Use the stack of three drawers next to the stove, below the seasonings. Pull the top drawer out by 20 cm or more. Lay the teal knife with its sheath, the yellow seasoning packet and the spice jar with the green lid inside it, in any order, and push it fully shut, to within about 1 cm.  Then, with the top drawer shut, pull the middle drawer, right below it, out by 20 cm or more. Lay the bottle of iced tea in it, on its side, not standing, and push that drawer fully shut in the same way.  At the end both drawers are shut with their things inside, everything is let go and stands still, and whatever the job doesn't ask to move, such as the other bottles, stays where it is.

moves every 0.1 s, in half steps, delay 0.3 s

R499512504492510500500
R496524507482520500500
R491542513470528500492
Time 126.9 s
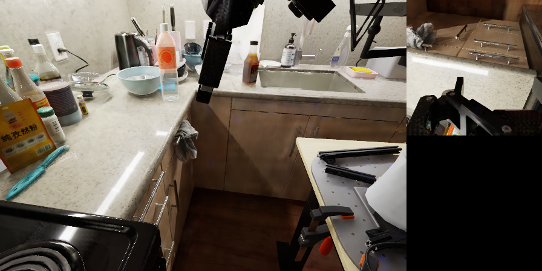C534 R501533335478594524490523403087e629438318

R488548516465534501492
R490552518462538501488
R490552515462540501494
R488552513460540502490
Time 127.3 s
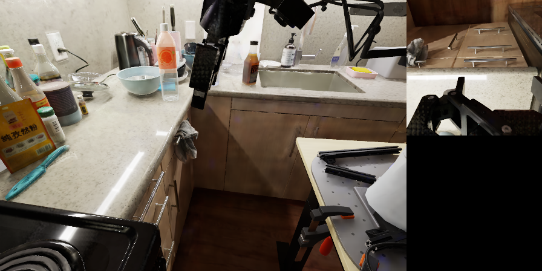C534 R500539337481597513472507404082e625438319

R488552513460540502495
R488552513460538502490
R488552513460538502494
R485552514460540502490
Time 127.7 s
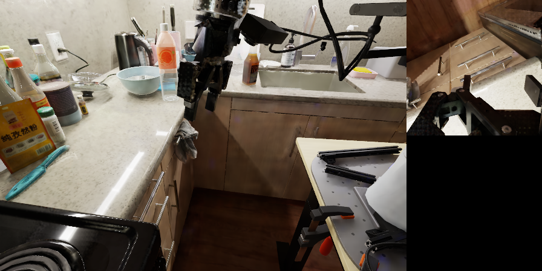C534 R498552342481597487441478422067e614437325

R485550516462540504494
R483552517462538504490
R483556517461538505495
R477564517461538511490
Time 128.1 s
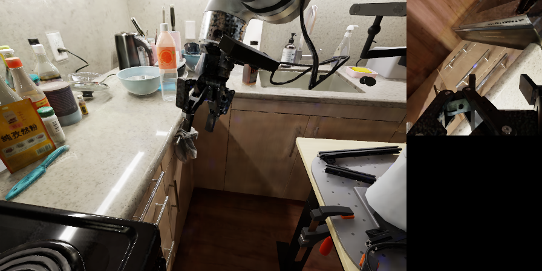C534 R497562345474592469423461449058e605438329

R473570519463538515494
R461590519466534526488
R449602521472532537493
R439614518489522549491
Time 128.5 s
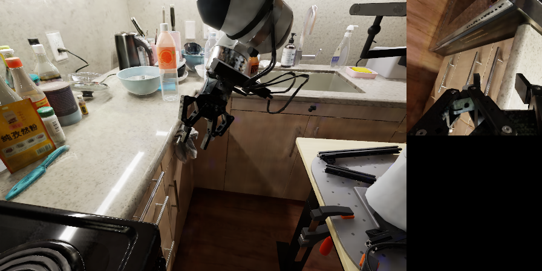C534 R493577349456577453416447492044e587444336

R434612511503510556500
R435596507509506553500
R444588509510504549500
R458562508509504535500
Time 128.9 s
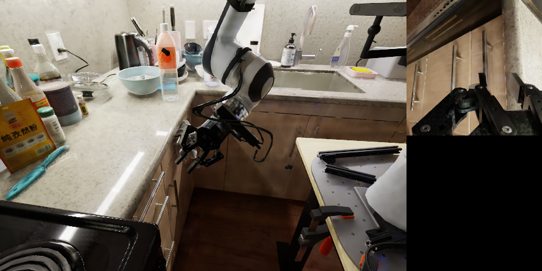C534 R484596352431555453434426510035e568456344

R469544505506502524500
R483514501503500511500
R493500502
R499496501
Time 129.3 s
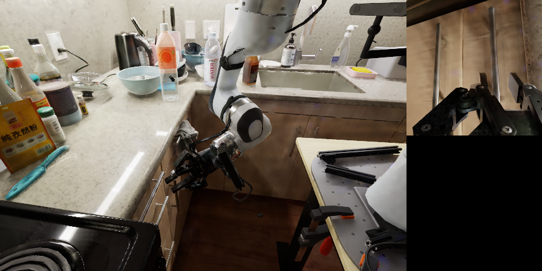C534 R474613353416534458460409506034e552476354

hold
hold
hold
hold
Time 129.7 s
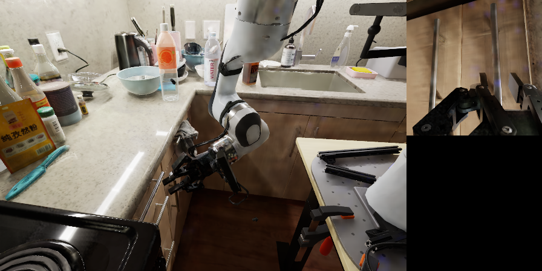C534 R473615353415532458463407506034e550479355

R481500491
R461502481
R455508479
R463514481
R474512490
R477510493
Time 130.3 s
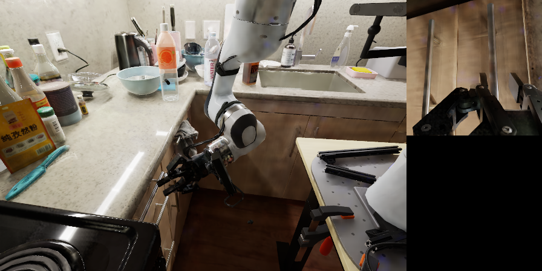C534 R468614351415532459463407506034e550479354

R484508494500500500490
R490506494500500500490
R496504499500500500468
R497502500500500500476
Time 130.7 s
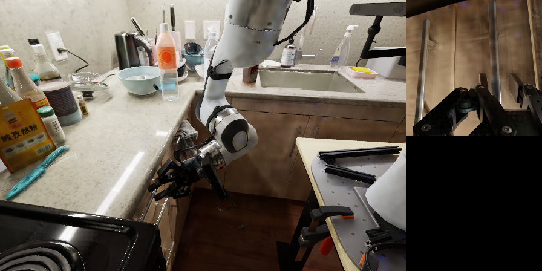C534 R463616348415532459463407506033e548482353

R499504499500500500478
R499500499499500501487
R505500497499500499487
R514500496498500496487
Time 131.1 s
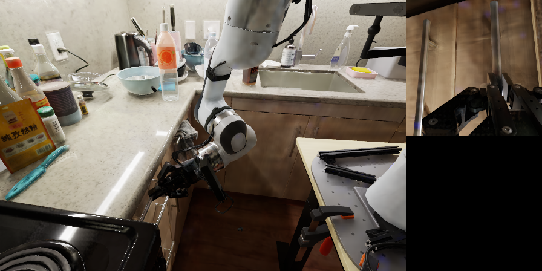C534 R462617348415532459463407505013e547482352

R529500494498500490490
R545502492498500487490
R560502489498498482490
R569502486496498480490
R583502485496498475490
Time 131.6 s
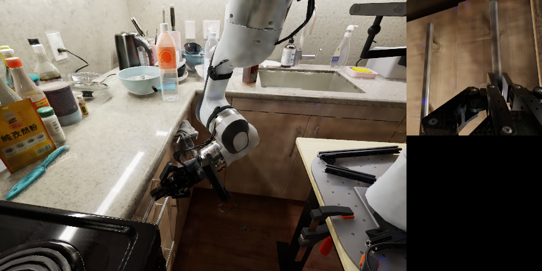C534 R466617347416536459458409507013e549479352

R591502485497500473490
R602502481495498469490
R608502481495498469490
R609502482495498469490
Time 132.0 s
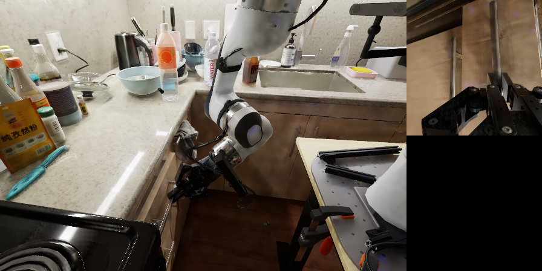C534 R479617345421545458447416509013e552473350

R609502482495500469490
R608502481496498472490
R607502482496498475490
R601502483496500480490
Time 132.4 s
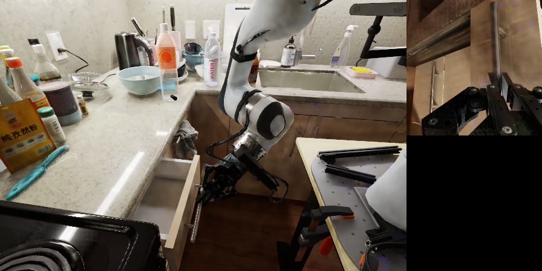C534 R500617342433560456430430512013e559464347

R597502484498500485490
R584502487498500490514
R574502489
R556502491
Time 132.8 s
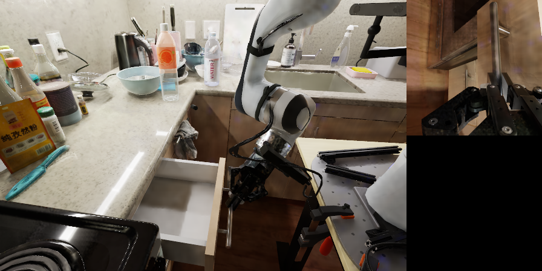C534 R520617338443568455420442513013e564458346

R544500493500498497496
R531500495500498497490
R525502496500498497492
R520506496500500497511
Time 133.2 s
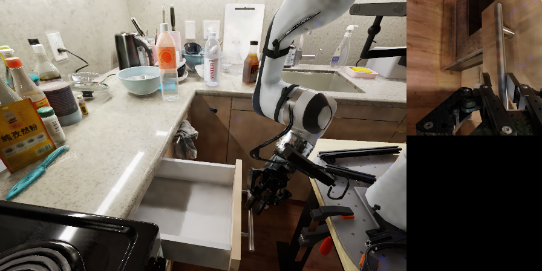C534 R533618336445570454418444514025e567456347

R513504498500500497511
R508504500500500497509
hold
hold
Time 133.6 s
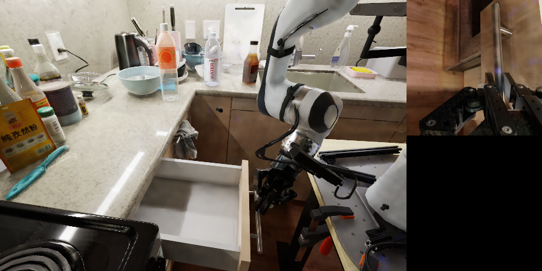C534 R537617336446570454417445514023e568456347

hold
R516478515
R531458528
R513416536498500493500
R484392534495498485500
R443384525495496479500
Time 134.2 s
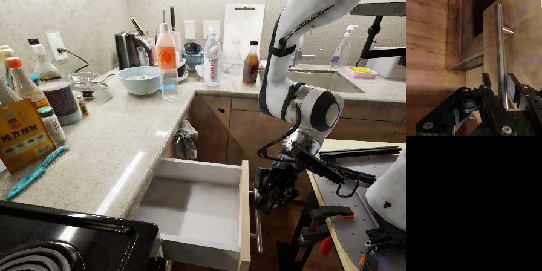C534 R539616337447571454417446513028e572453346

R430392515494498476500
R412418515498502485500
R394430520501504493500
R381450517501506501505
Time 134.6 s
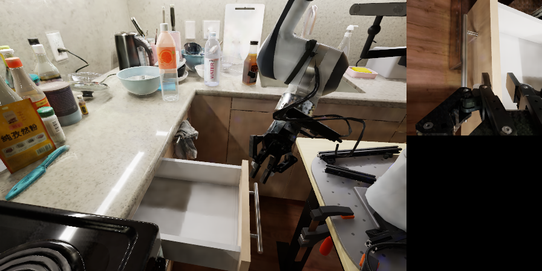C534 R533594344454574452412455515028e594441338

R378464517504508504505
R372470517505510507506
R372466515505508507500
R372462517505508507500
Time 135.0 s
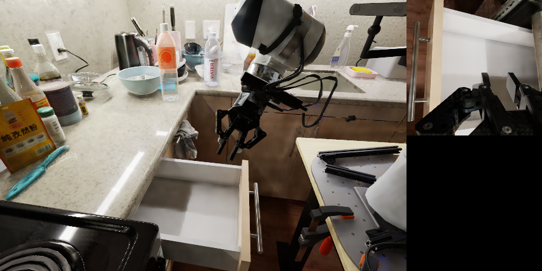C534 R510579348455576454411458518031e598439334

R372464520505508507500
R372466517506508508504
R371466519505508510505
R369464518503510508506
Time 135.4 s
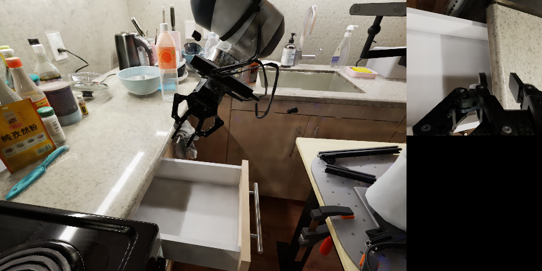C534 R483571352448575459415452521035e588442334

R371466519505510507500
R371466519505508507500
R371464516505508507500
R369464520506508508504
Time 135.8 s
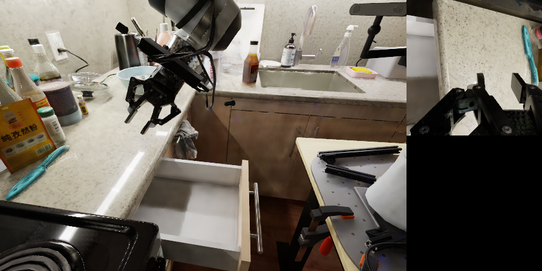C534 R452562356440572467420445525042e575449336

R368464519506508508500
R369464518505508507506
R371464522505508507500
R381466520505508507500
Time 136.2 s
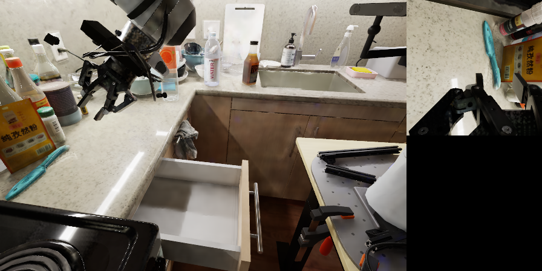C534 R428555359434570472425440527045e564457336

R389470516505508507500
R419480513504506504500
R441484509
R475494504
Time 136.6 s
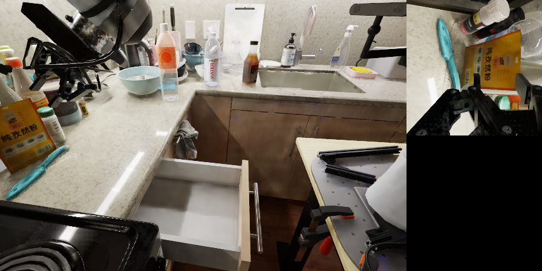C534 R403547363429567478430435529050e551469337

R492496503
hold
hold
hold
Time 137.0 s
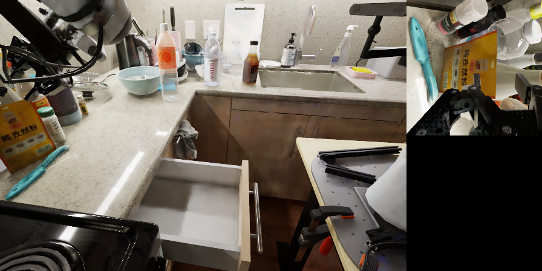C534 R392545364427566481432433530050e545479337

R481518494497506497500
R459538485497510495500
R444552482498510493500
R444548485500508494500
R459530495
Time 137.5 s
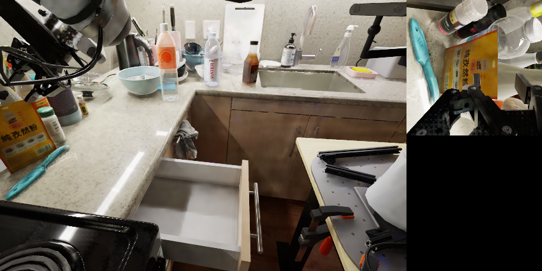C534 R391547364428567481431435533050e544482336

R467524498
R482514500
R492506500
R515502492497500495491
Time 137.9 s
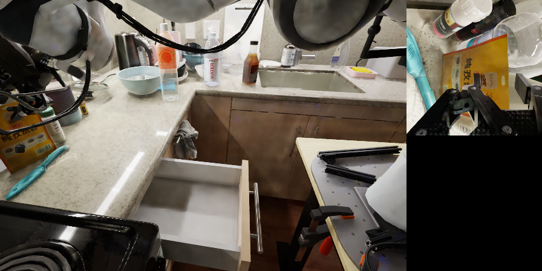C534 R381556360429569484431437536050e537498335

R534506482494500489491
R544510478494500486485
R543512476492500488492
R543518479492500488485
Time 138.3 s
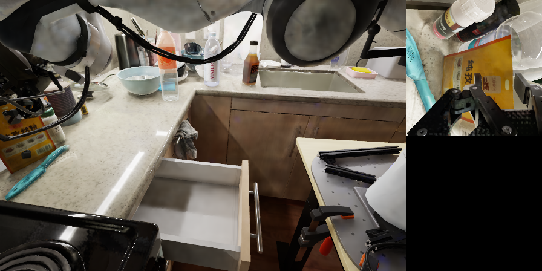C534 R381558359431570483429440537044e537500336

R543518479494500486491
R537512479494500486485
R532512483495500488492
R519508493497500495479
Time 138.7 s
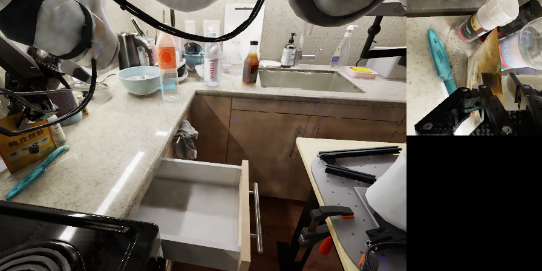C534 R391561354439576479423450540023e540489333

R508504497499500499485
R501500499500500500488
R499500499500500500495
R514486496500500500495
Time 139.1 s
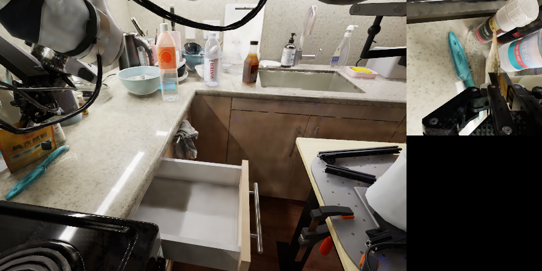C534 R396563352443579477421455541008e541485332

R529470494
R545454492
R549452490
R541466493
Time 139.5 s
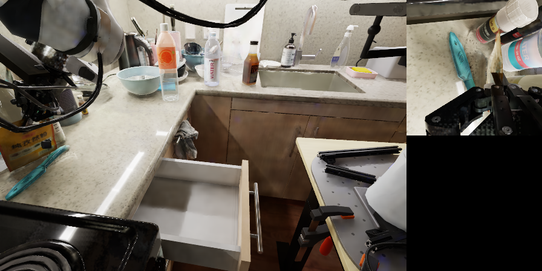C534 R397561352443579477421455541004e543483332

R531478495
R513492498
hold
hold
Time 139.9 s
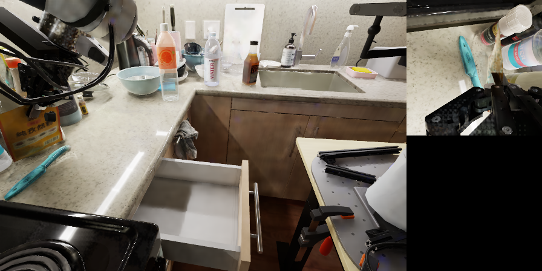C534 R406552350443579477421455541004e549471330

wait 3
R528498496500496500496
R559496488499492501496
R604492480499490501496
R625492477499486501496
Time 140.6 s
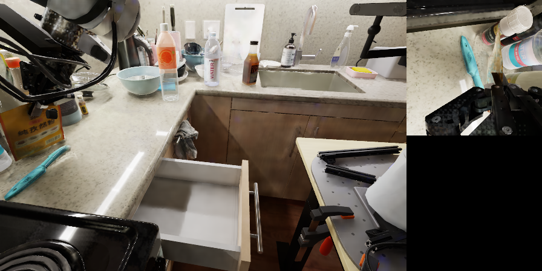C534 R407552350443579477421455541004e552468330

R639496474499486501496
R637494475499486501496
R640494472499484501496
R640494472499484501496
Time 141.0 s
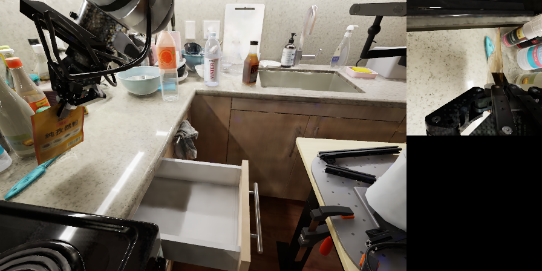C534 R431550346445578471417455533004e567454330

R640494475499484501496
R639494474499484501496
R637500472499484504496
R637510472500486506496
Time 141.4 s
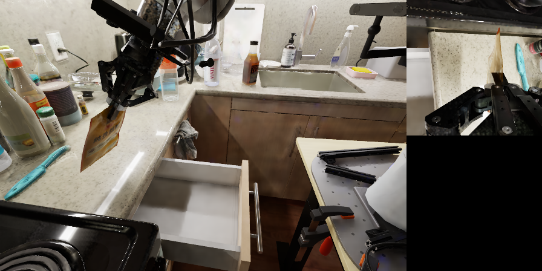C534 R456549341448578465415454525004e585443330

R616550478501490514496
R594584482503492521496
R556622491504496528496
R531630493506498529496
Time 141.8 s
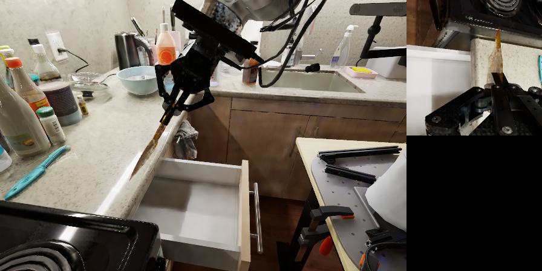C534 R484551336449576459414451516004e605438329

R496628499506500532496e369530515
R486636504508500534496e348546520
R455614511506502529496e352558519
R434590514504502522496e371564516
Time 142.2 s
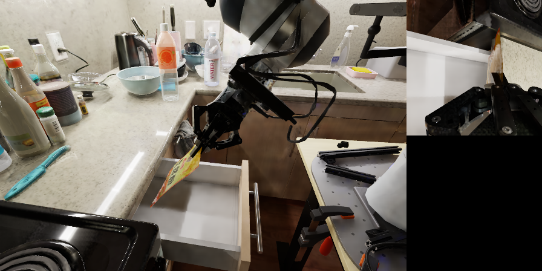C534 R495572334438567459423437512004e598439330

R423560509504500514496
R427544507502500510496
R430544510502502510496
R430552510502502510496
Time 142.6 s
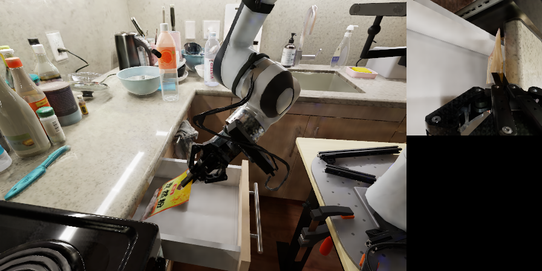C534 R484595336427556462436423510004e570452333

R445550505502500507514
R462544501
R490538499498500493514
R505538497496502486505
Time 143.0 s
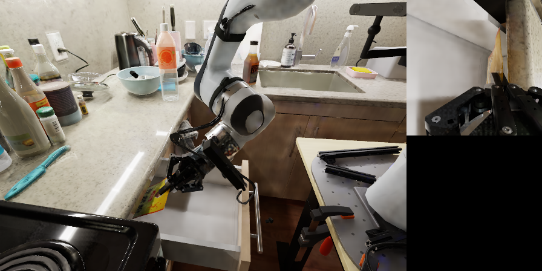C534 R472604338423552464441420509004e558461334

R514538494497500479511
R512538492497500479511
R519532490496500478513
R529526491496500478505
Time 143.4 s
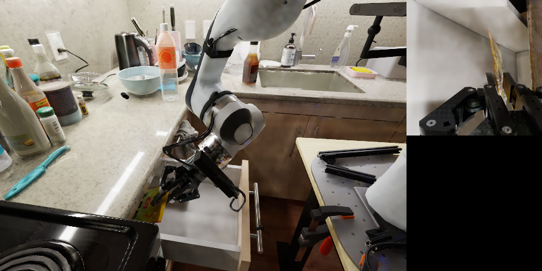C534 R471614339427558464435425511021e552468334

R534514492496500478506
R535508491496500478500
R522502490498498487500
R508498494
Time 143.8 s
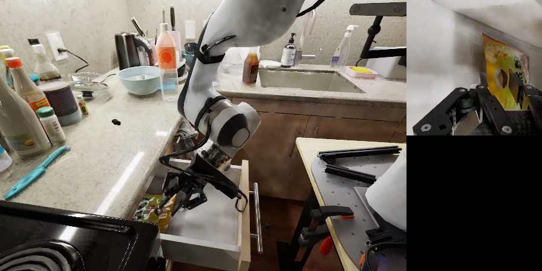C534 R475620338436567463425435512034e551469333

R501498496
R503498497
hold
hold
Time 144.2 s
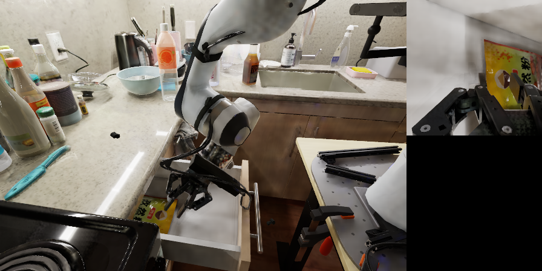C534 R478621337441572463420441513036e551468332

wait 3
R504472501498500490500
R509446505498500482500
R513404509498500472500
R522388509498502466500
R515390508498500466500
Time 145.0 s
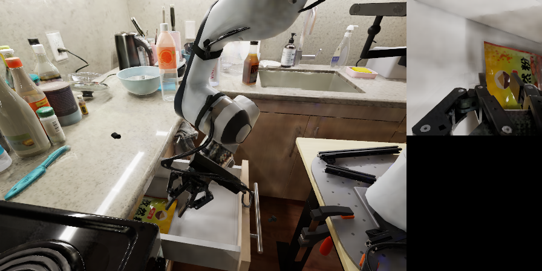C534 R479617337444574462418445513036e554465332

R505428507499500477500
R499434510499500477500
R500458508499502483500
R452438511501500487500
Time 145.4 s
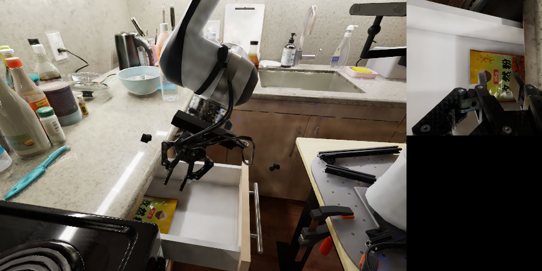C534 R481595339460583461409462515036e569452330

R416442516498500490500
R381452525502500491505
R374466527504502498505
R376490528511504502500
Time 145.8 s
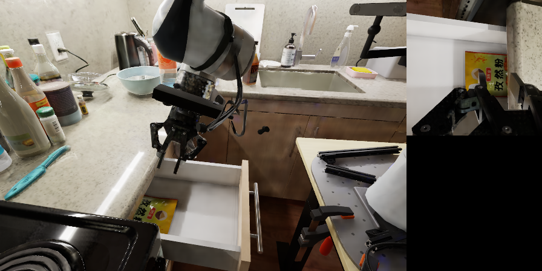C534 R476583341468586460405472515036e573449330

R372494533517504502500
R372500541523506504500
R372504541524506506500e433570500
R374508543524506506500e435578501
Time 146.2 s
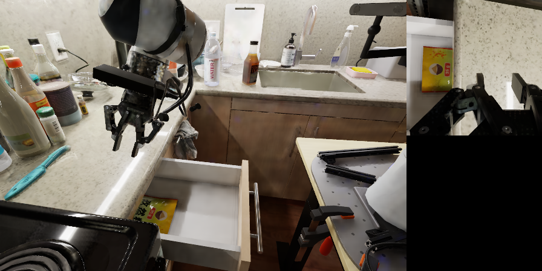C534 R450576347468588466405471515041e562457330

R372506544524506506500
R382504539523506504500
R394506532521506503500
R422502522516504503500
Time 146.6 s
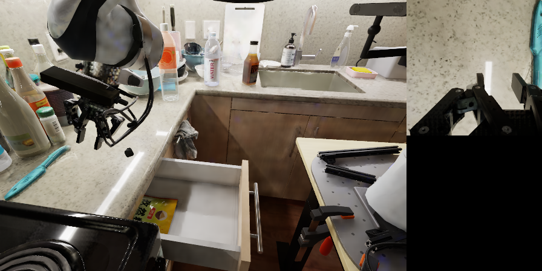C534 R424577356463591483407464513041e549471329

R444500517510502504500
R475500507
R492500500
hold
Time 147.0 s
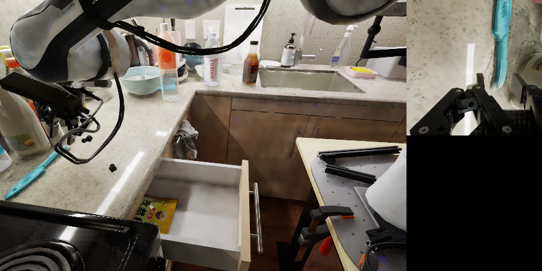C534 R405578363459591497409460511041e540488329

R500498497
R498498496
R498500496
hold
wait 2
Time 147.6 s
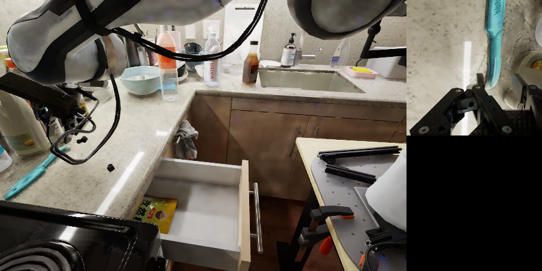C534 R403578364459591498409459510041e539491329

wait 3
R486516501
R472534502
R462548504
R462546504
R469530499
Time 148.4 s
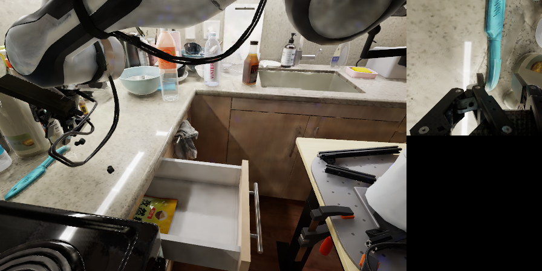C534 R401580363459591498409459510041e538494330

R476522500
R486516501
R493512502
R497508500
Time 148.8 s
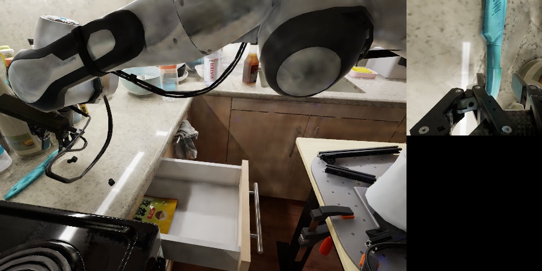C534 R394589363459591498409459510041e535511334

R499508499
R499508501499500499490
R501510501499500499490
R501510501500500500461
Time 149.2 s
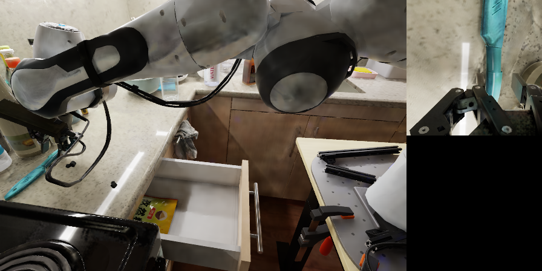C534 R393591363459591498409459510041e534516336

R501508501500500500469
R503508500500500500471
R501506501499500499478
R511486499499500499478
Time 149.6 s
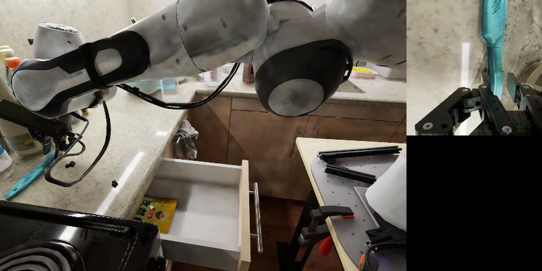C534 R393591363459591498409460510026e535518336

R521466497499500499478
R542448492
R552442487
R549460493
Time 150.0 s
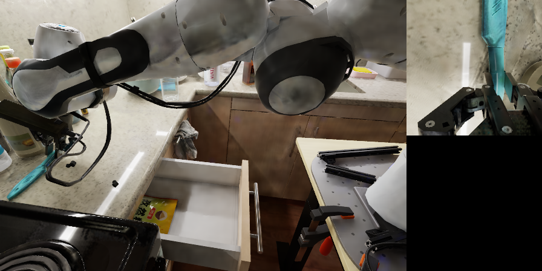C534 R395590364460592498409460511022e535511334

R534472495
R514486499
R503494500
R499496501
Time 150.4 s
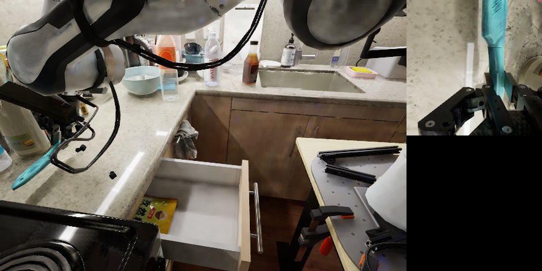C534 R403581362460592498409461511022e538493329

R497496500
R497494500
R497494500
R499496501
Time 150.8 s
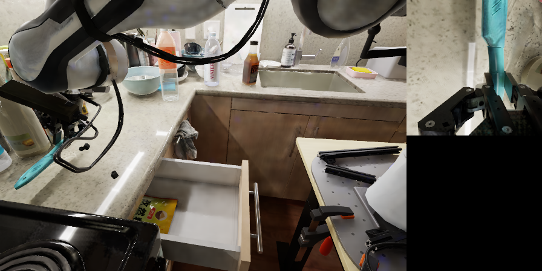C534 R405581362460592498409461511022e539490328

R500496500
hold
hold
hold
hold
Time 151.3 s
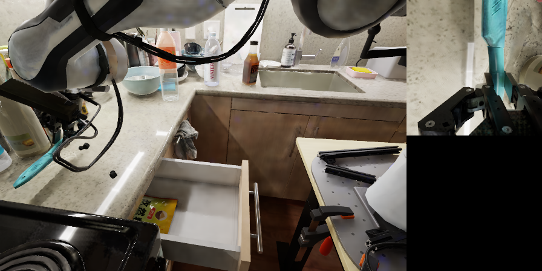C534 R404580362460591498409460511022e539490328

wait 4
R532500497498498496490
R565500496498496490490
R609496492496494480490
R628494491496494478490
R644498492496492475490
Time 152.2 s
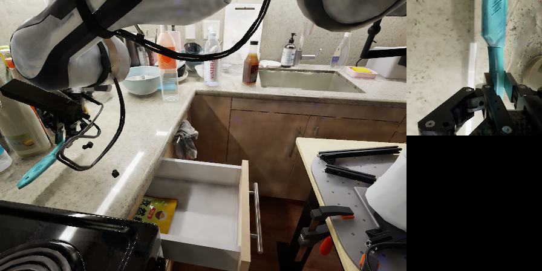C534 R408580361462592497408462510022e541487327

R646498493496492475490
R644498492496492475490
R641496492496492475490
R644498492496492475490
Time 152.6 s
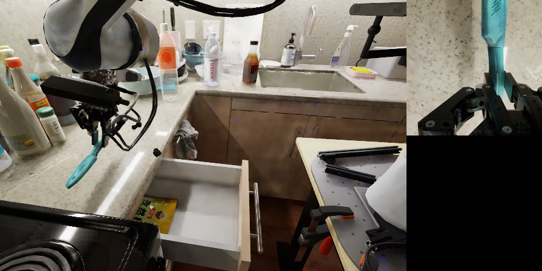C534 R440580359481598490402482506022e552468325

R643496493496492475490
R641504492496490478490
R640514490497490479490e558458516
R623552489499488489490
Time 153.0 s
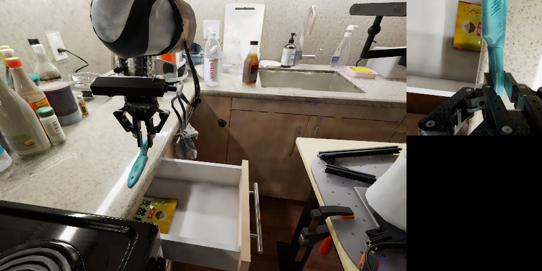C534 R466579358498599486400498501022e563456325

R605582487500486497490
R580614485502486507490
R563624484502488510490
R533618490506492514490
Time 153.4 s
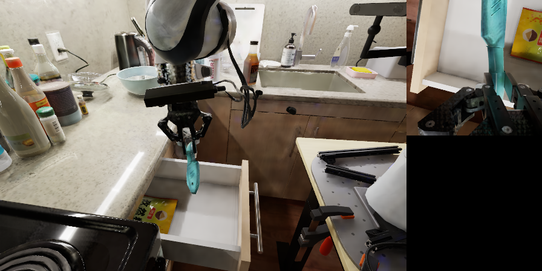C534 R495586355512598484401511492022e572449327

R514608494508496515490
R496576496505498512490
R494554498503500508490
R490534502
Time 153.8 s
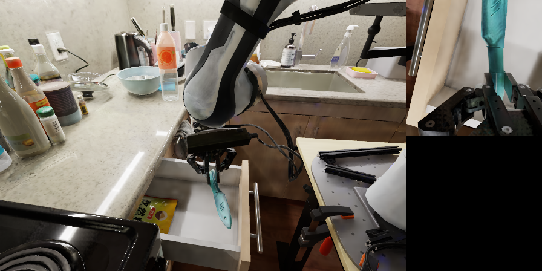C534 R507610353507599487401505485022e566454326

R493534499
R494524500
R492510500
R493496499500498500520
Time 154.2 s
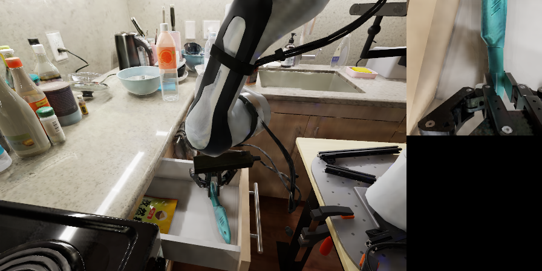C534 R508621352502599490401500485022e558460327

R494494498500498500520
R496496499500500500520
R497498500500500500513
hold
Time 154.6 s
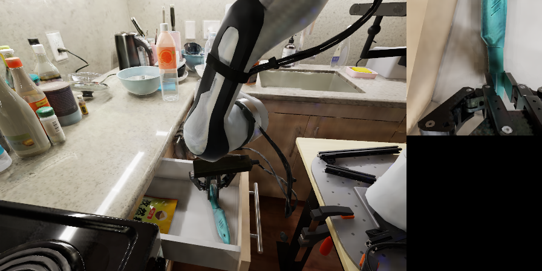C534 R507623352502599490401500485025e556462327

hold
hold
hold
hold
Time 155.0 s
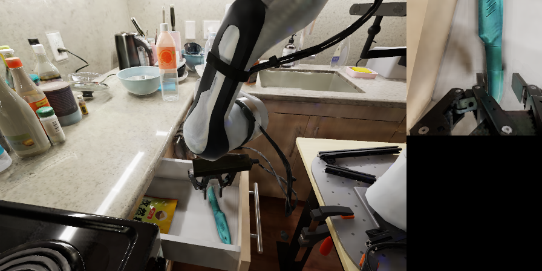C534 R507623352502599490401500485042e557462327

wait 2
R493468502497498497500
R489438503495496493500
R481392507492494491500
R478374510491494489500
R456372517497488497500
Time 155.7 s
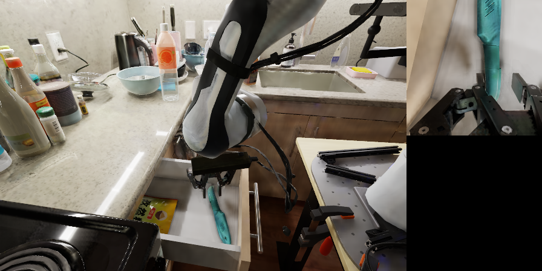C534 R506619353503599489401501483042e559460327

R435380522503482505500
R408408525515478519510
R391426532520476529510
R383438535523472537515
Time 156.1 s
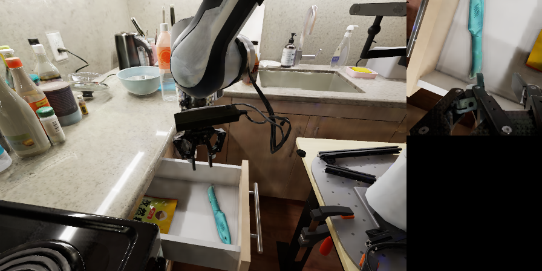C534 R498593356507599485403503476042e572450327

R383440535523472537507
R376450534526470537510
R370464534529468534500
R368484537532466534500
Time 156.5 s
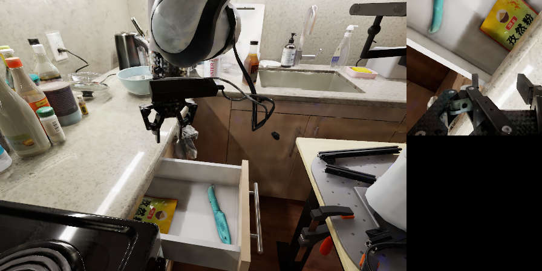C534 R474576363486599500411487456057e574448327

R369492536533466532500
R369500533533466532500
R366502530533466529500
R366504533533466529500
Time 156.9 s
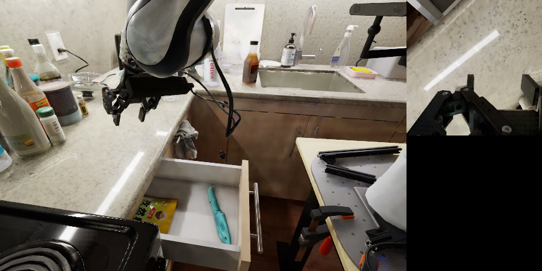C534 R447568370459590515430479432064e566454327

R366502536534466531500
R376502531531468528500
R384502528528472525500
R412498518521478519500
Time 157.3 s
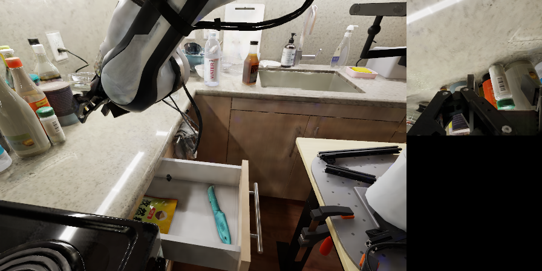C534 R419568377436574522454487412064e551469333

R438498512514484515500
R472498504506492508500
R490498502
R500500497
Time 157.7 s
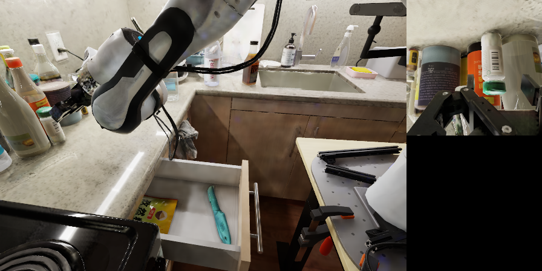C534 R399569382422558522473499404064e542487343

hold
hold
hold
R483512501
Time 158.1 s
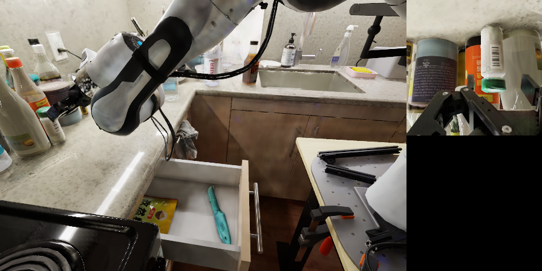C534 R396568382420556521475500403064e541491345

R465526503
R447536506
R444536509
R452528511
R459522509
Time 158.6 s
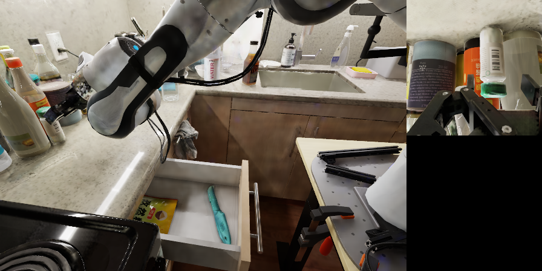C534 R392572383420556520475500403064e540496345

R466518508
R469516505
R482510502500500500460
R490504502500500500460
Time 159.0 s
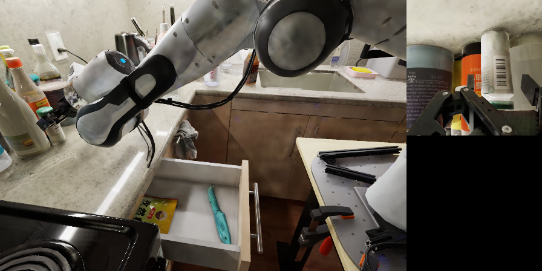C534 R384578385420556521475500403064e536513345

R497498500500500500460
R499500499500500500460
R500502500500500500460
R499502499500500500461
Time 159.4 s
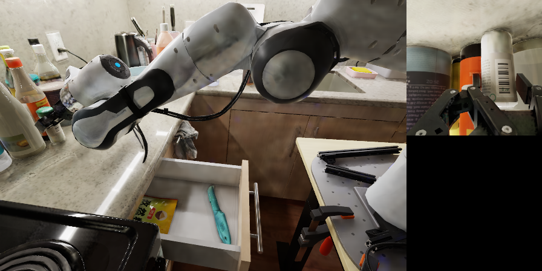C534 R381579385420556520475500403042e536522345

R511482497500500500461
R524460494500500500461
R549446490
R566452489
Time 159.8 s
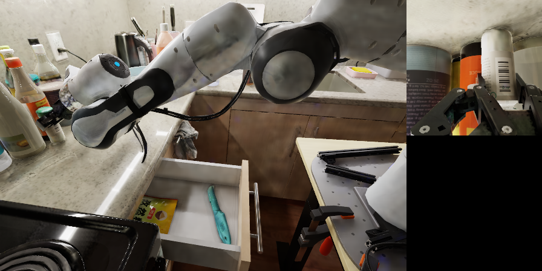C534 R381579385420556521475500403039e536519345

R562474491
R545482492
R519490493
R507494498
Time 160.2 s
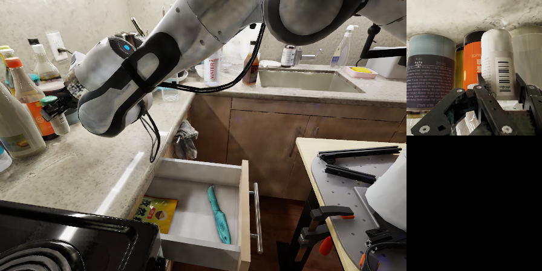C534 R392569384420556521475500403039e539499345

hold
hold
hold
hold
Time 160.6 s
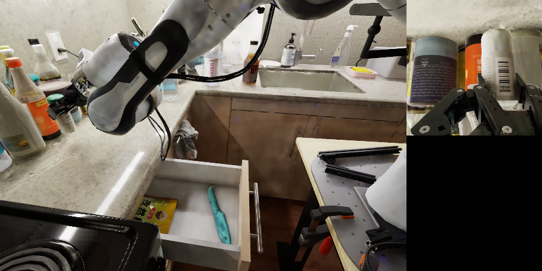C534 R394569383420556521475500403039e540493345

hold
hold
hold
hold
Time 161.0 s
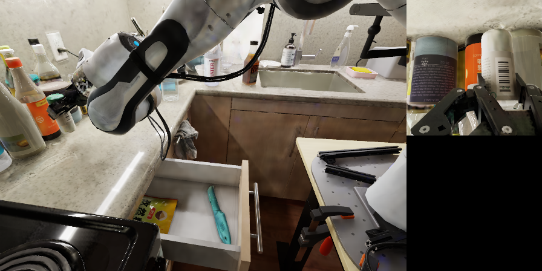C534 R394568383420556520475500403039e541491345

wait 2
R519502490490506494490
R540502482481512488490
R568500469470518479490
R583500464465522477490
R591504464460524475490
R594504463459526474490
R593506462459526474490
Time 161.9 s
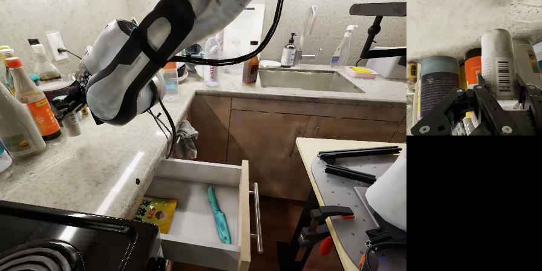C534 R403569379428567518465486407039e545482343

R591502461459524474490
R593504459457524476490
R593504462457526476490
R593502462457526476490
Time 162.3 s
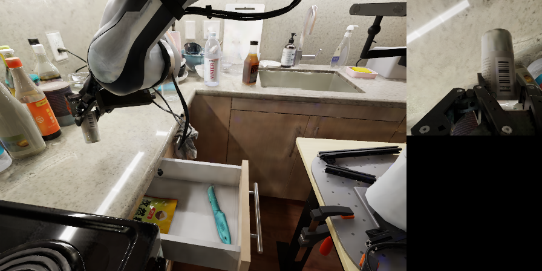C534 R422570371444583507444469423039e554467340

R591502458457524476490
R590502459457524476490
R591500461457524476490
R590502459457526476490
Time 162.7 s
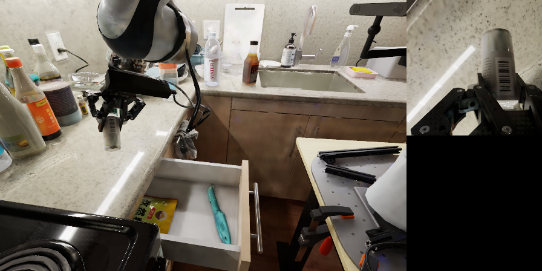C534 R441571362460591488425460448039e564457340

R590500459457526476490
R592512456459526474490
R594522455459526474490
R594554458467526474490
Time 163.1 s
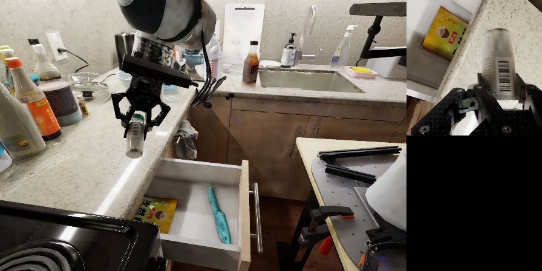C534 R462572353474589463409465480039e572451341

R590578459474526475490
R576604463486522477490
R561616471496518480490
R538622478499512483490
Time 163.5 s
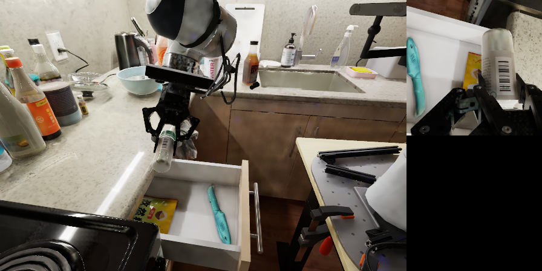C534 R479580345481583447402479503039e574450342

R526622483498510485490
R507600495498506487490e444562536
R499582501500502492490e455556532
R496548502
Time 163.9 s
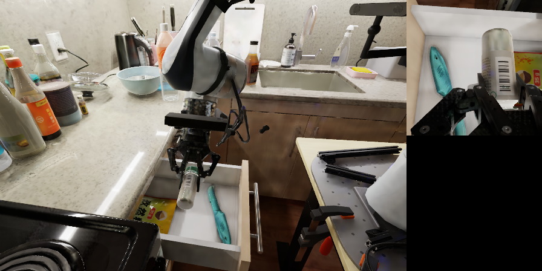C534 R492605339488583445401495514039e566457345

R500536500
R500528500
R499526499
R500518500
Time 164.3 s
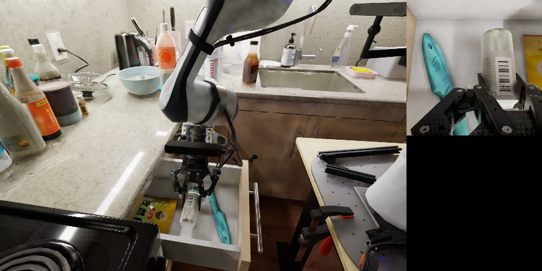C534 R492620339491583445401500516039e557468351

R500506500
R500494500499500499518
R501492499499500499518
R503494500499500499518
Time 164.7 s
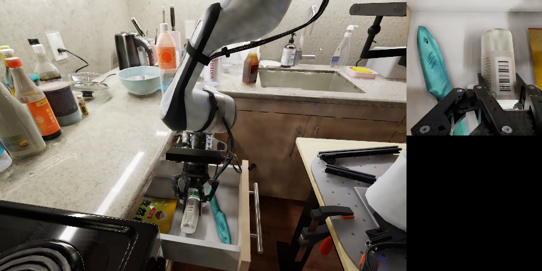C534 R492625339491583445401500516039e555471352

R503498503500502500512
R504500501
hold
hold
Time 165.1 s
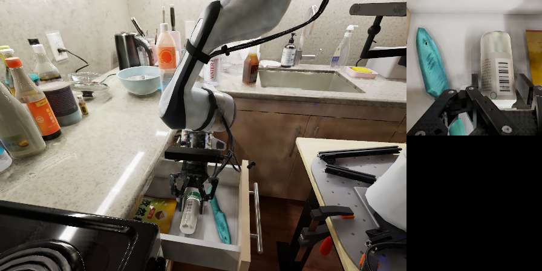C534 R492624339491583445401500515057e555471352

hold
hold
hold
hold
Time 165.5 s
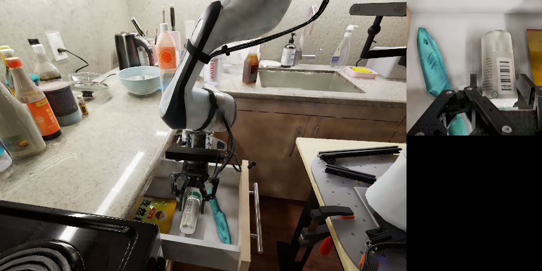C534 R492624339491583445401500516057e555470352

R504468498
R508434500
R515388498
R520368499
R553380494500498503490
R586398491500498508490
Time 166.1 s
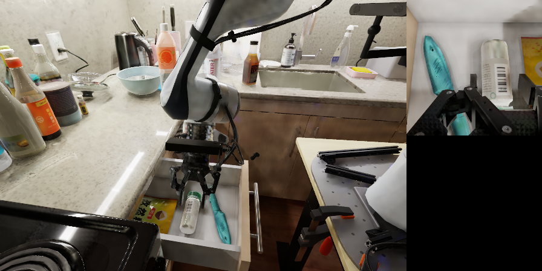C534 R493615339490583445401499516057e561464349

R627452490501500514475
R640486490501502520483
R647512489503502521467
R641508489504500522477
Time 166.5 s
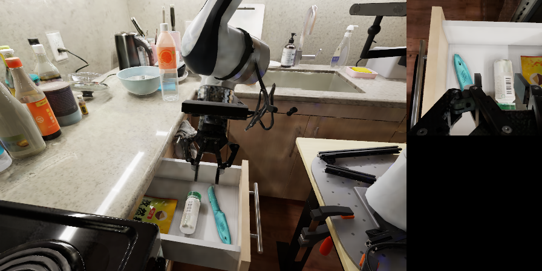C534 R505591338487583445401495515046e580447340

R617538489501500520473
R600576493501500517483
R549616499500500508491
R507624504
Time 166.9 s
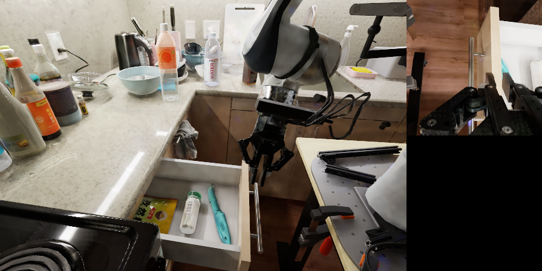C534 R535592335474581446403480515013e594440335

R485596505
R493568502
R496522502
R496506502
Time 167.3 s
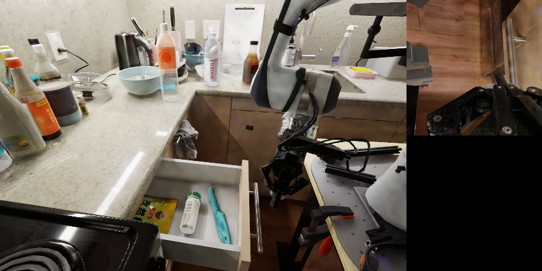C534 R545614334470579446405475516000e579449346

hold
hold
hold
hold
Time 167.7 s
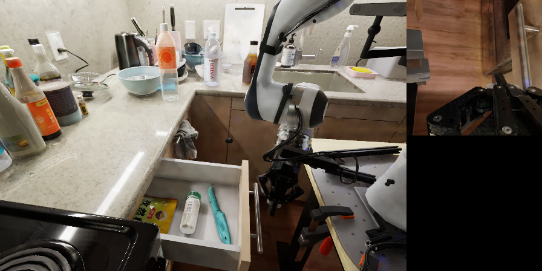C534 R545620335470579447405474516000e572455352

R487500502
R476500503
R469500505
R473502503
R466504505502498504500
R454502507502500510500
R434502511502502515500
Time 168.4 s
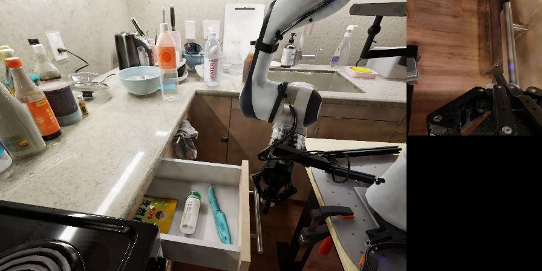C534 R540620335470579447405474516000e571455351

R427502510502500518500
R413504514501500523500
R403504516503502524500
R395504516503502527500
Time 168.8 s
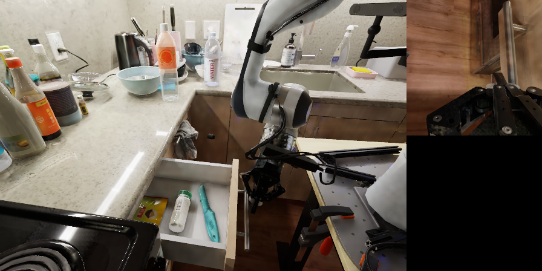C534 R531620337464578448407467514000e569457352

R392502516503500527500
R391502518503500527500
R391502518503502527500
R392502516506502527500
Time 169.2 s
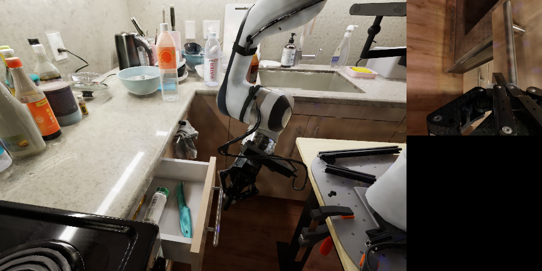C534 R512621340452572450414451513000e564462355

R395504516503502527500
R402502514503502524500
R412502515504500522500
R427500513502500518500
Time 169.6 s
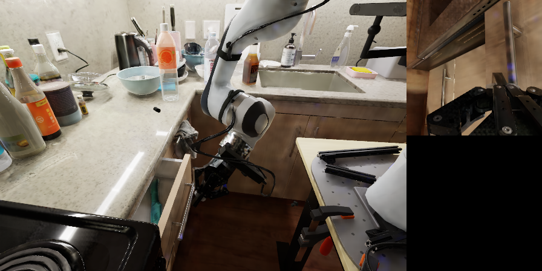C534 R490621344439563452425435512000e559469358

R435500509502500515500
R450500509502500513500
R459500507500502508500
R468498503
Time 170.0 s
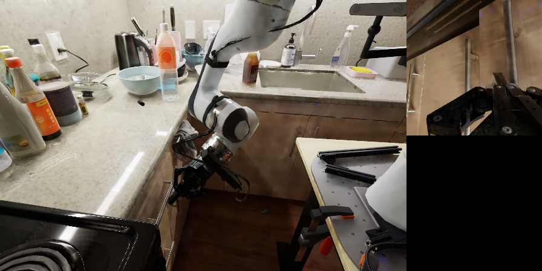C534 R474622346430554453435425510000e555476360

R470498503
R473496503
R476496503
R483496501
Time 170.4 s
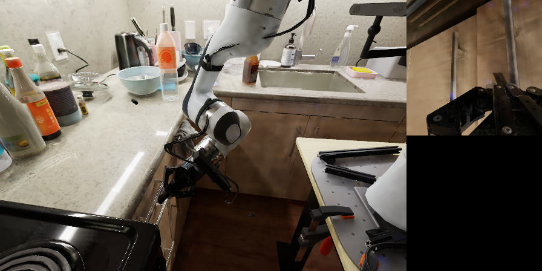C534 R467622347428551454438422510000e553480360

R492496500
R494496500
R494496500
R494496500
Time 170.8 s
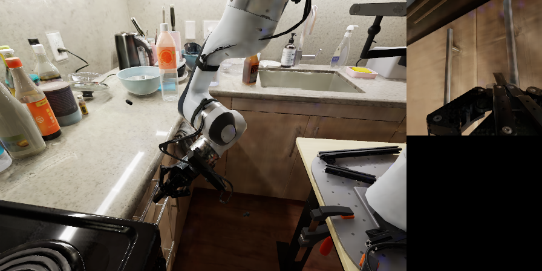C534 R464622348428551454438422510000e552481360

R494496500
R496496499
R496498499
R497498500
R497498500
R497498500
R497498500
R497498500
R522506496
R546514493
R559544512501500499514
R554566535501498496512
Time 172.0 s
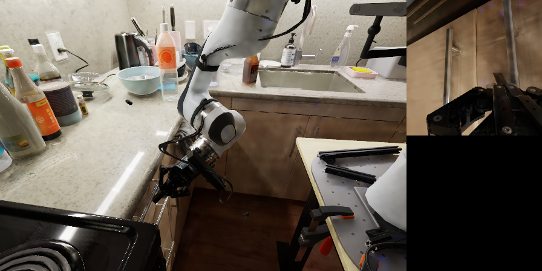C534 R464622348428551454439422510000e552481360

R531580549498498496524
R519582551497496495515
R489570522500498494518
R466560494501498496510
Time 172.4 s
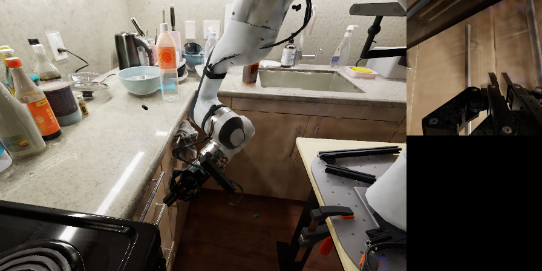C534 R472630352428551453438422511012e552485364

R463546470
R472538478
R485528490
R491526492
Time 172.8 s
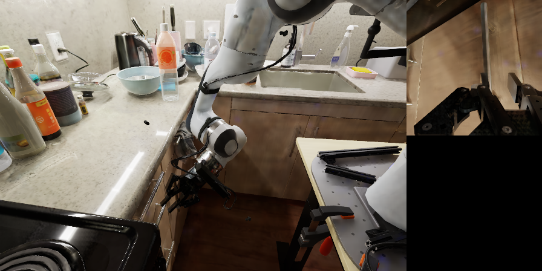C534 R468642355429551451438423511031e548497367

R498522490501500496493
R502516494501500496493
R508512500503500497471
R504508501501500499475
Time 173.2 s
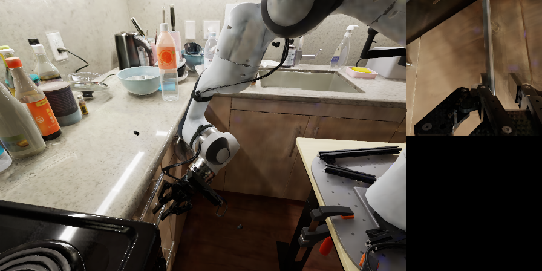C534 R462645351429551451437423511030e545502365

R503506500500500500478
R497500500501500501487
R497500500501500501487
R497500500501500501487
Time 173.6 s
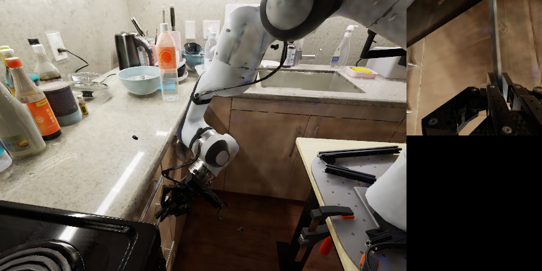C534 R463647351430552452436424511013e545503364

R506500500501500499490
R514500499
R531500495500500494490
R549500493500500492490
R572500489498500487490
R580500488499500486490
R594500485499498483490
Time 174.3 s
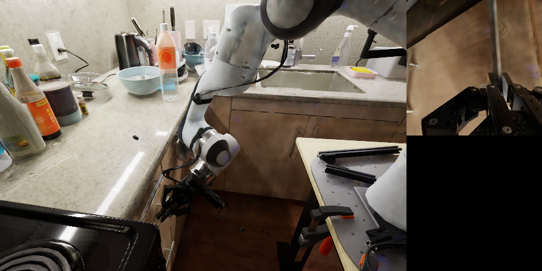C534 R465647350430553452435425511013e545502364

R602500484498498482490
R614500483497498479490
R618500482497498479490
R621500482497498479490
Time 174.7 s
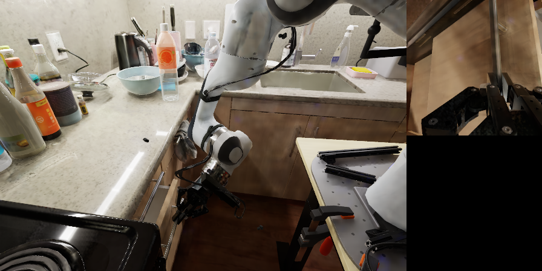C534 R482647348437560451427433512013e547495364

R618500482497500479490
R614500483499500483490
R607502485499498486490
R593502486498498490514
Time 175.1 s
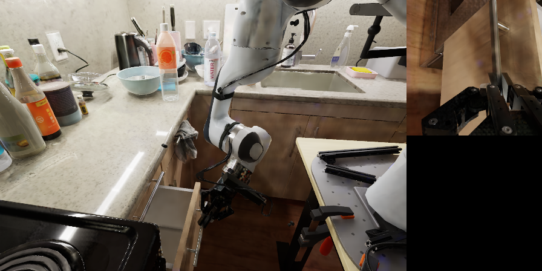C534 R501648345444566449419442514013e550490365

R583502488500498492500
R570502490501498493500
R559502491501498496496
R544504493501500496489
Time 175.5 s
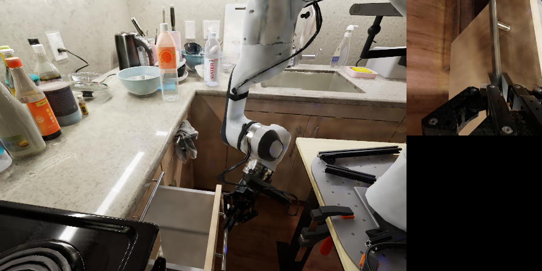C534 R519648342450569448415449514017e552486366

R539506495501500496492
R532510497502498494511
R523508499501498496511
R518506498501498496509
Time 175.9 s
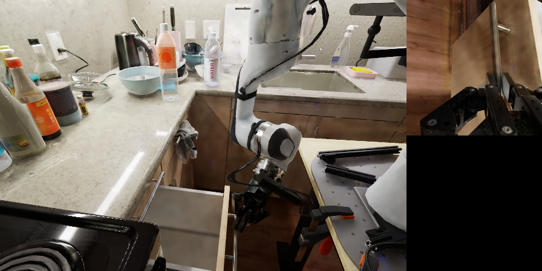C534 R526647340450569448415450515016e554485367

R515506498
R515506498
R514506499
R514506499
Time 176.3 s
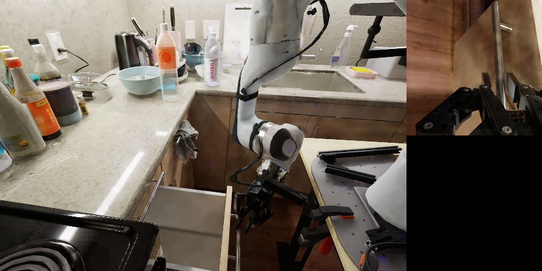C534 R528647340451570448414451515027e554485367

R508502500
R508502500
R508502500
R507502498
R504502498
hold
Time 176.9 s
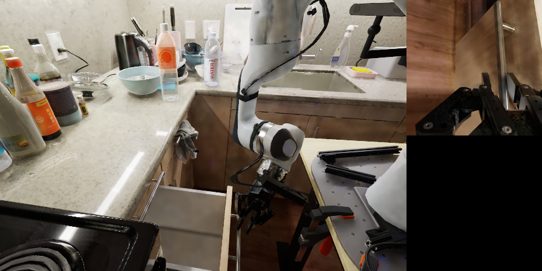C534 R529647340452571448414452514028e554485367

hold
R511482515499500486500
R520462529500500473500
R505428539512490460500
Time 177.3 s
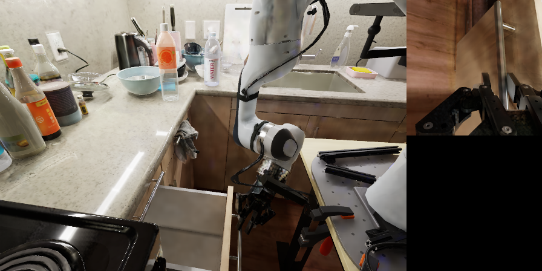C534 R530648340452571448413452514028e554485367

R500500500500500500500
R500500500500500500500
R515526486495506503500
R502508504
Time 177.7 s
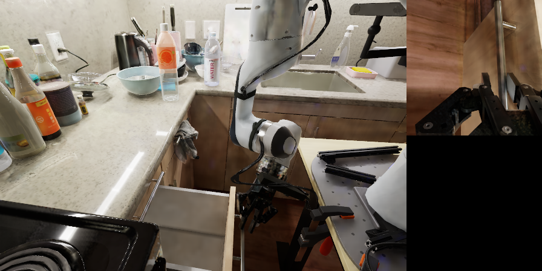C534 R530644342461576448409460510028e554483366

R493492502
R493492496
R493496502
R492496503
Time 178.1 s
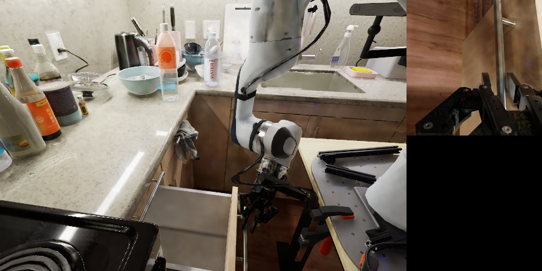C534 R533648341459575447409460513028e554484366

R494496500
hold
hold
hold
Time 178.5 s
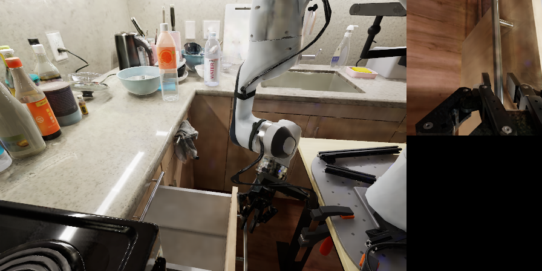C534 R532647341459574447409460513028e554483366

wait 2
R503488505
R505476512
R507464519500500497500
R505460521501500493500
R494450522507496480500
R486438522512490468500
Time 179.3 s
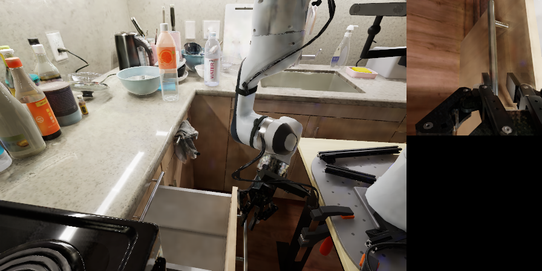C534 R532644342459574447410459514028e556479365

R470430516519478461500
R479456505514484472500
R484466512513484474500
R497478519510486480500
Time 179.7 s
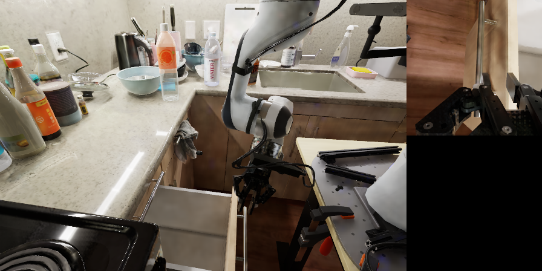C534 R530632347473583451404473507028e560468357

R476454527513472479505
R484466512509476487505
R485456532512468481500
R486450549509448487506
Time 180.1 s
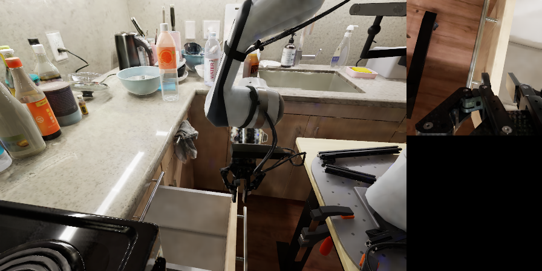C534 R526624350494590458401490492028e562460346

R476436557508438491506
R484444558503440497511
R491454561503438497507
R485450556501438496512
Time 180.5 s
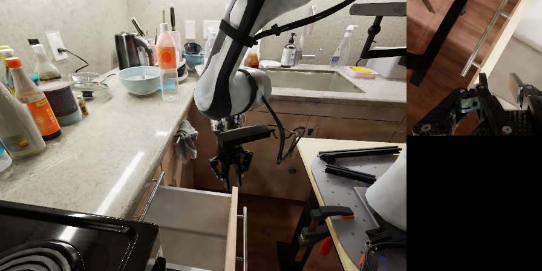C534 R521612358516593467411500455039e565456339

R481448555503438497507
R484448558503438497511
R485450559503438497506
R484448558503438497513
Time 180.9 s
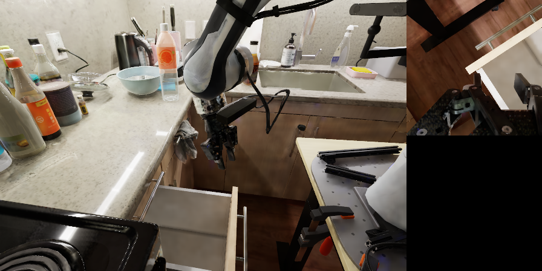C534 R518603369529593478437501422050e567454339

R484448558503438497508
R487448560503438497513
R487448566504438496506
R492448576504440493511
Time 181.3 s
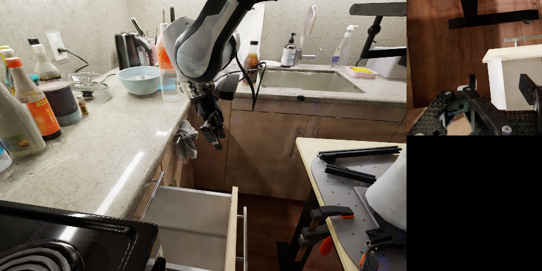C534 R515592381536593494480502402063e569453339

R493448583506440490507
R502450600510442485511
R511450611514442481506
R524460626518454473506
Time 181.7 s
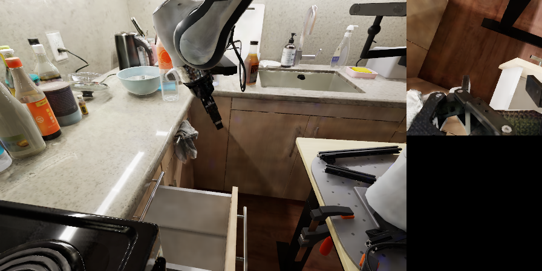C534 R512581396538592514527504404077e572451339

R533468631524468470500
R540480635529480467500
R543486632532486467500
R546484632534490468500
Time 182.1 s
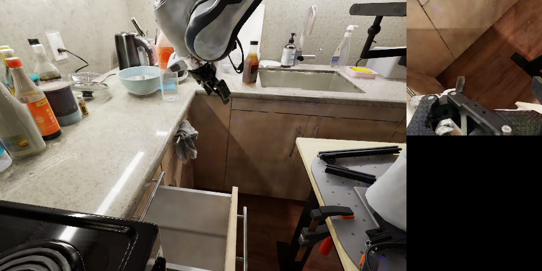C534 R516572420542582538561505421086e572451341

R544484631534490468500
R543484632532488467500
R543486632532488467500
R543484632532490470500
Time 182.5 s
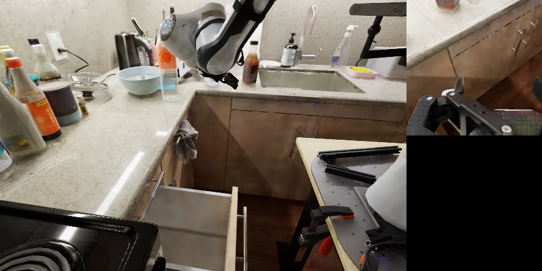C534 R527568448555559559570506429087e564459346

R543484632532490470500
R535484623531488471500
R532488611528488471500
R520488580520492480500e487556536
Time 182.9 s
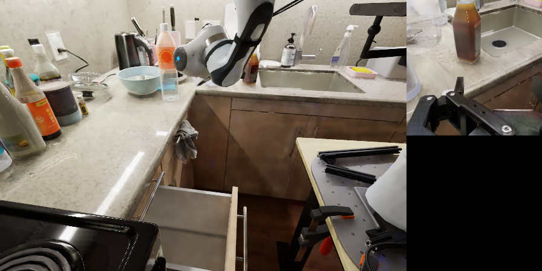C534 R538565475561530574576503435087e554472352

R512490559513494488500e496540531
R500490527507496495500
R495496509
R490500496
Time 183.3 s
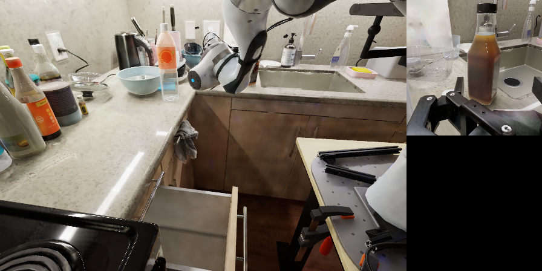C534 R545563495559506580580500440087e549485359

R493498499
hold
R497498500
R497498500
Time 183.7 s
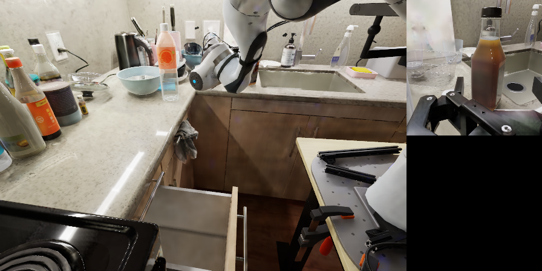C534 R545563497559504581581500441087e549486360

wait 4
R508514521501510499500
R517530542501520499500
R532540563499524499500
R541532568499518501500
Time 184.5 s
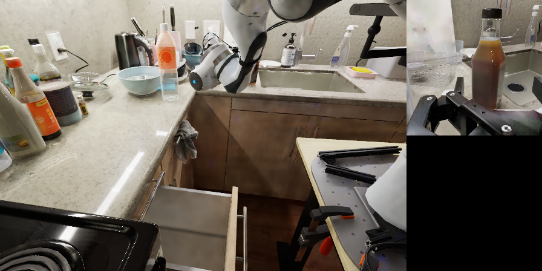C534 R546562498560503580580500440087e549490363

R545510561499508501500
R543504551
R539504543
R538502542
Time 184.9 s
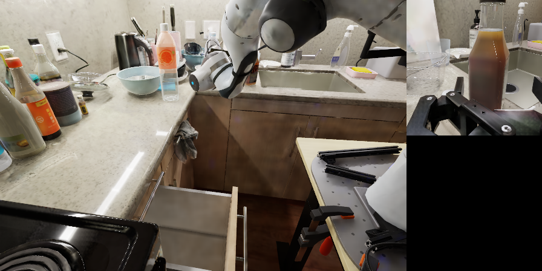C534 R553569510569502572572500431087e551501372

R532502536
R526502531
R512500516499500501460
R505500507499500501460
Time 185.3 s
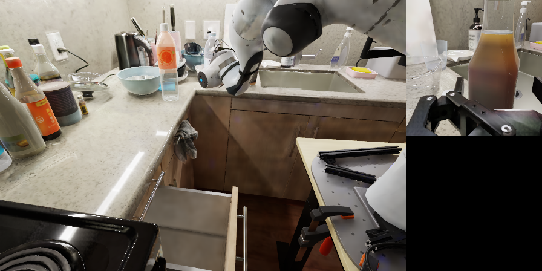C534 R563569520570502572572500430087e554504378

R500500500500500500460
R500500500499502499460
R503500500499502499460
R503502500499502501460
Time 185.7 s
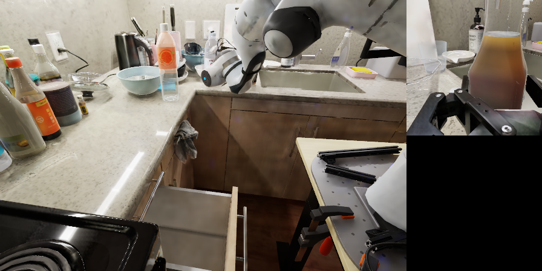C534 R564569522569502572572500431072e556505380

R503480497499500501460
R500460494
R495444490
R489442485
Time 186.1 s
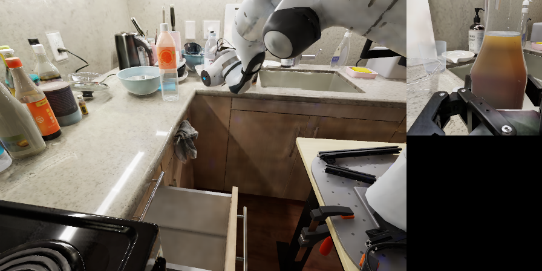C534 R564569522570503572572500430069e556504379

R494468489
R500484494
R501490501
R500490503
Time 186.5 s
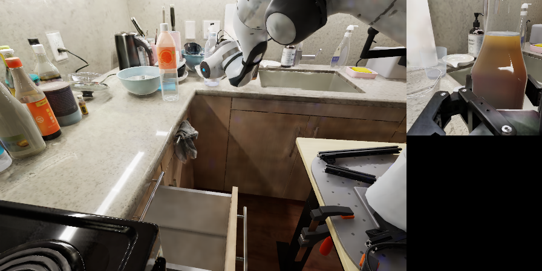C534 R563561520570504572572500430067e556498377

R497488503
R497488503
R499492501
R499496499
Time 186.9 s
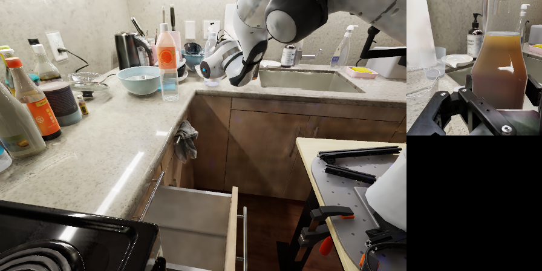C534 R563561519570504572572499430067e555497377

hold
hold
hold
hold
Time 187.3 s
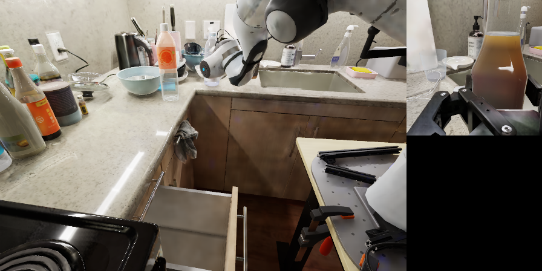C534 R563560519570503572572500430067e555497376

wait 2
R489500477500502506490
R477500453498502511490
R461498417495504517490
R459496402496504523490
R454500387495506527490
R449500377493506529490
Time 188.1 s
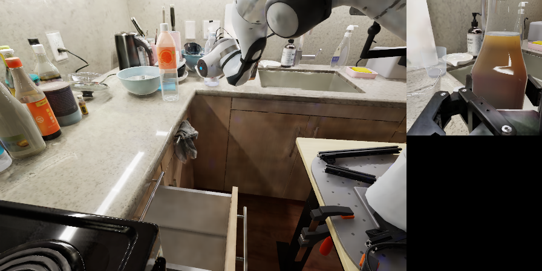C534 R559560513570507571571503430067e554493373

R446498371493506529490
R444498373495506527490
R447500376493506529490
R445500376493506529490
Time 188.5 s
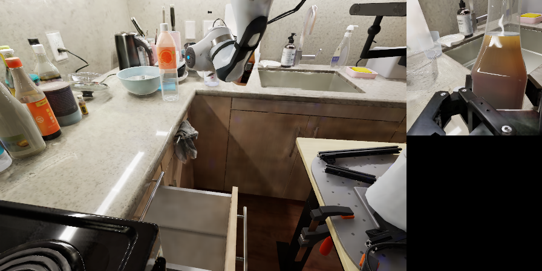C534 R548560490569524568567514427067e555477360

R444498373493506529490
R446498374495506527490
R445500376493506529490
R445498376495508530490
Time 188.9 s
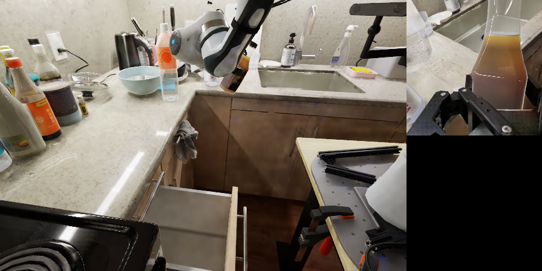C534 R536560463565541564560525424067e560464349

R446500374493514532490
R447506373495520533490
R450512373495528533490
R451514371495534533490
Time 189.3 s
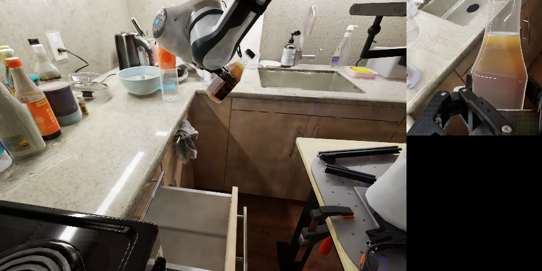C534 R524560437557557559549534419067e567455341

R456518378494540534490
R459518386494542534490
R467520398493544532490
R469522400495546530490
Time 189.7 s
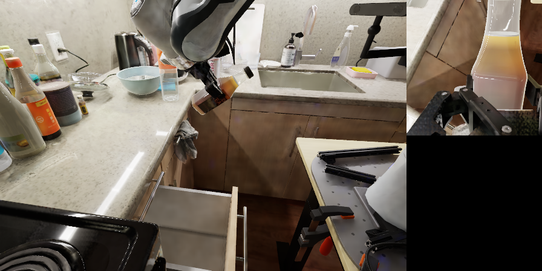C534 R514563410552573544520540411065e570451335

R469522403495546530490
R469522403495546530490
R469520403495546533490
R469522403495544533490
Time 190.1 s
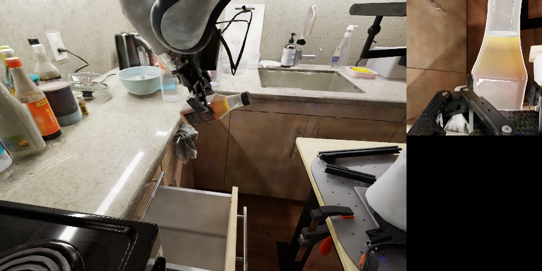C534 R507568389546585525480537409064e572450333

R469522403493544532490
R469522403495546530490
R468526404493546532490
R469530403495546533490
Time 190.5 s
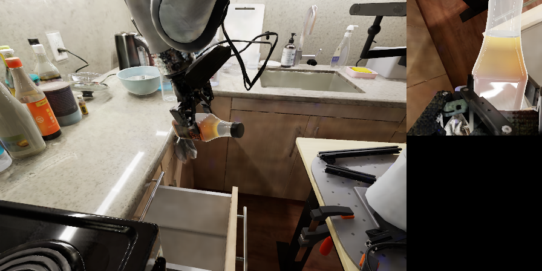C534 R501573369531595508443525422064e577447331

R474560421495538527490
R478590438497528521490
R483600471498516511490
R487588491500504506490
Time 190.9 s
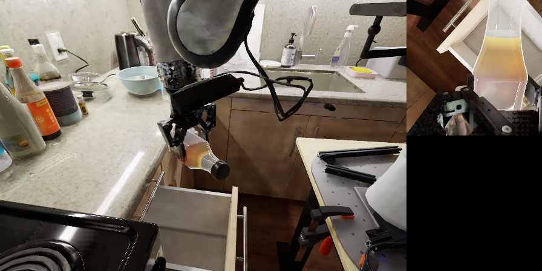C534 R495580349511599498417508445063e580445328

R487554502e458526514
R487536499e471520517
R491514498
R493500496
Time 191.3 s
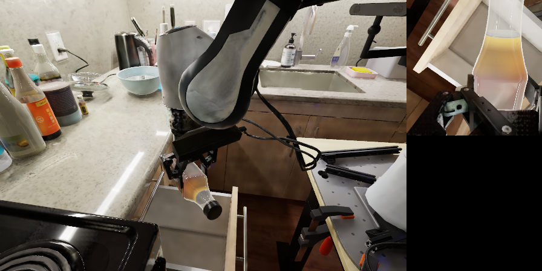C534 R493600344504600497412502453063e570451327

R491494495
R494494498
R494496498
R494496498
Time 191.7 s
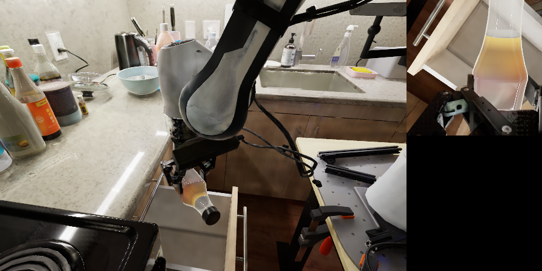C534 R493604344504600497412502453063e567453328

R496496499
hold
hold
hold
hold
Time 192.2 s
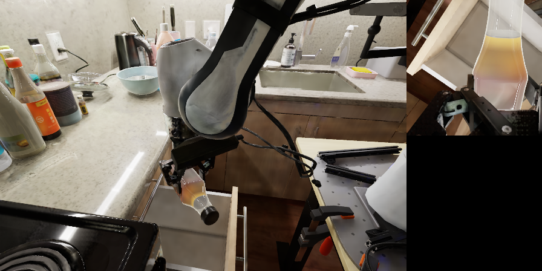C534 R492603344503600496412501453063e567453328

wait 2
R500526500
R499554499
R496590499
R489604501
R486604501
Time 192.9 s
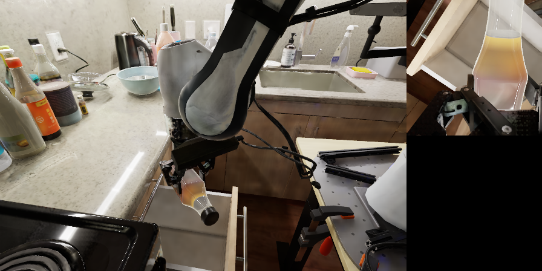C534 R492606343503600496412501453063e565455329

R485602502
R485600502
R485600502
R483602504
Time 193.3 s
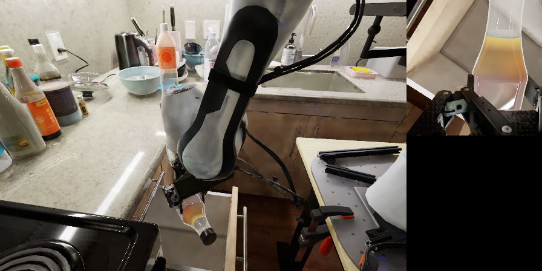C534 R491627343503600496412501453063e552468330

R482602502
R482602502
R482602502
R482600502
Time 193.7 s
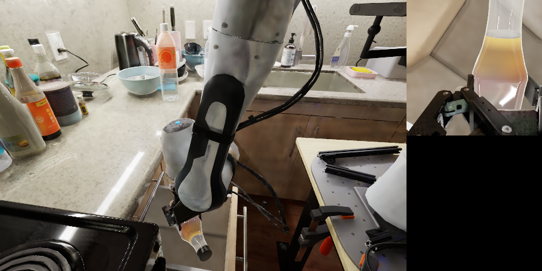C534 R489648344503600496412501453063e542485333

R485600502
R487596502
R490594502
R493584502
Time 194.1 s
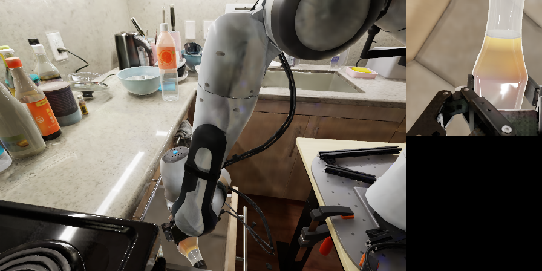C534 R486668344503600496412501453063e536505335

R494576500
R497554500
R497538500
R501526501
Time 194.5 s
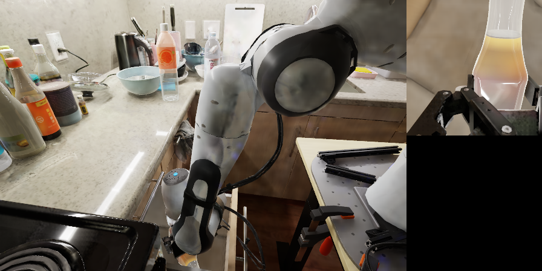C534 R484687345503600496412501453063e534523335

R504528501
R504522501
R506520502
R509518502500500500522
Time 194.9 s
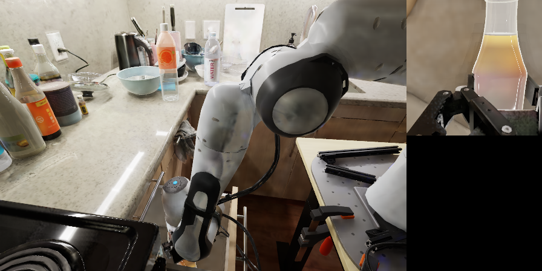C534 R483693345503600496412500453063e535531335

R510516501500500500522
R511514502499500499522
R507510501501500499516
R500502500500500500507
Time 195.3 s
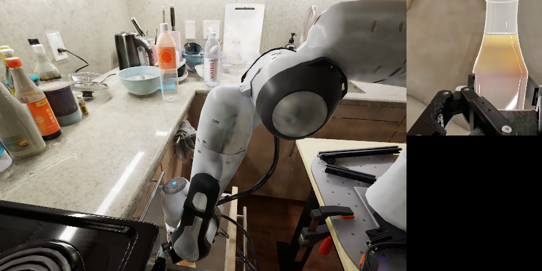C534 R483694345503600496411500453066e535532335

R503502497
R506502500
hold
hold
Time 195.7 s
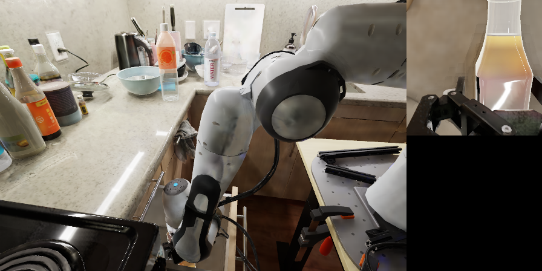C534 R483695345503600496412500453085e536533335

hold
R501470501
R503438500
R504404498
R508396497
R514396496500500500495
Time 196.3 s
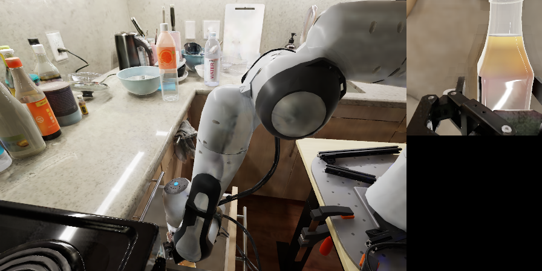C534 R484692345503600496411500453085e535529336

R514394496500500500495
R518392495500500500488
R521390495499500499491
R525388496498504496483
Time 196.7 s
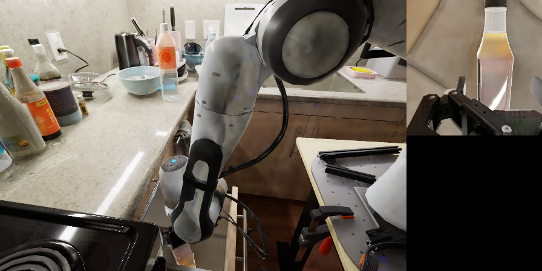C534 R484671345503600496411501454082e535508335

R525384496497508495490
R528380496491524484481
R534380495486536474489
R530384500484540470481
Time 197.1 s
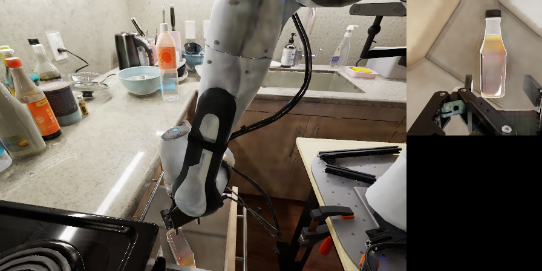C534 R488648344504600495410501455064e541486335

R530392497483544471489
R559418491476544482477
R584434489473542492486
R618486487472530513477
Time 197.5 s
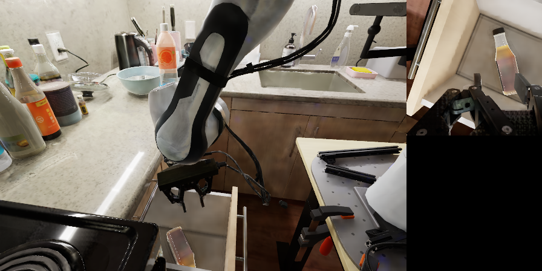C534 R494622344519597482403515481044e553467335

R625522480473520530486
R626550481478518537481
R572530492487510523487
R553520491487510521491
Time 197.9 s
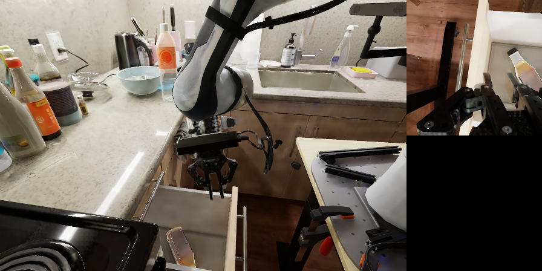C534 R513613342512590459401515503022e564457341

R539516486491506516500
R566562492490508518494
R556594497490510518494
R535624494492506512494
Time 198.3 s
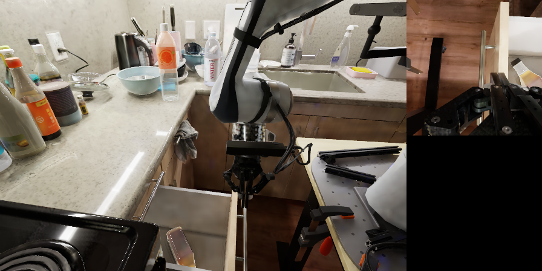C534 R531620340493586449401499511005e568457350

R509622502499502507500
R480584501e464584540
R494558495
R499524501
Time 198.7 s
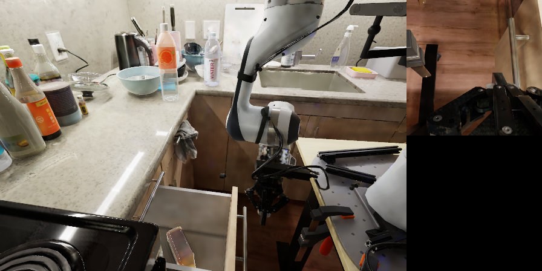C534 R542639339483581444402491516000e562472366

R495506506
hold
hold
hold
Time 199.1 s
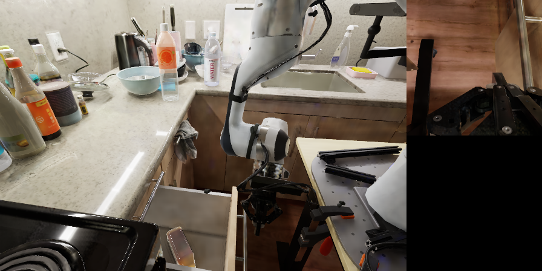C534 R541650339483581445402490516000e557484371

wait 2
R489500501
R479500503
R469500505
R472502504
R466502505500500506500
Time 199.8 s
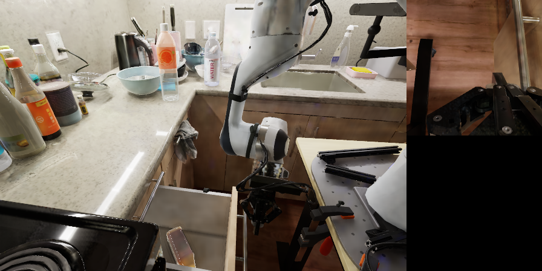C534 R538649339482582445402489516000e557484371

R455502508501500511500
R437504511502502518500
R427504513503502521500
R417506515504502525500
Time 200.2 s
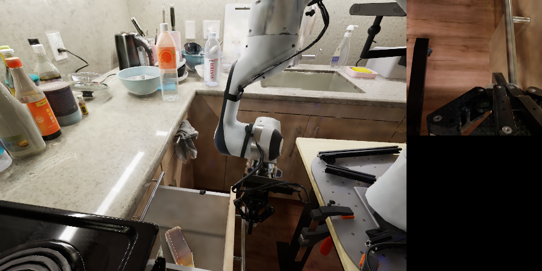C534 R534649340481581445402488515000e556484370

R410506517504500528500
R399506517505502531500
R395506519503502532500
R392506519505502534500
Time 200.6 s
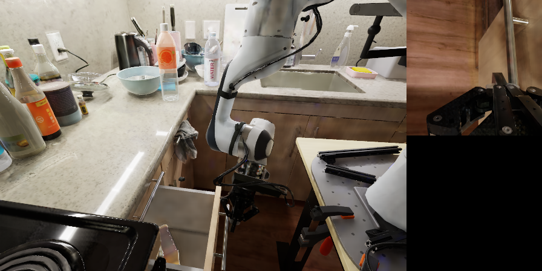C534 R520650342469579447405472514000e556487372

R395506519505502534500
R398506519505502531500
R401504519505502531500
R410504517504502528500
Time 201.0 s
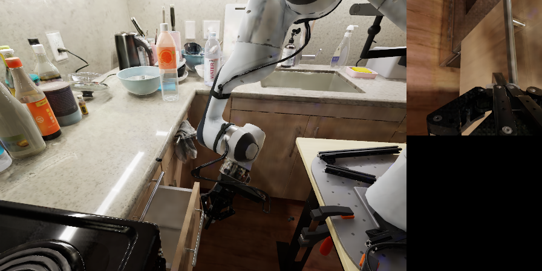C534 R496651346449570450416448513000e555495375

R420504515504502525500
R436504512504500520500
R445502510501502517500
R458502508501502511500
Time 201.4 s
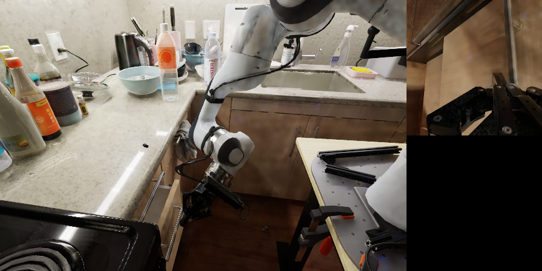C534 R480652348437561452426433511000e554502376

R464500508500500508500
R471500506
R473500506
R476500506
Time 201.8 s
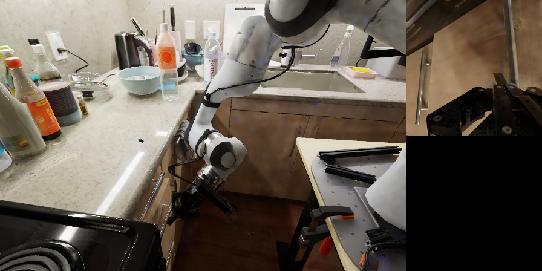C534 R470652350431555453434426511000e553507377

R478500504
R483500504
R492500503
R496500502
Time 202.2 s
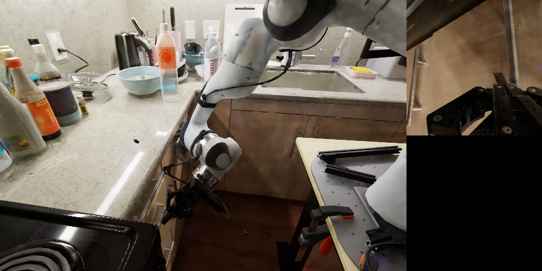C534 R466652351431555453434425510000e552509376

hold
hold
hold
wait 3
R530498497
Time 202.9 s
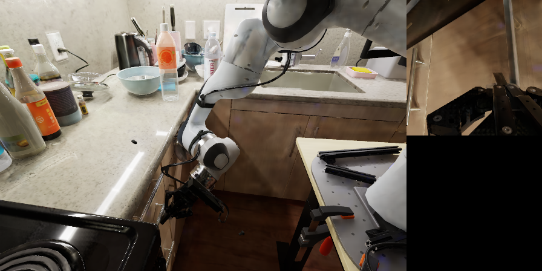C534 R465652351431555453434425510000e552509376

R560498492
R585476492500502494515
R582454495499502489515
R558434498499498483529
R542436498499498480521
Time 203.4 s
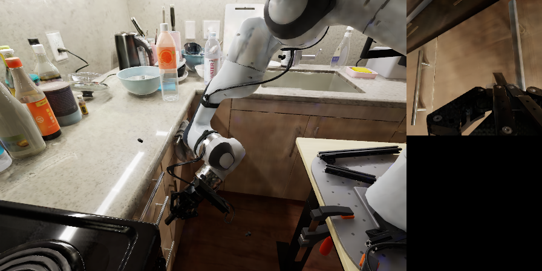C534 R472652350431554453434426511001e553506377

R536442502499498480534
R541444502497500479529
R541440502496498480537
R538438502498498482528
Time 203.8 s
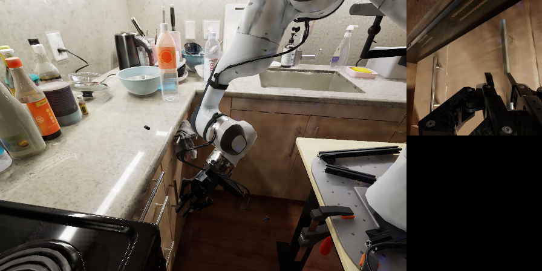C534 R482639351436561452427433512025e558490376

R537446504498500482533
R537452501499500483525
R530466500499498489522
R524476500500498492513
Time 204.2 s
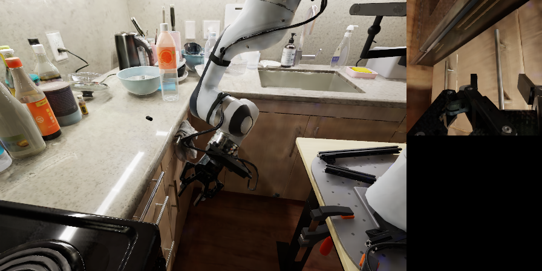C534 R488626352445567451419443514060e563476371

R516492501500500494505
R510500501
R508504500
R508504500
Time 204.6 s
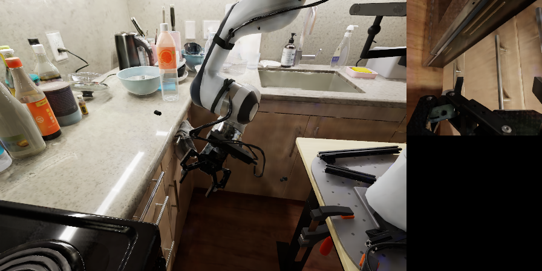C534 R491619352450570450415449514087e566468367

R508504500
R508504500
R506502500
hold
hold
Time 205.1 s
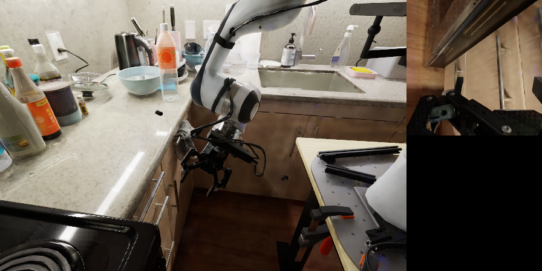C534 R492619352450571450415450514087e567468367

hold
hold
hold
hold
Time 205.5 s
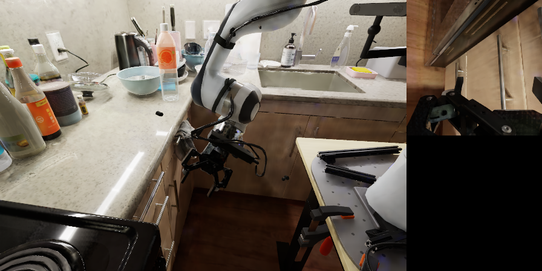C534 R493619352450571450415450514087e567468367

hold
hold
hold
hold
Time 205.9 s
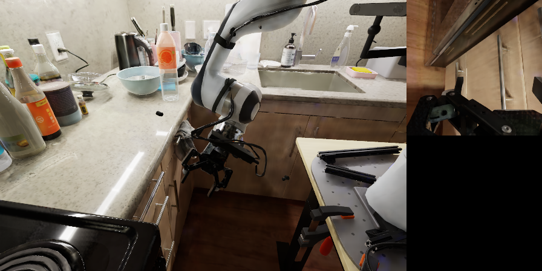C534 R493619352450571450415450514087e567468367

hold
hold
hold
hold
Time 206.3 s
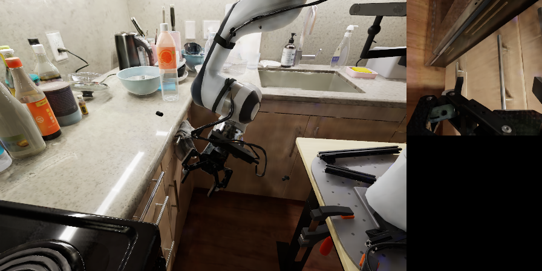C534 R493619352450571450415450514087e567467367

done
